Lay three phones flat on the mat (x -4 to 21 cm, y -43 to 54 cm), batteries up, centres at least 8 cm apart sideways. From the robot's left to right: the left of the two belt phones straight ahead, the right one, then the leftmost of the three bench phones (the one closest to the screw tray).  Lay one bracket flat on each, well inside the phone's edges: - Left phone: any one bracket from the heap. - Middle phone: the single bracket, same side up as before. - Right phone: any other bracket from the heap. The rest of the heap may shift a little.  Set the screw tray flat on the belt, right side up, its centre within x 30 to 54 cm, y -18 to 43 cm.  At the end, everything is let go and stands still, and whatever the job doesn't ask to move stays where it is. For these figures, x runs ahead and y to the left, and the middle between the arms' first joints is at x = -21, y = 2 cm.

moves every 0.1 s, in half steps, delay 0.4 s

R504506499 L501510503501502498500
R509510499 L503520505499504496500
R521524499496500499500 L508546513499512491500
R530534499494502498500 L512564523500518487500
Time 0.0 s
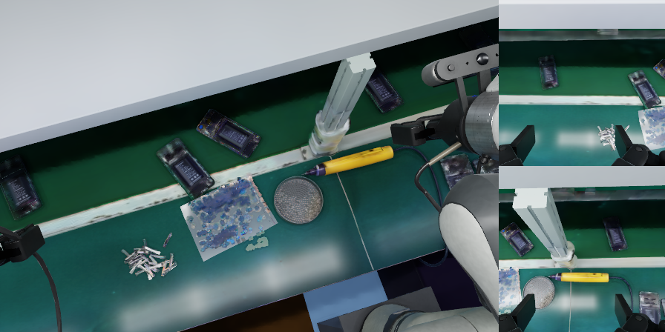C571 R568656322487589544596500529088e596608175 L410653273485587546595500531088e474608137

R544550500490502497500 L515592530500522481500
R550558501490500497500 L517608533499524479500
R561568501489502496500 L518616535497526478500
R565574500489502496500 L517614537499528479500
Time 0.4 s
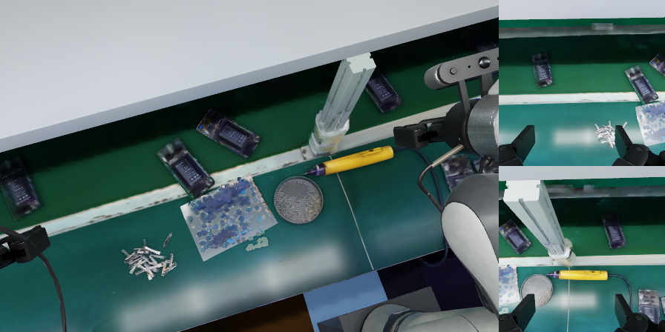C571 R571659322488590542596500528088e596607176 L411660274492588546597496525088e470606138

R570578499489502496500 L517614537497528478500
R569578501489502496500 L517616537495526477500
R567576501489502496500 L528612545493518481500
R567576501487502496500 L537608550494508486500
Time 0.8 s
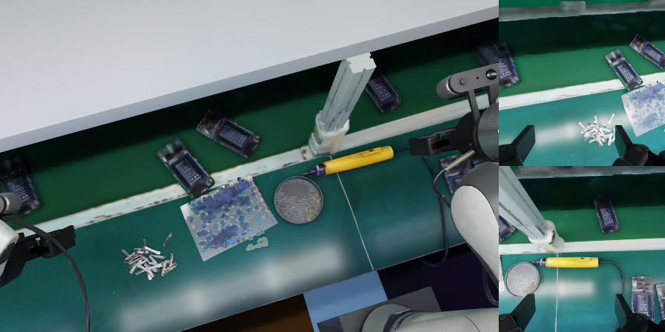C571 R582672321490593535596500527088e593604179 L415682280513589543598482508088e455596147

R568578499487502496500 L561598551494492494500
R566578498489502496500 L571590552492480499500
R564578498489502496500 L588570554491468508500
R563580495487500496500 L588558554489460513500
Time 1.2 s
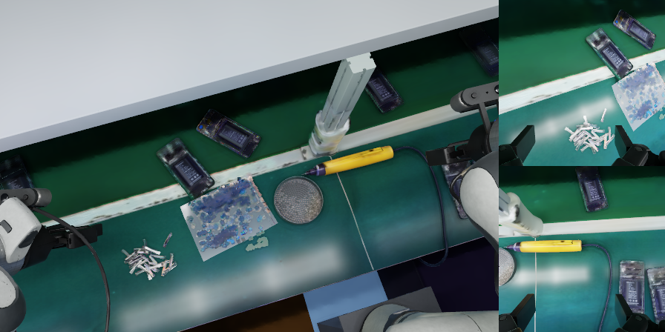C571 R596688320493596526597500525088e591596188 L420707288533588535594467494088e436586172

R561582494487500496500 L595544552489456515500
R559584494488502498500 L595540552487454515500
R554586490488502498500 L593540551485452514500
R551586491488502498500 L595538550483452513500
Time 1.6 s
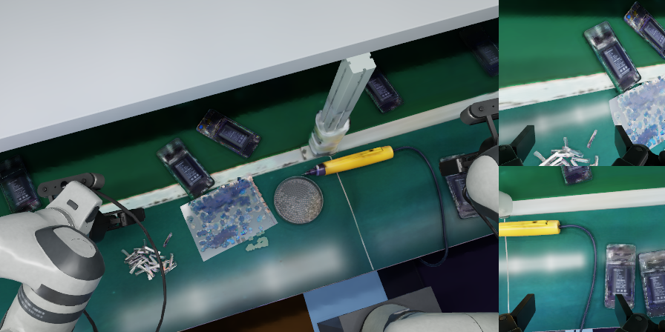C571 R610705319496599517597500523088e591587204 L436724298526590535594469513088e438583199

R547582492489502496500 L600542553479448512500e640544543
R545578491489502496500 L619548561477442514500e677564538
R537566491490502497500 L629552584474440515500e693588546
R533558494492500499500 L627552596473442512500e679606550
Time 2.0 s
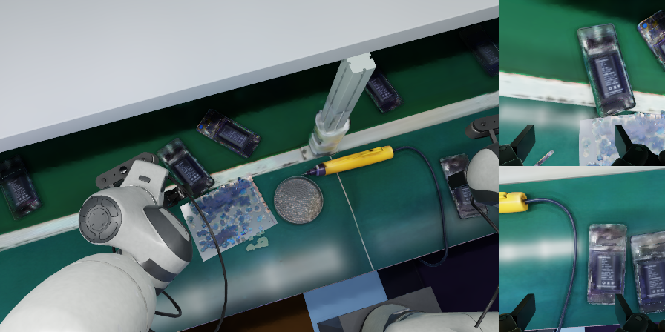C571 R622723316498600507598500522088e592582227 L455732307507595531588480543088e460585217

R527544496494500500500 L606542614475452505500e626608566
R522536497496500499500 L575530619480468498500
R511522499498500499500 L535514608485482489500
R508516496 L527508599487490487500
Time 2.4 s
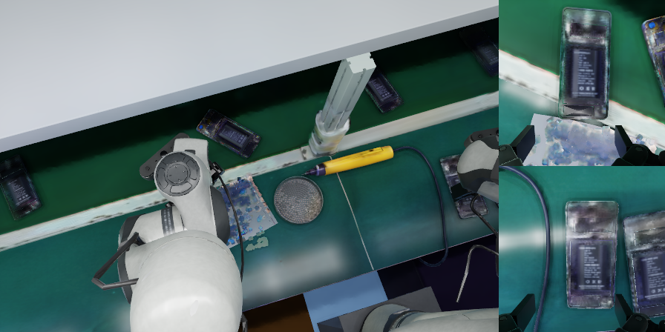C571 R630738313500600498598500520088e591583251 L473739317495598518570490571088e482594225

R504506501 L528512583493494489500
L523514566494496492500
L512506540496498494500
L508500528
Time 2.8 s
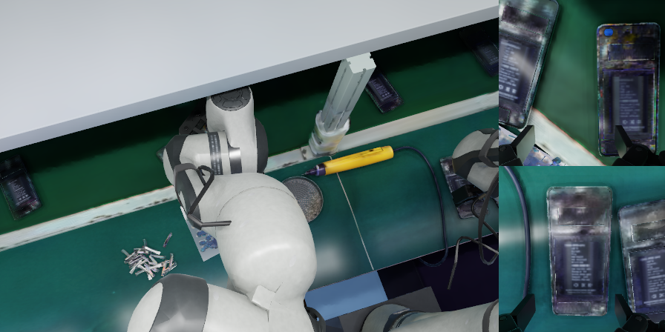C571 R634745312501600495598500520088e589587263 L487745340495600504553500585088e497613239

L505502510
L504504501
hold
hold
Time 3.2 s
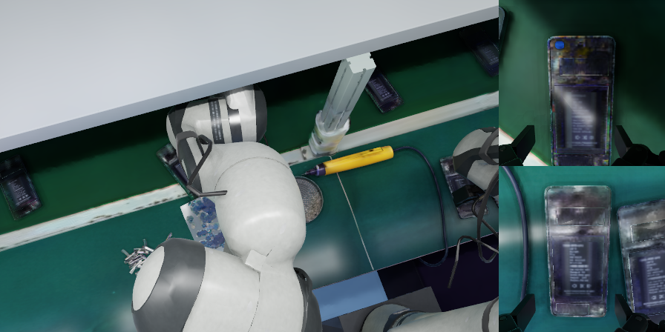C571 R634745312500600495598500520088e589587264 L490746352500600500551500586088e495621249

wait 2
R501506503 L500508500
R501512504 L500514500
R503522505498500499500 L500518500
R501526504 L501516503
R501520503 L503510503
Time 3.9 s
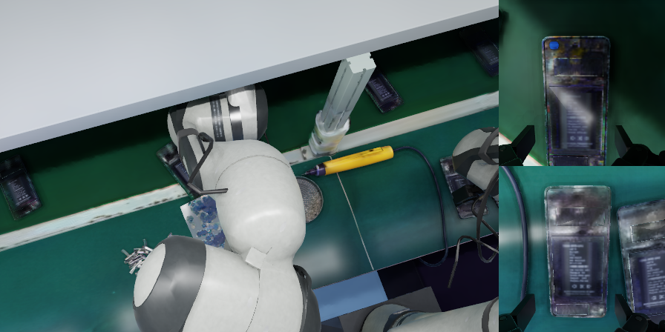C571 R634745312501600495598500520088e589587265 L491747353500600500551500586088e495622249

R501514503 L503504503
R502504501 L503502503
hold
hold
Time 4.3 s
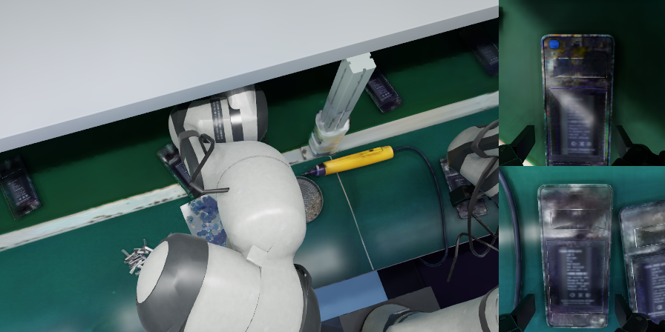C571 R635750313501600494598500520088e588590270 L491749352499600499551501586088e495623250

hold
hold
hold
hold
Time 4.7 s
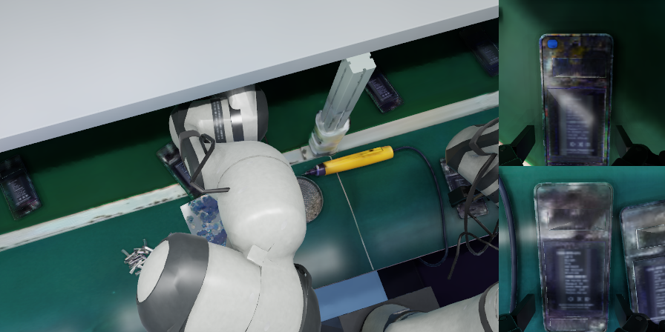C571 R635751313501600495598500520088e589591272 L491749353499600500551501586088e495624250

hold
R497498501500500500460 L500500500500500500460
R498498499500500500460 L500500500500500500460
R498498499500500500460 L500500500500500500460
R501500498500500500460 L500500500500500500460
R500496500500500500460 L497490497500500500460
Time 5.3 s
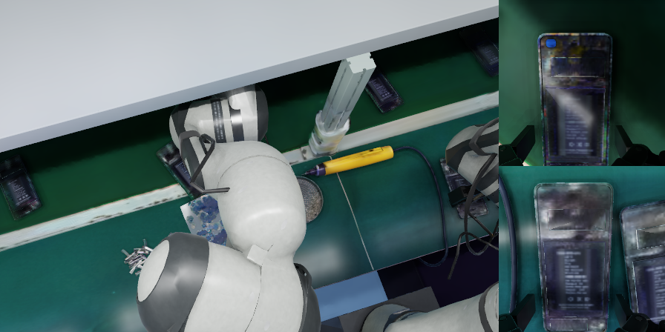C571 R635751313501600495598500520087e589590272 L491750353500600500551500586086e495624250

R500490500500500500460 L494482494500502500460
R492476499500500500460 L474474469500508500460
R482466498 L459474445500512500490
R460468493 L439482415500516500490
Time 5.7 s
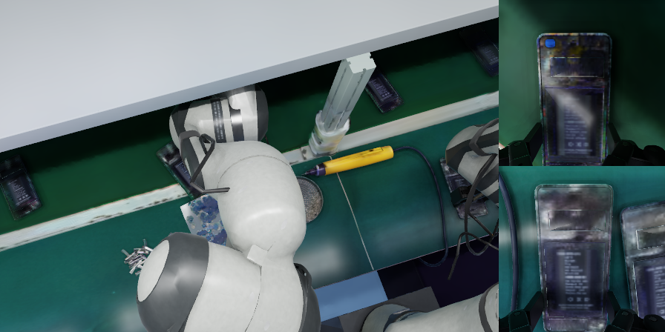C571 R635751313501600495598500520072e588590271 L491750353500600500551500586072e495623250

R447476489500498500490 L430488404500518500490
R427484487500496500490 L422492395500520500490
R418488488501496498490 L421494394502522501490
R412494486 L420494396502522501490
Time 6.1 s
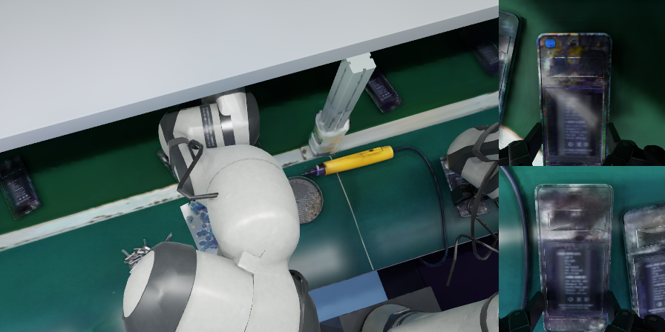C571 R632746313501600495598500520072e588587265 L485746346500600500557500582072e493616246

R414498485501496498490 L419494398502522501490e433440461
R420502489 L416492403500522500490e426444463
R425504492502498501490 L411492404500522500490
R437510492 L410494408500522500490
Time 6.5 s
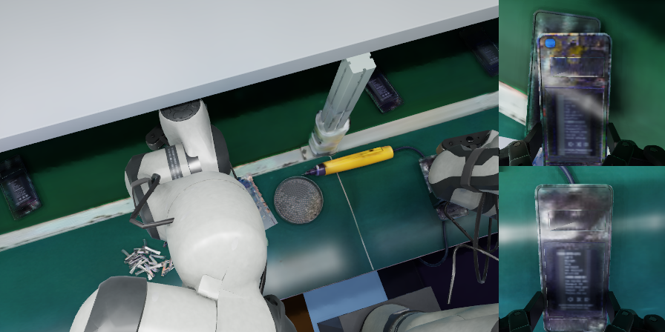C571 R616743310501600494597500523072e588584254 L469745325500600500569500572072e485603238

R446512493500498500490 L412496408500522500490
R459516497 L409496410501522498490
R468522500 L407494411501522498490
R483524501 L409494410500524500490
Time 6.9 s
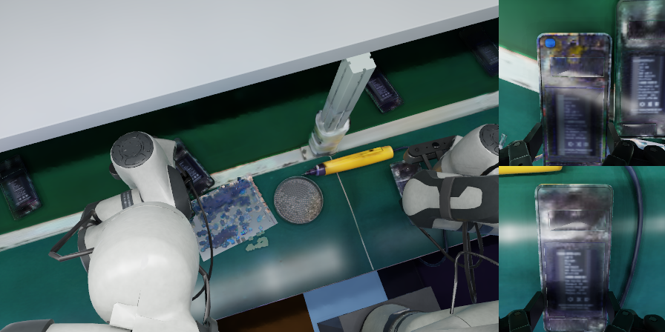C571 R600744307501600495597500525072e588583249 L450744305500600500580500560072e472593230

R492522499 L411494410500524500490
R499514504 L416498416501520498490
R501512504 L422500422501520498490
R501506504 L436510437500518500490
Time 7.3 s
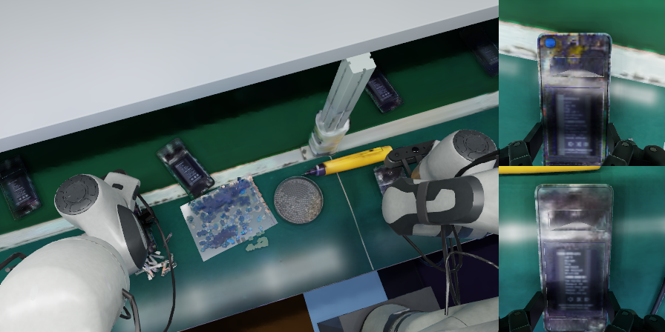C571 R592747306501600494597500526072e584583253 L431744286500600500589500546072e458587223

L448516447500514500490
L467528464500508500490e528512551
L484532478500506500490
L496528494
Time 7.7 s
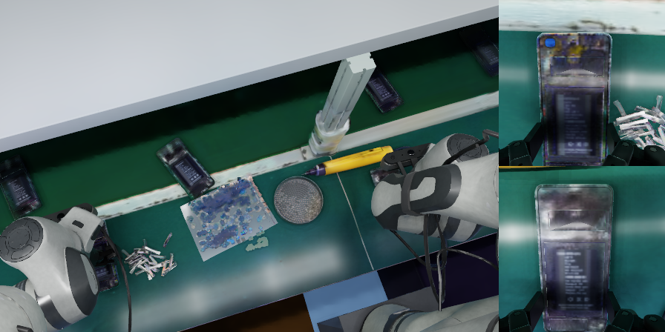C571 R591750306501600494597500526072e580584258 L413744270500600500595500532072e445584215

L498520499
L504508506
hold
hold
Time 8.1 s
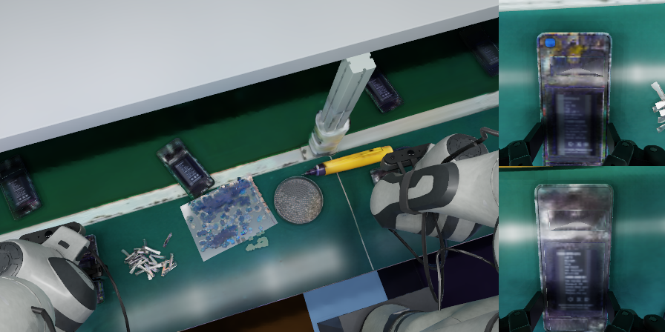C571 R591751306501600494597500526072e580585259 L406749262500600500596500527072e447586221

hold
hold
hold
hold
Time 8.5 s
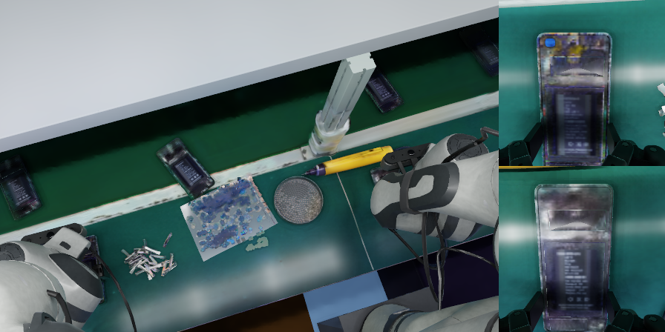C571 R591750306501600494597500526072e580585259 L406751263500600500596500527072e447587226

hold
R500500500500498500516 L500498500500500500516
R500500500500498500516 L500498500500500500516
R500494500500500500516 L502488501500498500516
R500488500500500500512 L502476501500498500510
R486476498500504500500 L524466524500496500500
R475468494500510500500 L540464545500492500500
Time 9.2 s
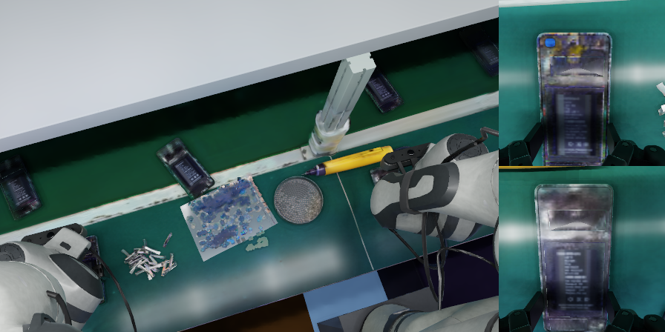C571 R591750306501600494596500526074e580585258 L406751263500600500596500526075e447587224

R452472493502518501500 L566478576498486499500
R441480494501524503500 L575490592497482501500
R422492494502528501500 L586502605497482501500
R409494494502534501500 L590508607497482503500
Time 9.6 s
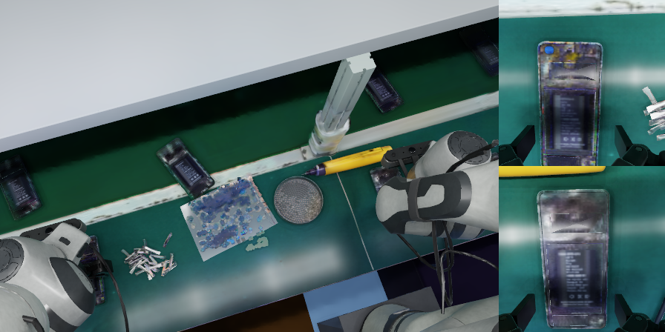C571 R590747307502600495597499524088e583583254 L409746266500600501596499529088e447585218

R406498493502536501500 L583504607498480499500
R408502493502536501500 L581504606498480499500
R413504495503534499500 L583508609498480499500
R418506494503532499500 L580512610498480499500
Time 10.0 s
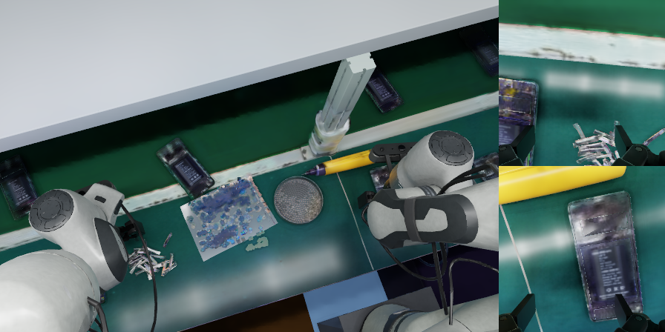C571 R577743306500600497600500504088e584582247 L427744286500600501591500540088e457587223

R432504497502528501500 L571510607498482499500
R442504498500522500500 L564508602498484499500e535546547
R456504499501518498500 L548508581498486499500e521538540
R463504497501514498500 L535508566497490501500
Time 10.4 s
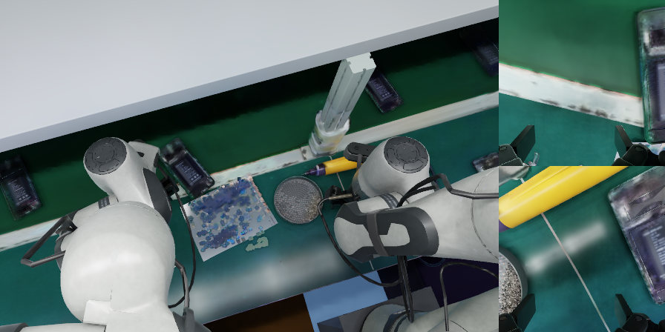C571 R558744305500600499597500477088e579582248 L444744308500600501584500554088e471594233

R478502497500508500500 L521506540499494502500
R484500497500506500500 L517506526499496502500
R492502499 L504504508
R496502499
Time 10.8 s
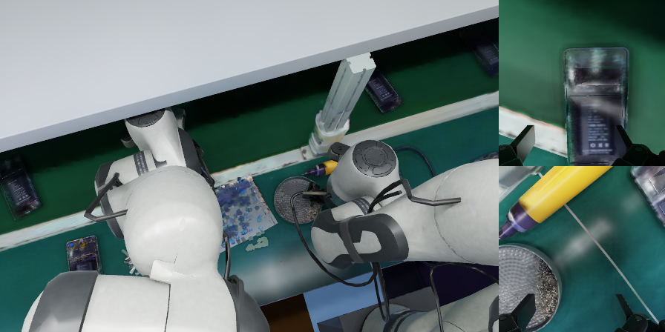C571 R547744305500600500592500462088e574583250 L457746328500600500578499563088e479603242

hold
hold
hold
hold
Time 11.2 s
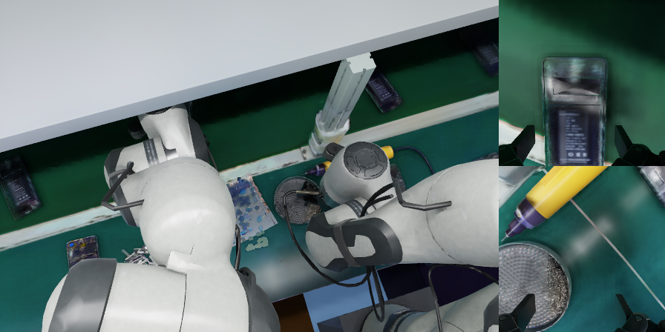C571 R544744304500600500591500458088e573583250 L460746332500600500576500565088e481606244

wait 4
R496502505500498500460 L496506501
R493502510500498500460 L493512502500502500500
R493504510500500500460 L495516503
R494506506500502500460 L501516504
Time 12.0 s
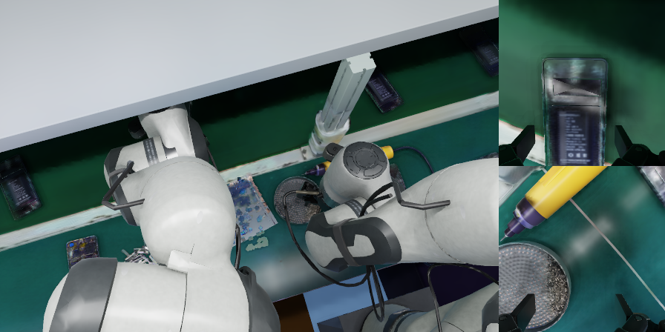C571 R544744304500600500591500458088e572583250 L460747332500600500576500565088e481606244

R497508503500500500460 L501510503
R497510503500500500466 L501504503
R497508501500500500475
R498508499500500500485
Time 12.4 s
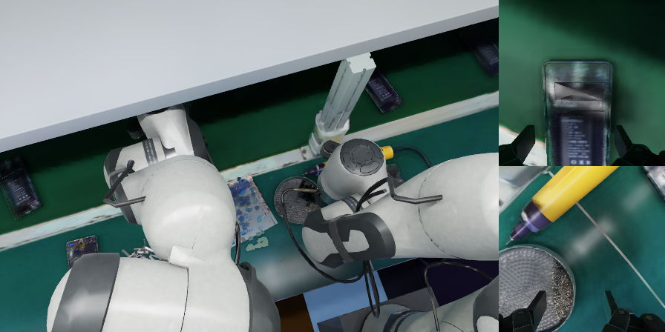C571 R543745306500600500591500459063e571583252 L458749332499600499577501564088e481607246

R498504499499500502494
hold
hold
hold
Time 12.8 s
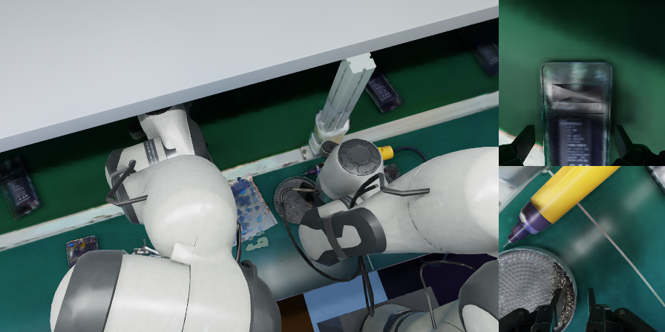C571 R543747307501600500591500459027e569584254 L458750333499600500577501564088e481608246

hold
hold
R501500498500500500475 L501500498500500500460
R501498498500500500475 L500500500500500500460
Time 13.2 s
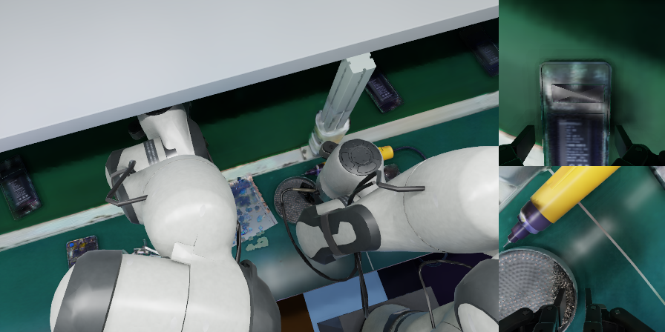C571 R543747307500600500591500459024e568584254 L459750333500600500577500564088e481608246

R500498500500500500477 L500500500500500500460
R500498500500500500486 L500500500500500500460
R500498500500500500495 L497490497500500500460
R500498500500500500495 L494480494500500500460
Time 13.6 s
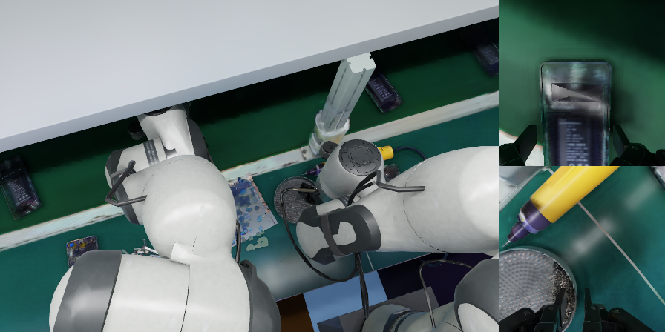C571 R543747306500600500591500459018e568584254 L459750333500600500577500564079e481608246

R500490500500500500495 L470472469500506500460
R498484499 L451474444498510499490
R481472500 L424484417500510500490
R464466501 L414492407500514500490
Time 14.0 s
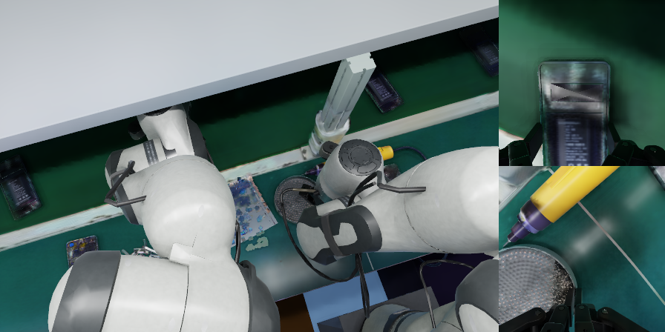C571 R543747306500600500591500459005e569584254 L459749333500600500577500564072e480607245

R430474501500504500495 L406496400500516500490
R410486500 L404496406500516500490
R389502511499504497495 L400494411502516501490
R387508524 L400494411500514500490e431470465
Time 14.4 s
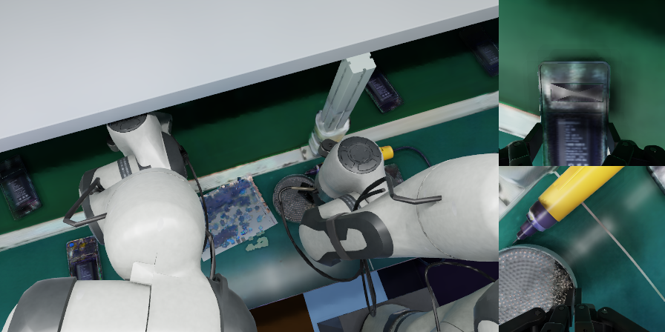C571 R541743307500600500591500459004e571583251 L447745320500600500581500558072e474599240

R400512550500504500495 L398494412500514500490e431474465
R416516565500506500495 L395492416500516500490
R431516583 L395494416502516501490
R432512594498504499495 L397496414500516500490
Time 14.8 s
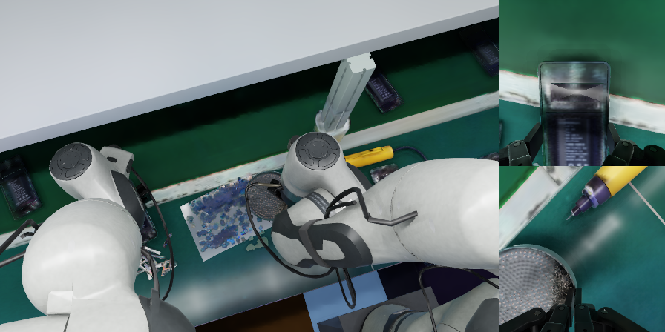C571 R522740308500600500590500456004e566584251 L426745300500600500587500549072e462592233

R443506591 L401498417500516500490
R457504581500502500495 L404498425500514500490
R466504565 L421508439500512500490
R470506555500502500495 L435514447500510500490
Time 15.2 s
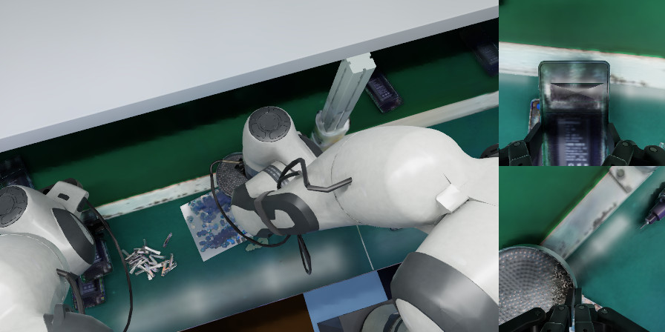C571 R505743322500600500589500453004e555590262 L404744281500600500592500538072e450588227

R478506541 L456526467499506502490
R481506532 L470532482499504502490
R488508517 L489528496
R492512512 L493522502
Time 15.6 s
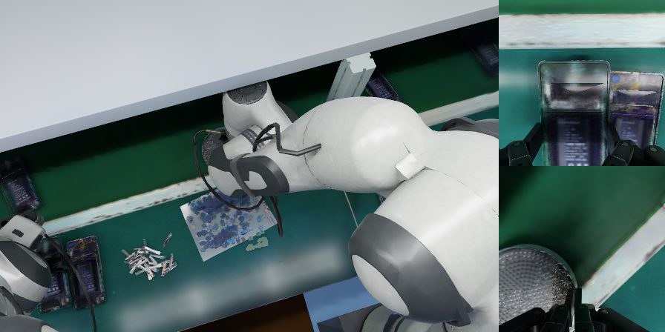C571 R496743338500600501588500452004e548596270 L385744266501600500596499529072e442588225

R496510505 L499508504
R497504503 L497502503
R496500501
hold
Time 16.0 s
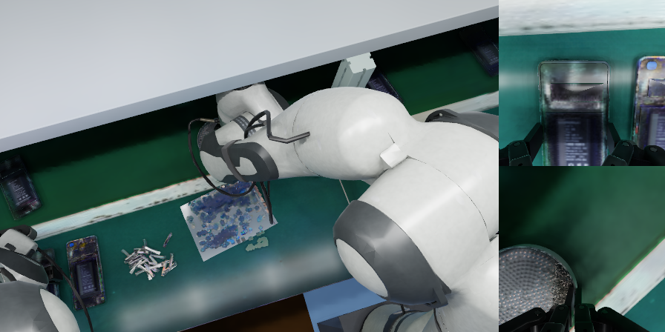C571 R493745344500600500587500451004e546600274 L381750262500600499596500527072e439591231

hold
hold
R500502500500502500540 L500500500500500500516
R500500500500502500540 L500500500500500500516
R499500502500500500540 L502490501500500500516
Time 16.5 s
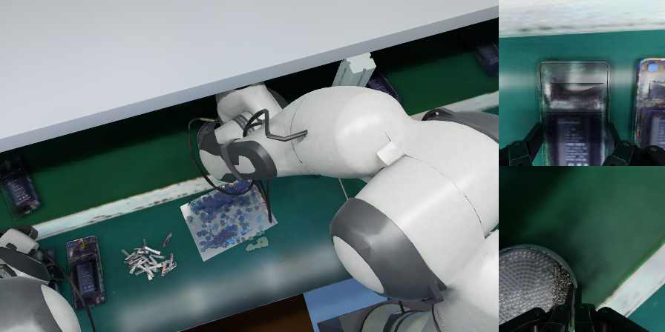C571 R493745344500600500587500451004e546600274 L380751262500600500596500527072e439592232

R500500500500500500540 L502480501500500500510
R504496495498500499540 L531468502501496498500
R504492489498498499540 L555464499499492497500
R509490467498494499540 L592474500498486499500
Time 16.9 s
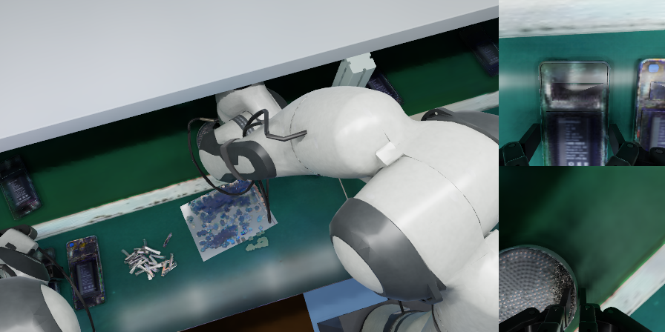C571 R493745344500600500587500451018e546600274 L380750262500600500596500527083e439591231

R514490450499490502540 L611484502496482501500
R522494425497486501531 L625496503497480501500
R525496416497484501522 L631498504498478499500e464488423
R529494404497482501514 L644502504499476497500e475492441
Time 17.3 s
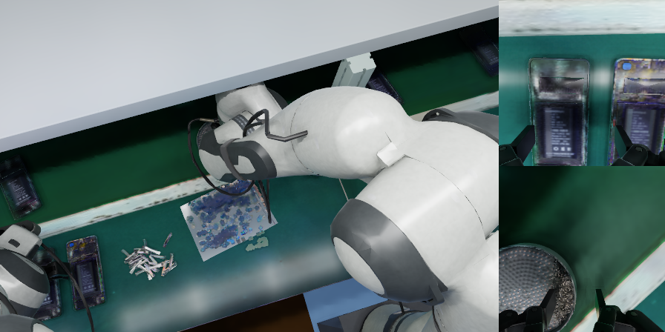C571 R493745343500600499588499452052e546599273 L388744263501600499595499531088e441587222

R529490402499480504505 L652502505498476499500
R532486414497482503500 L632504507497480501500
R527482429497486503500 L607502507498484499500
R522484450497488501500 L580502507499486497500
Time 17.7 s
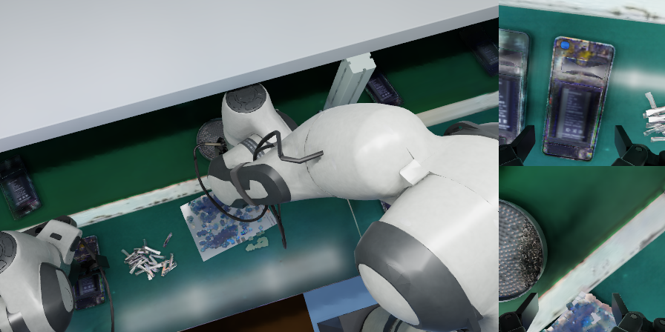C571 R497744327500600497593499462085e550594267 L411743264502600498590499543088e439583209

R520486456497490501500 L566502503499488497500
R514490471 L544500501500492500500
R508492482500498500500 L527500500
R504496493 L510500501
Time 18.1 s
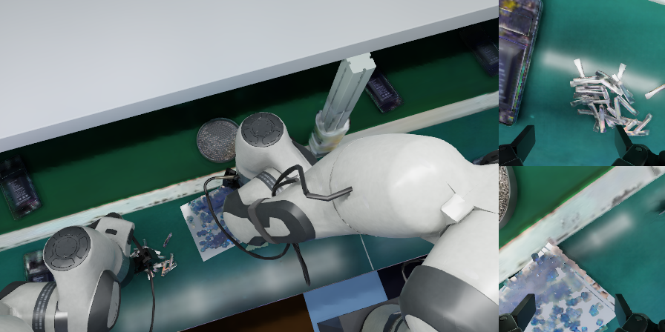C571 R503741311499600495597500474088e557588258 L437744265503600496583500555088e440582205

R503500497
hold
hold
hold
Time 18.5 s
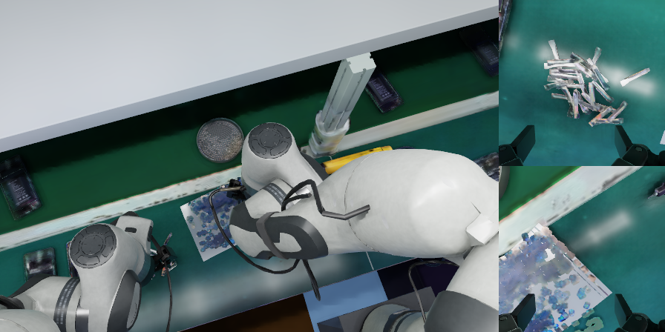C571 R505739305499600495597500478088e560586254 L445744265503600496581500559088e442582206

L500506500500498500460
L499510502500498500460
L497512503500498500460
L496512505500498500460
L497510503500498500460
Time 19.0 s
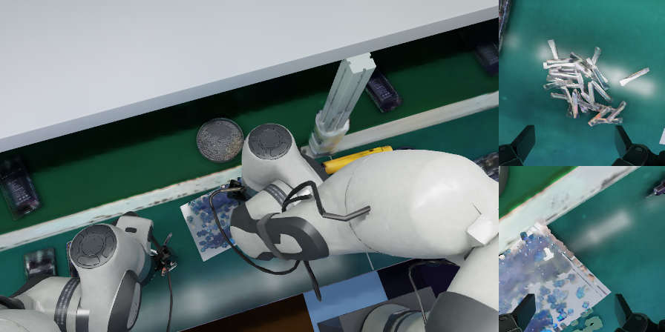C571 R506739305499600495597500478088e560586254 L445744265503600496580500560086e442582207

L495510503500498500461
L497508503500500500471
L497508503500500500481
L499506502500500500491
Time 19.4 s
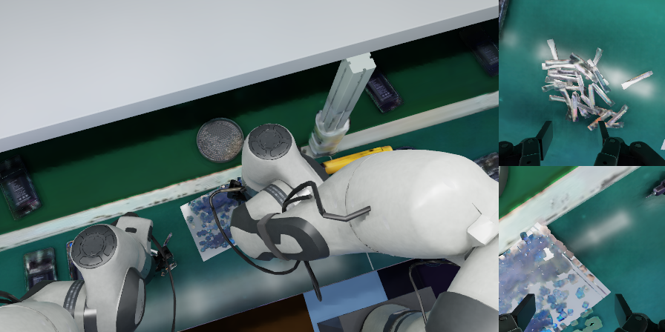C571 R506739305499600495597500478088e560586254 L445746266504600496579500561049e445583210

L497504501
L499502502
L497502501
L499504502
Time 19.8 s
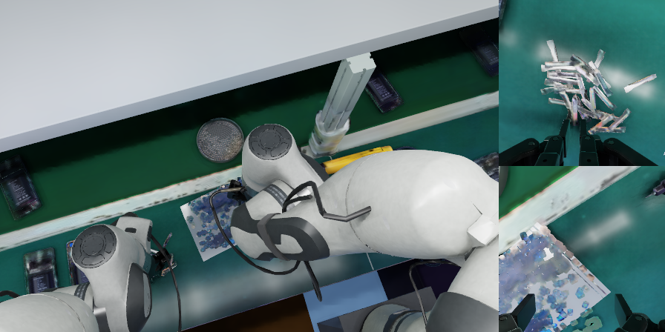C571 R506739305499600495597500478088e560586254 L444748266504600496579500562014e449583214

L499504502
L500504500
L500504500
hold
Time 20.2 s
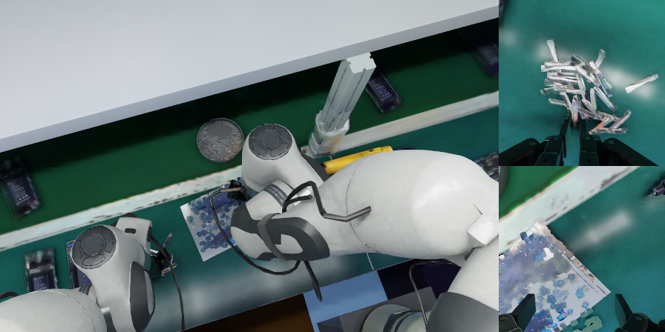C571 R506739305499600495597500478088e560586254 L444748266504600496579499562014e450584215

L499504502
L497504501
L498504499
L500500500
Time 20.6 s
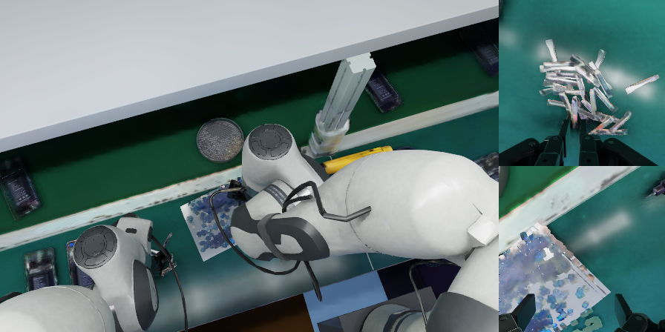C571 R506739305499600495597500478088e560586254 L444749266504600496579499562014e452584216

hold
L500498500
L501496498
hold
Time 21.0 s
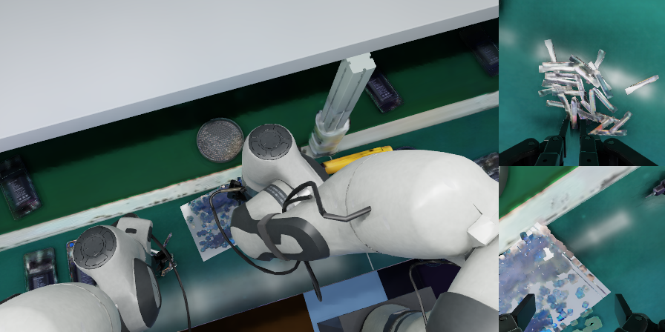C571 R506739305499600495597500478088e560586254 L445749266504600496579499562014e453584216

hold
L501500498501500498485
L500500500501500498485
L500500500501500498488
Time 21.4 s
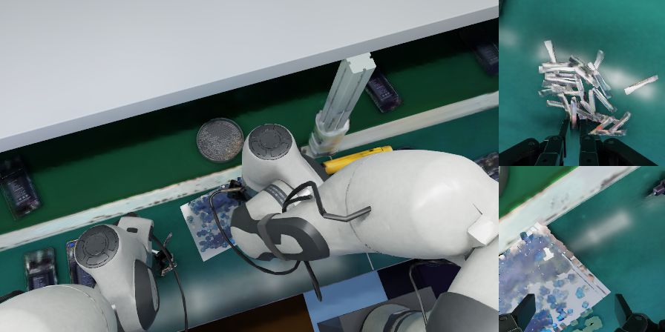C571 R506739305499600495597500478088e560586254 L445749266503600496579500561014e452584216

hold
L497496501
L497490501
L500480500
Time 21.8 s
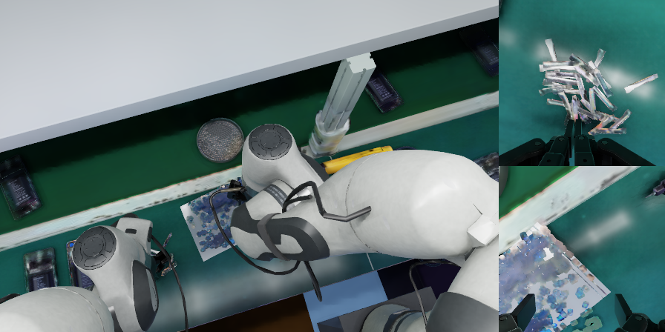C571 R506739305499600495597500478088e560586254 L445749266504600496579499562004e451584215

L501474498
L499474497
L499478497
L503490499
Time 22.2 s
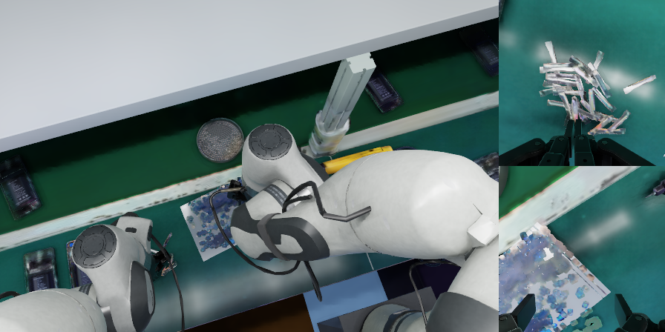C571 R506739305499600495597500478088e560586254 L445748266504600496579499561004e449583213

hold
hold
hold
hold
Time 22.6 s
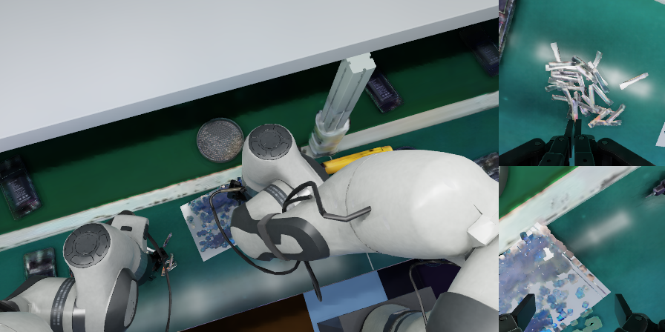C571 R506739305499600495597500478088e560586254 L444743266505600497579498561004e440582205

hold
hold
hold
R492500493500500500460 L489500496
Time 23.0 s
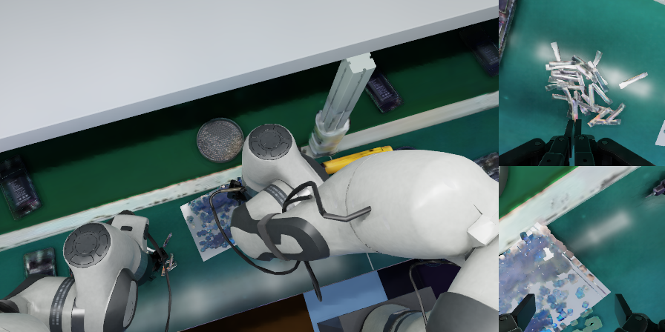C571 R506739305499600495597500478088e560586254 L444743266505600496579499562004e440582204

R483502488500500500460 L478500495500504500496
R459504472500500500460 L446500491499510502496
R441506462500500500460 L426498489499512502496
R415510445500500500460 L396498485500516500496
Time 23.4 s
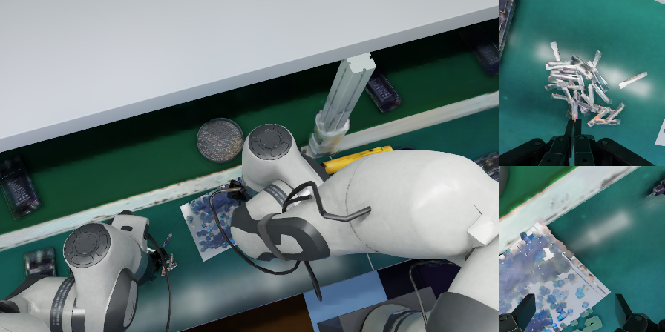C571 R506739305499600495597500478087e560586254 L444743266505600496579498562004e440582204

R405512438500500500468 L382498483500520500496
R396512431500500500477 L370498479500522500496
R394512430500500500486 L368498478497524501496
R394512432500500500495 L376500481498522499496
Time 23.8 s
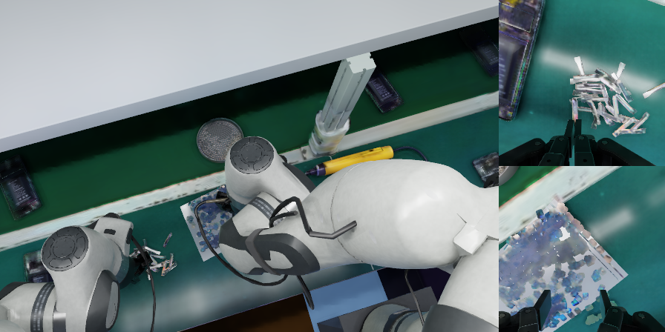C571 R496740298499600495598500478053e557587254 L433743264504600496583499555004e438582203

R394512430 L385502484498520499496
R405512438 L405506488499518502496
R413510445 L413508489499516502496
R433508460 L432510491500512500496
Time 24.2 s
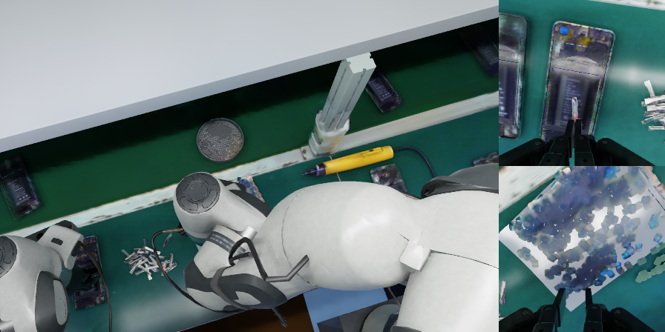C571 R475742283498600495598501478025e548590253 L406743260503600496591499541004e436583205

R446508466 L452508493501508496496
R467506479 L479510500
R478504489 L492516499
R492502498 L499510502
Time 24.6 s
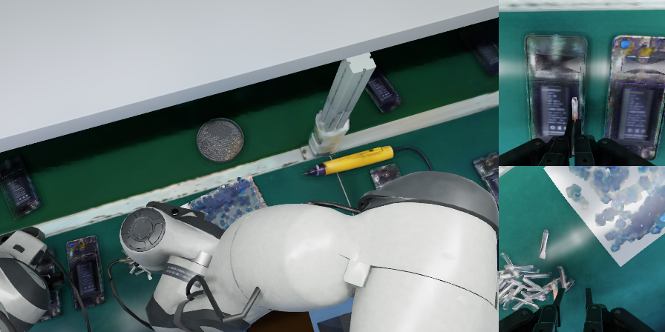C571 R455744270498600495598501478025e538595252 L387744257501600494596501530004e443586221

hold
R500504500 L497496501
R500504500
R499504502
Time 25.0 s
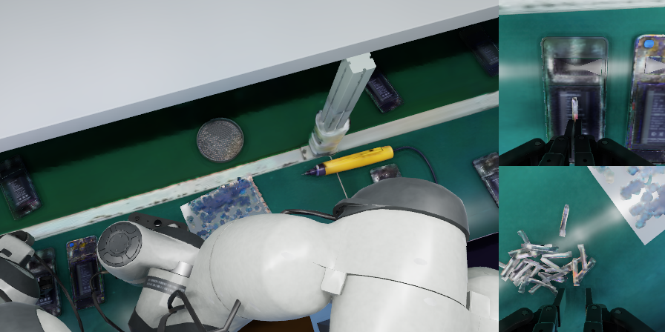C571 R449744266498600495598501478025e534597252 L382746256502600494596500527004e442588226

hold
hold
hold
hold
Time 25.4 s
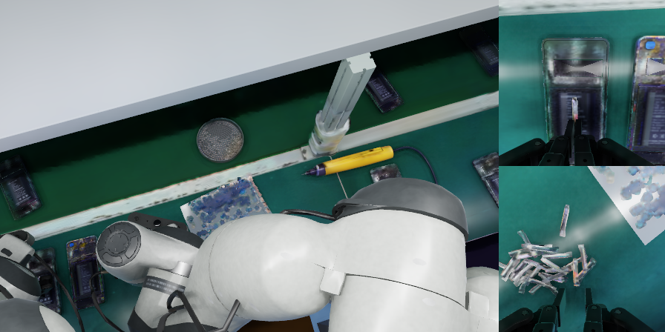C571 R449744266499600495598500478025e533598252 L382746256502600495596500527004e442588227

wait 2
R500506500500498500489 L500500500500500500522
R500512500500496500489 L500500500500500500522
R498514499500496500490 L500500500500500500520
R497514501 L500500500500500500511
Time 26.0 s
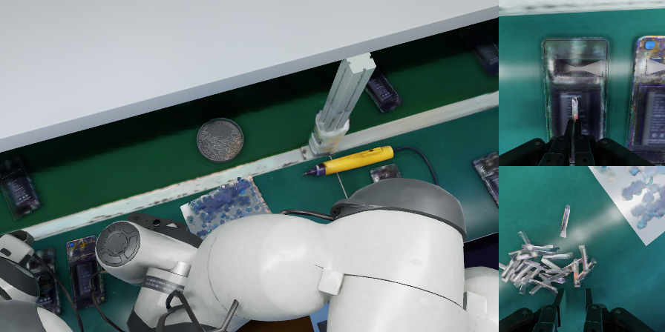C571 R449744266499600495598500478025e533598252 L382746256502600495596500527004e442588227

R497510501
R499510502
R500508500
R500504500
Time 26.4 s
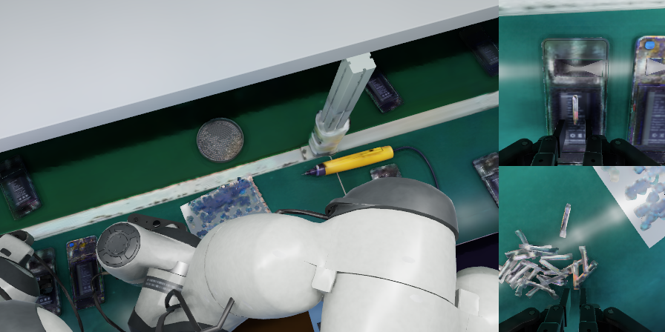C571 R449747266499600495598500480014e532599252 L382746256502600495596500527026e442588227

R498502499
R500502500
R499504502
R499504502
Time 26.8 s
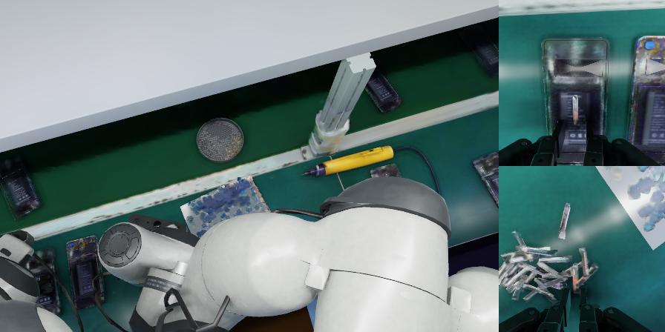C571 R449749266499600495598500480014e531600253 L382746256502600495596500527026e442588227

hold
R498502499
hold
R500504500
R500504500
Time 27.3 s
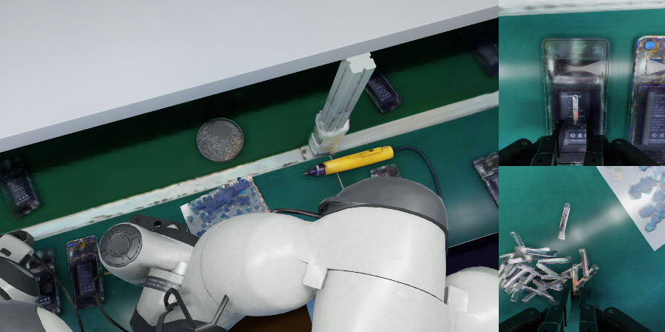C571 R449749266499600495598500480014e530600253 L382746256502600495596500527026e442588227

R500506500
R500506500
R500500500
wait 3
R500500500500500500486
R500500500500500500486
R502500501500500500487
R502500501500500500495
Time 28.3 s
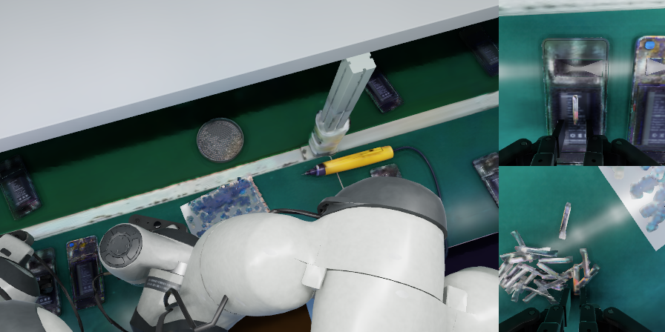C571 R448749266499600495598500480014e530600253 L382746256502600495596500527026e442588227

R500496500500500500495
R500490500500500500495
R502480501
R503472499
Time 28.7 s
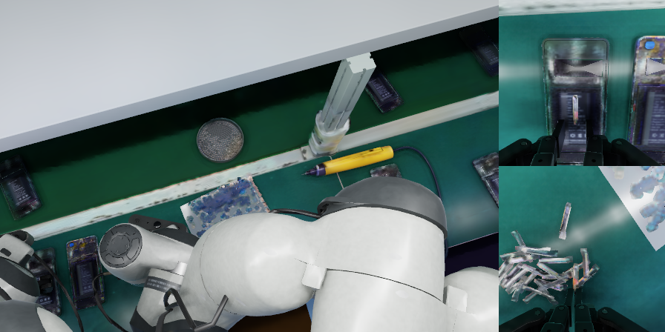C571 R448749266499600495598500480005e530600253 L382746256502600495596500527026e442588227

R503472499
R501476498
R501488498
R503496499
hold
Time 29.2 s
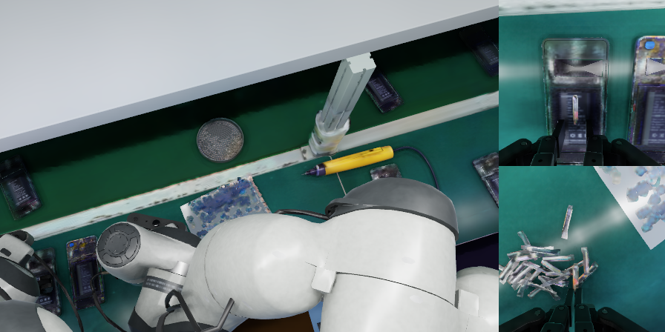C571 R448746266499600496598500480005e532599252 L382746256502600495596500527026e442588227

hold
hold
hold
hold
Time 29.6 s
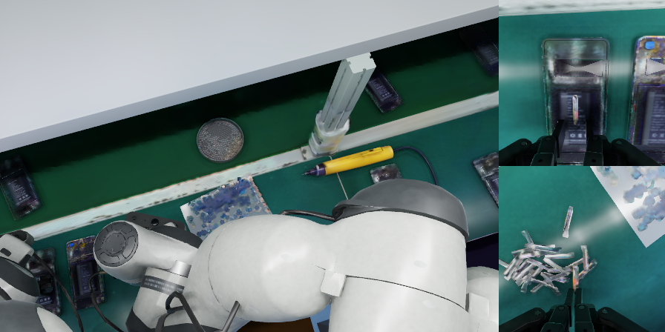C571 R449744266499600496598500480005e533598251 L382746256502600495596500527026e442588227

hold
hold
hold
R511498504 L502494501
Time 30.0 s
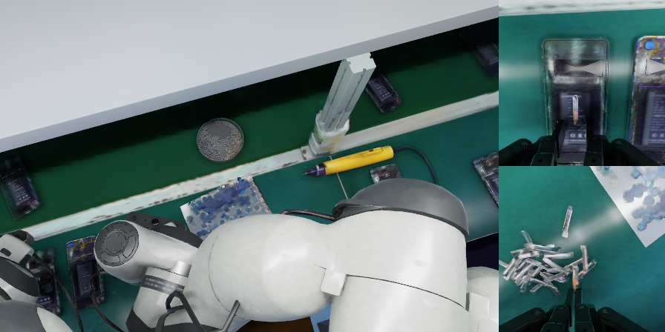C571 R449744266499600495598500480005e534597252 L382746256502600495596500527026e442588226

R520498509500498500495 L504490501
R550500520500494500495 L518486508500506500500
R569500527500494500495 L530488512500510500500
R599500538500492500495 L548490520502512501500
R612498544499490502495 L555492524502514501500
R623498548499488502495 L570496529502520501500
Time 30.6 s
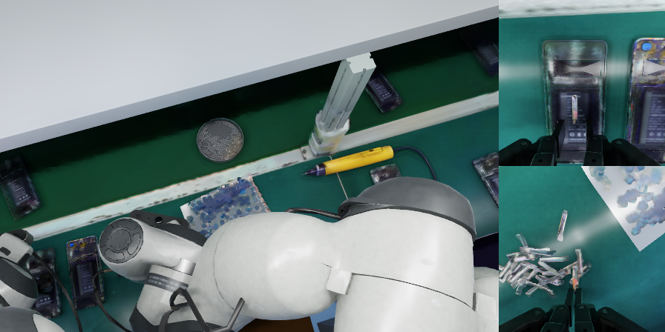C571 R452743267499600495598500482005e536596252 L382745257502600495597499526026e442587224

R623498548499488502495 L576498533501522503500
R622498546500488500495 L579500536501522503500
R621498548502488501495 L581500537502522501500
R623498550502490501495 L578500538502522501500
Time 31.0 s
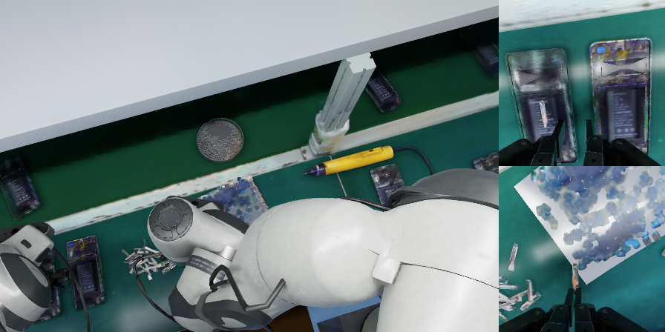C571 R473743276500600495599499488004e545591252 L393743262502600495599499515026e442585217

R623498550499490502495 L583500537504522501500
R623498550499488502495 L583502537504522501500
R620498551500488500495 L581502537502524501500
R623500548500488500495 L580502538502524501500
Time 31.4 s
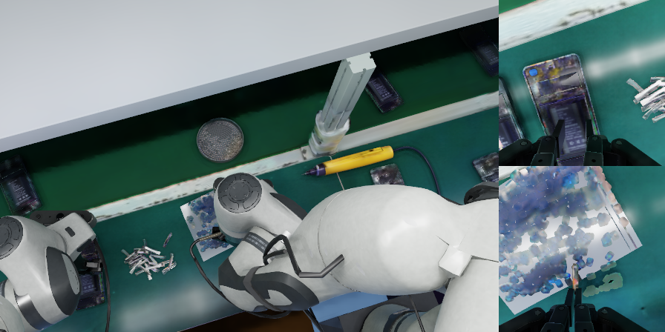C571 R499743286501600495600499497004e557586251 L410743269501600496600499498026e443584213

R623498548500488500495 L580502538502522501500
R628498541500488500495 L573504534502520501500
R627498535502488501495 L565506532500518500500
R630500527500488500495 L554508528500516500500
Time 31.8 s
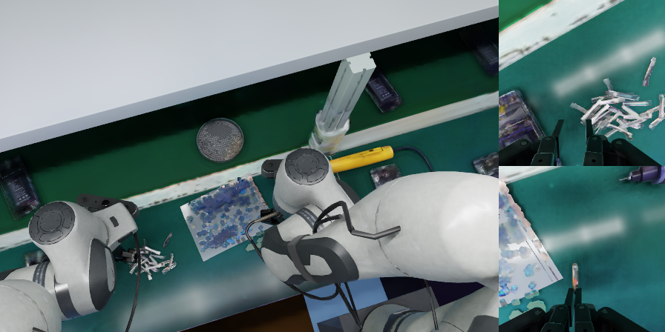C571 R525743297500600494600500506004e567583249 L427743277500600498598500480026e447584214

R632500526500488500495 L549510524500514500500
R627500518501488498495 L534514517502510501500
R618500511500488500495 L525516514502508501500
R599502507500490500495 L510518507
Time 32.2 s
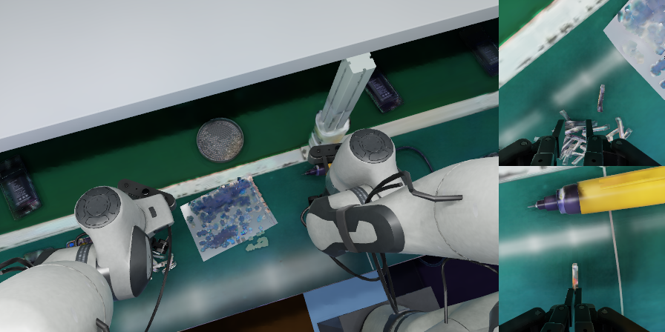C571 R551743305500600495599500514004e575582249 L443743284500600499594500465026e454585218

R585504509500492500495 L503514503
R561510507501494498495 L497508501
R547514505
R526516504500498500495
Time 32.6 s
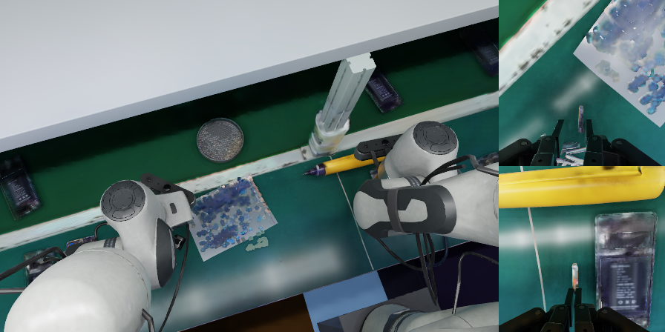C571 R577743309501600495597500522004e581582249 L450746288499600500591501459026e461587222

R513516504
R503510503
R499504502
hold
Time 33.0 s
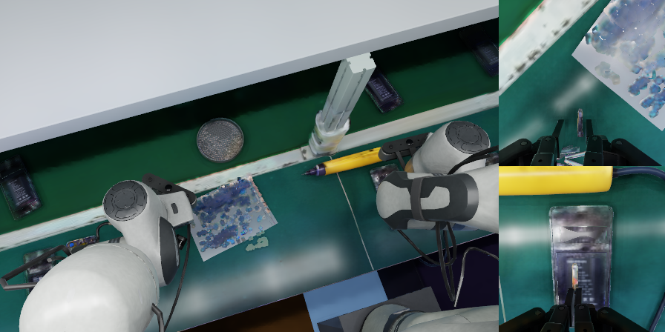C571 R589745310501600495597500526004e583583251 L450747288499600500591500458026e462587224

hold
hold
R500500500500500500522 L504504501500502500483
R500500500500498500522 L508508501501502498483
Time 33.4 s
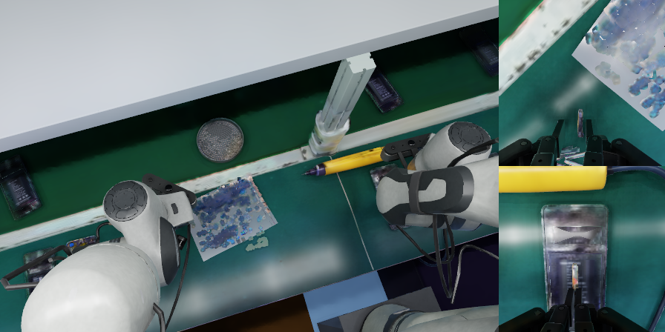C571 R590746310501600495597500526004e583583254 L450747288499600500591501458026e462587224

R500500500500500500521 L506508500500502500487
R500500500500500500512 L504508501
L502504501
hold
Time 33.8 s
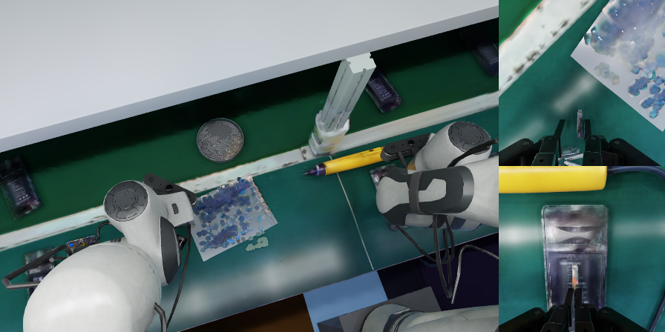C571 R590746310501600495596500526009e583583254 L450747288500600500591500458018e463588224

L500502500
hold
hold
L500502500
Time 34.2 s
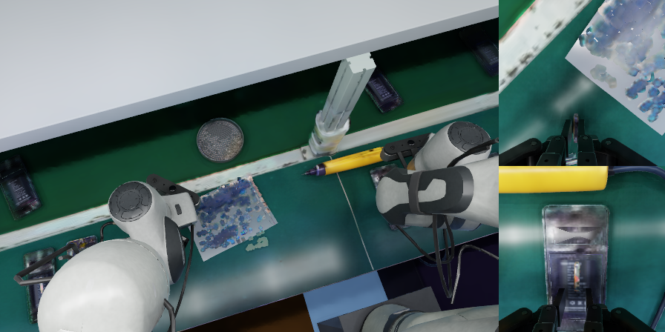C571 R590746310501600495596500526026e583583254 L451749288499600500590501457010e464589226

hold
L500504500
hold
L500504500
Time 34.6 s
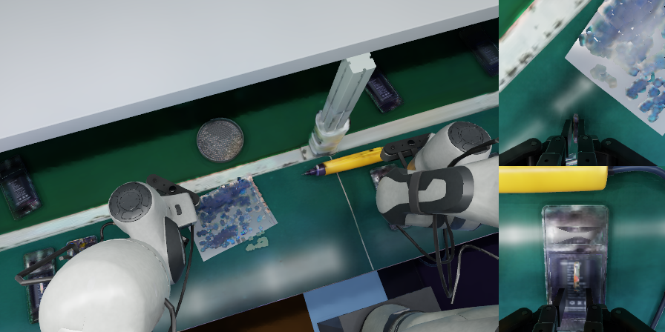C571 R590746310501600495596500526026e583583254 L451749288499600500590500457010e464589226

hold
hold
hold
hold
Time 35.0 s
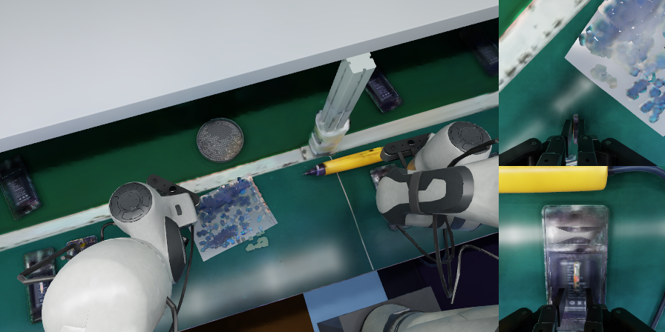C571 R590746310501600495596500527026e583583254 L451749288499600500590501457010e465589227

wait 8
R500494500500500500540 L500502500500500500490
R500488500500500500540 L500502500500500500489
R501470498500500500540 L500502500500500500492
R501458498500500500540
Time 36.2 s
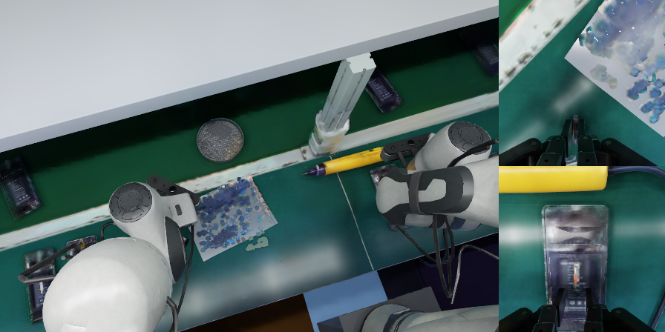C571 R590746310501600495596500527026e583583254 L451750288500600500590500457010e465589227

R501446496500502500540 L498496499
R501442496498502499534 L498492499
R501450496498500499526 L498480499
R501460498500500500517 L501472498
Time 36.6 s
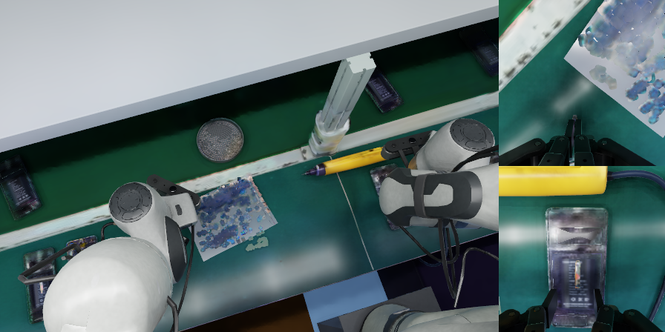C571 R590742310501600495596500527049e584582248 L451750288500600500590500457004e465589227

R503478499500500500508 L501472496
R501486498 L499478496
R501494498 L501488496
L503496497
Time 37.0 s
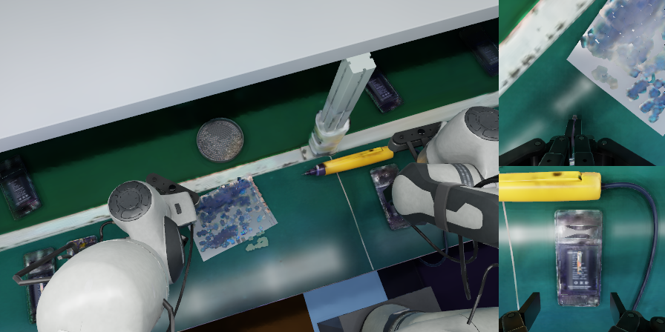C571 R590731310501600495596501527083e587581233 L451748289499600500590501457004e464588225

L501500496
hold
hold
L492498504500496500496
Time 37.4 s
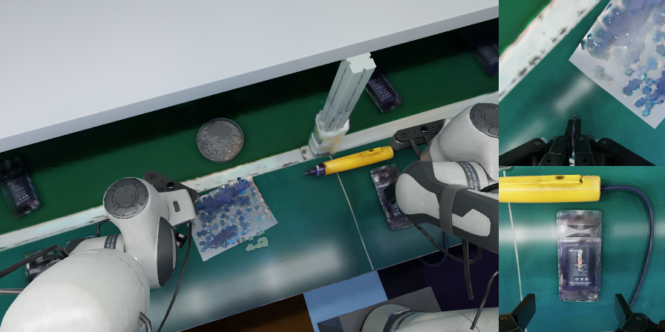C571 R590729310501600495596501527087e588581229 L451744289500600500590501457004e460586221

L482498509500494500496
L457498522500486500496
L440498531498478499496
L413498522498468499496
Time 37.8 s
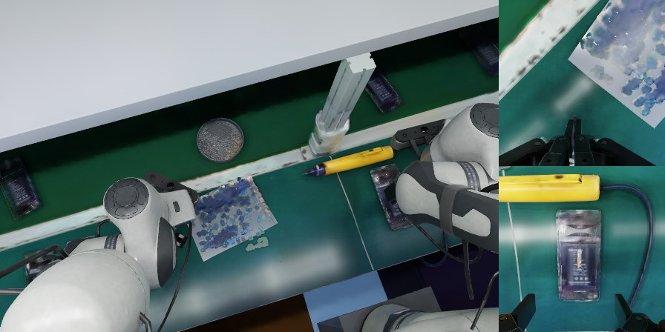C571 R590729310501600495596501527087e588581229 L451744289500600500590501457004e460586221

L401496508498460499496
L394498470500458500496
L402498445500458500496
L420500424501462498496
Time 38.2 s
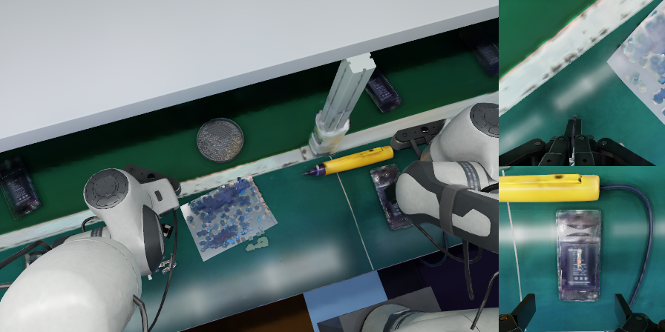C571 R590729310501600495596501527087e588581229 L441743293499600500596501471004e459587224

L430498418501468498496
L443500429500472500496
L452502440500476500496
L467508458500484500496
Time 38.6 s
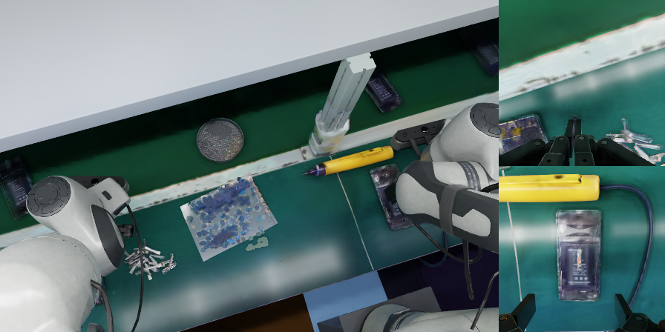C571 R590729310501600495596501527087e588581229 L419743286499600499600501502004e455587224

L473510466502488501496
L487512483502494501496
L494514492
L500510500
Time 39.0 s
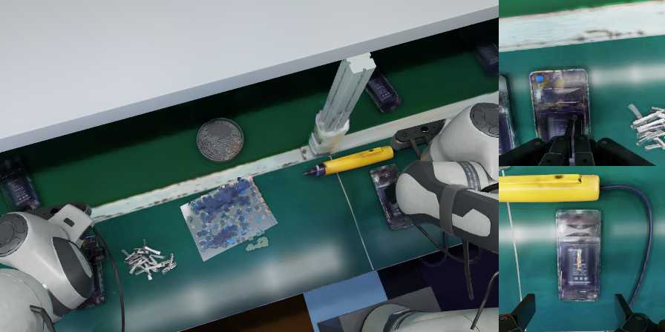C571 R590729310501600495596501527087e588581229 L407744272500600499597500522004e448585219

hold
hold
hold
hold
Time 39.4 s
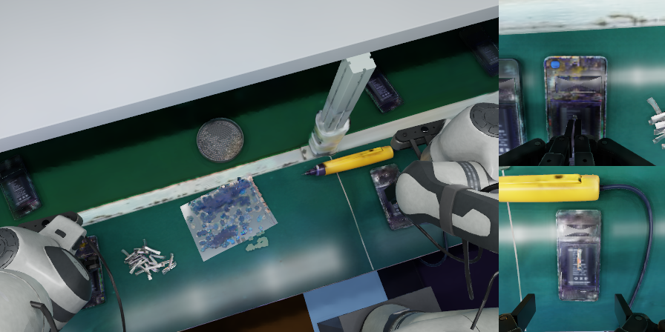C571 R590729310501600495596501527087e588581229 L405746268500600500597500526004e447586221

hold
hold
L500500500500498500540
L500498500500498500540
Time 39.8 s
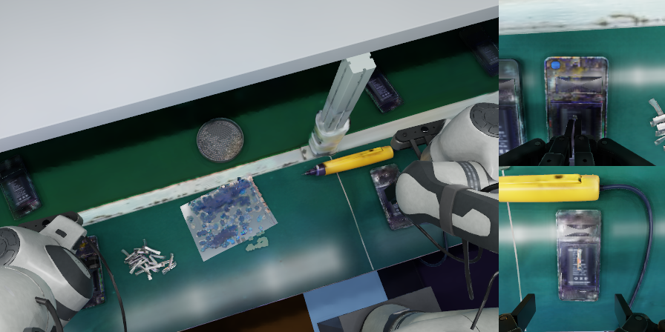C571 R590729310501600495596501527087e588581229 L404746268500600500597501526004e448586222

L500490500500500500540
L500480500500500500540
L503456499501500498540
L501438496501500498540
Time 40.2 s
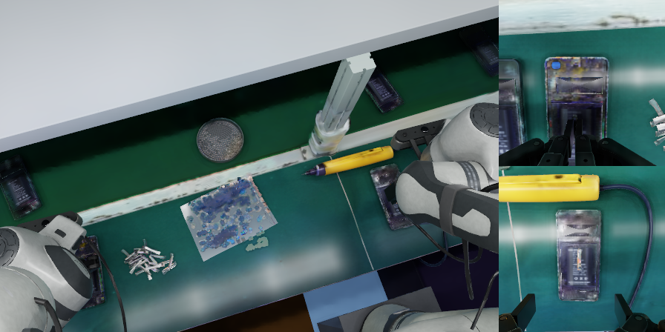C571 R590729310501600495596501527087e588581229 L404746268500600500596500526011e447586221

L497426495500498500540e387496316
L490416493499498504534e414506319
L483426494500498506524e451510360
L485452495500498506515e480510418
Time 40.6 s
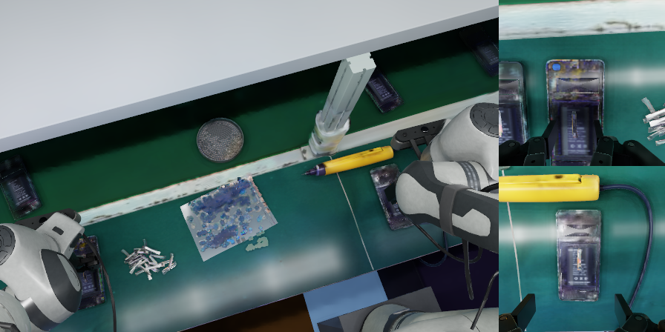C571 R590729310501600495596501527087e588581229 L405742269501600500597499526049e442584211

L503494497497500501505
L508506502
L499502504
hold
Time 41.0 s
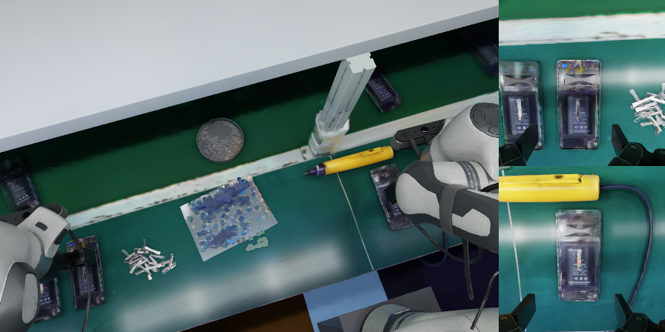C571 R590729310501600495596501527087e588581229 L404729268501600501596499526085e428584185

hold
hold
hold
hold
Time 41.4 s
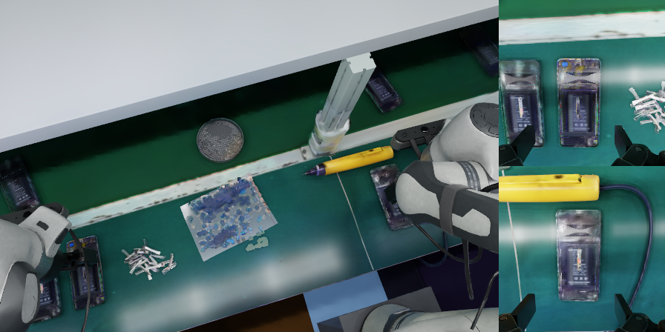C571 R590729310501600495596501527087e588581229 L404729268500600500597500526088e428585184

hold
hold
hold
hold
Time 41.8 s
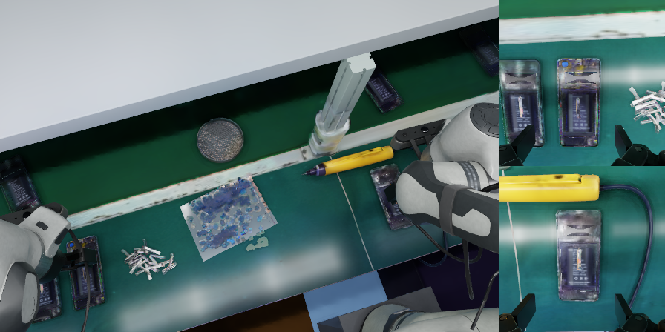C571 R590729310501600495596501527087e588581229 L404729268500600500596500526088e428585184

hold
hold
hold
hold
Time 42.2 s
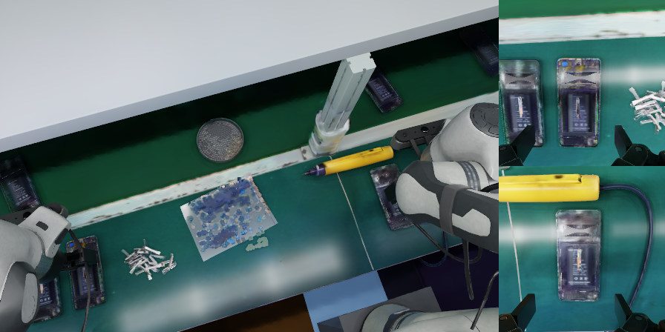C571 R590729310501600495596501527087e588581229 L404729268500600500596500526088e428585184

hold
hold
hold
hold
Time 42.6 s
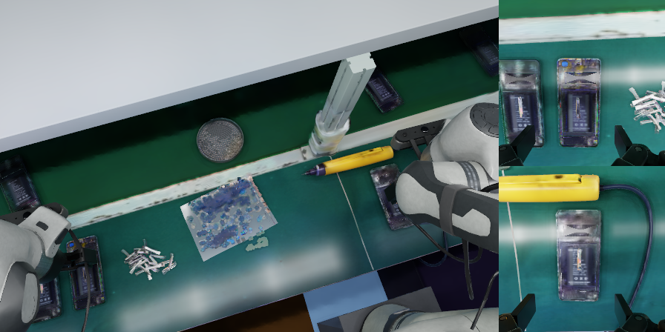C571 R590729310501600495596501527087e588581229 L404729268500600500596500526088e428585184

done
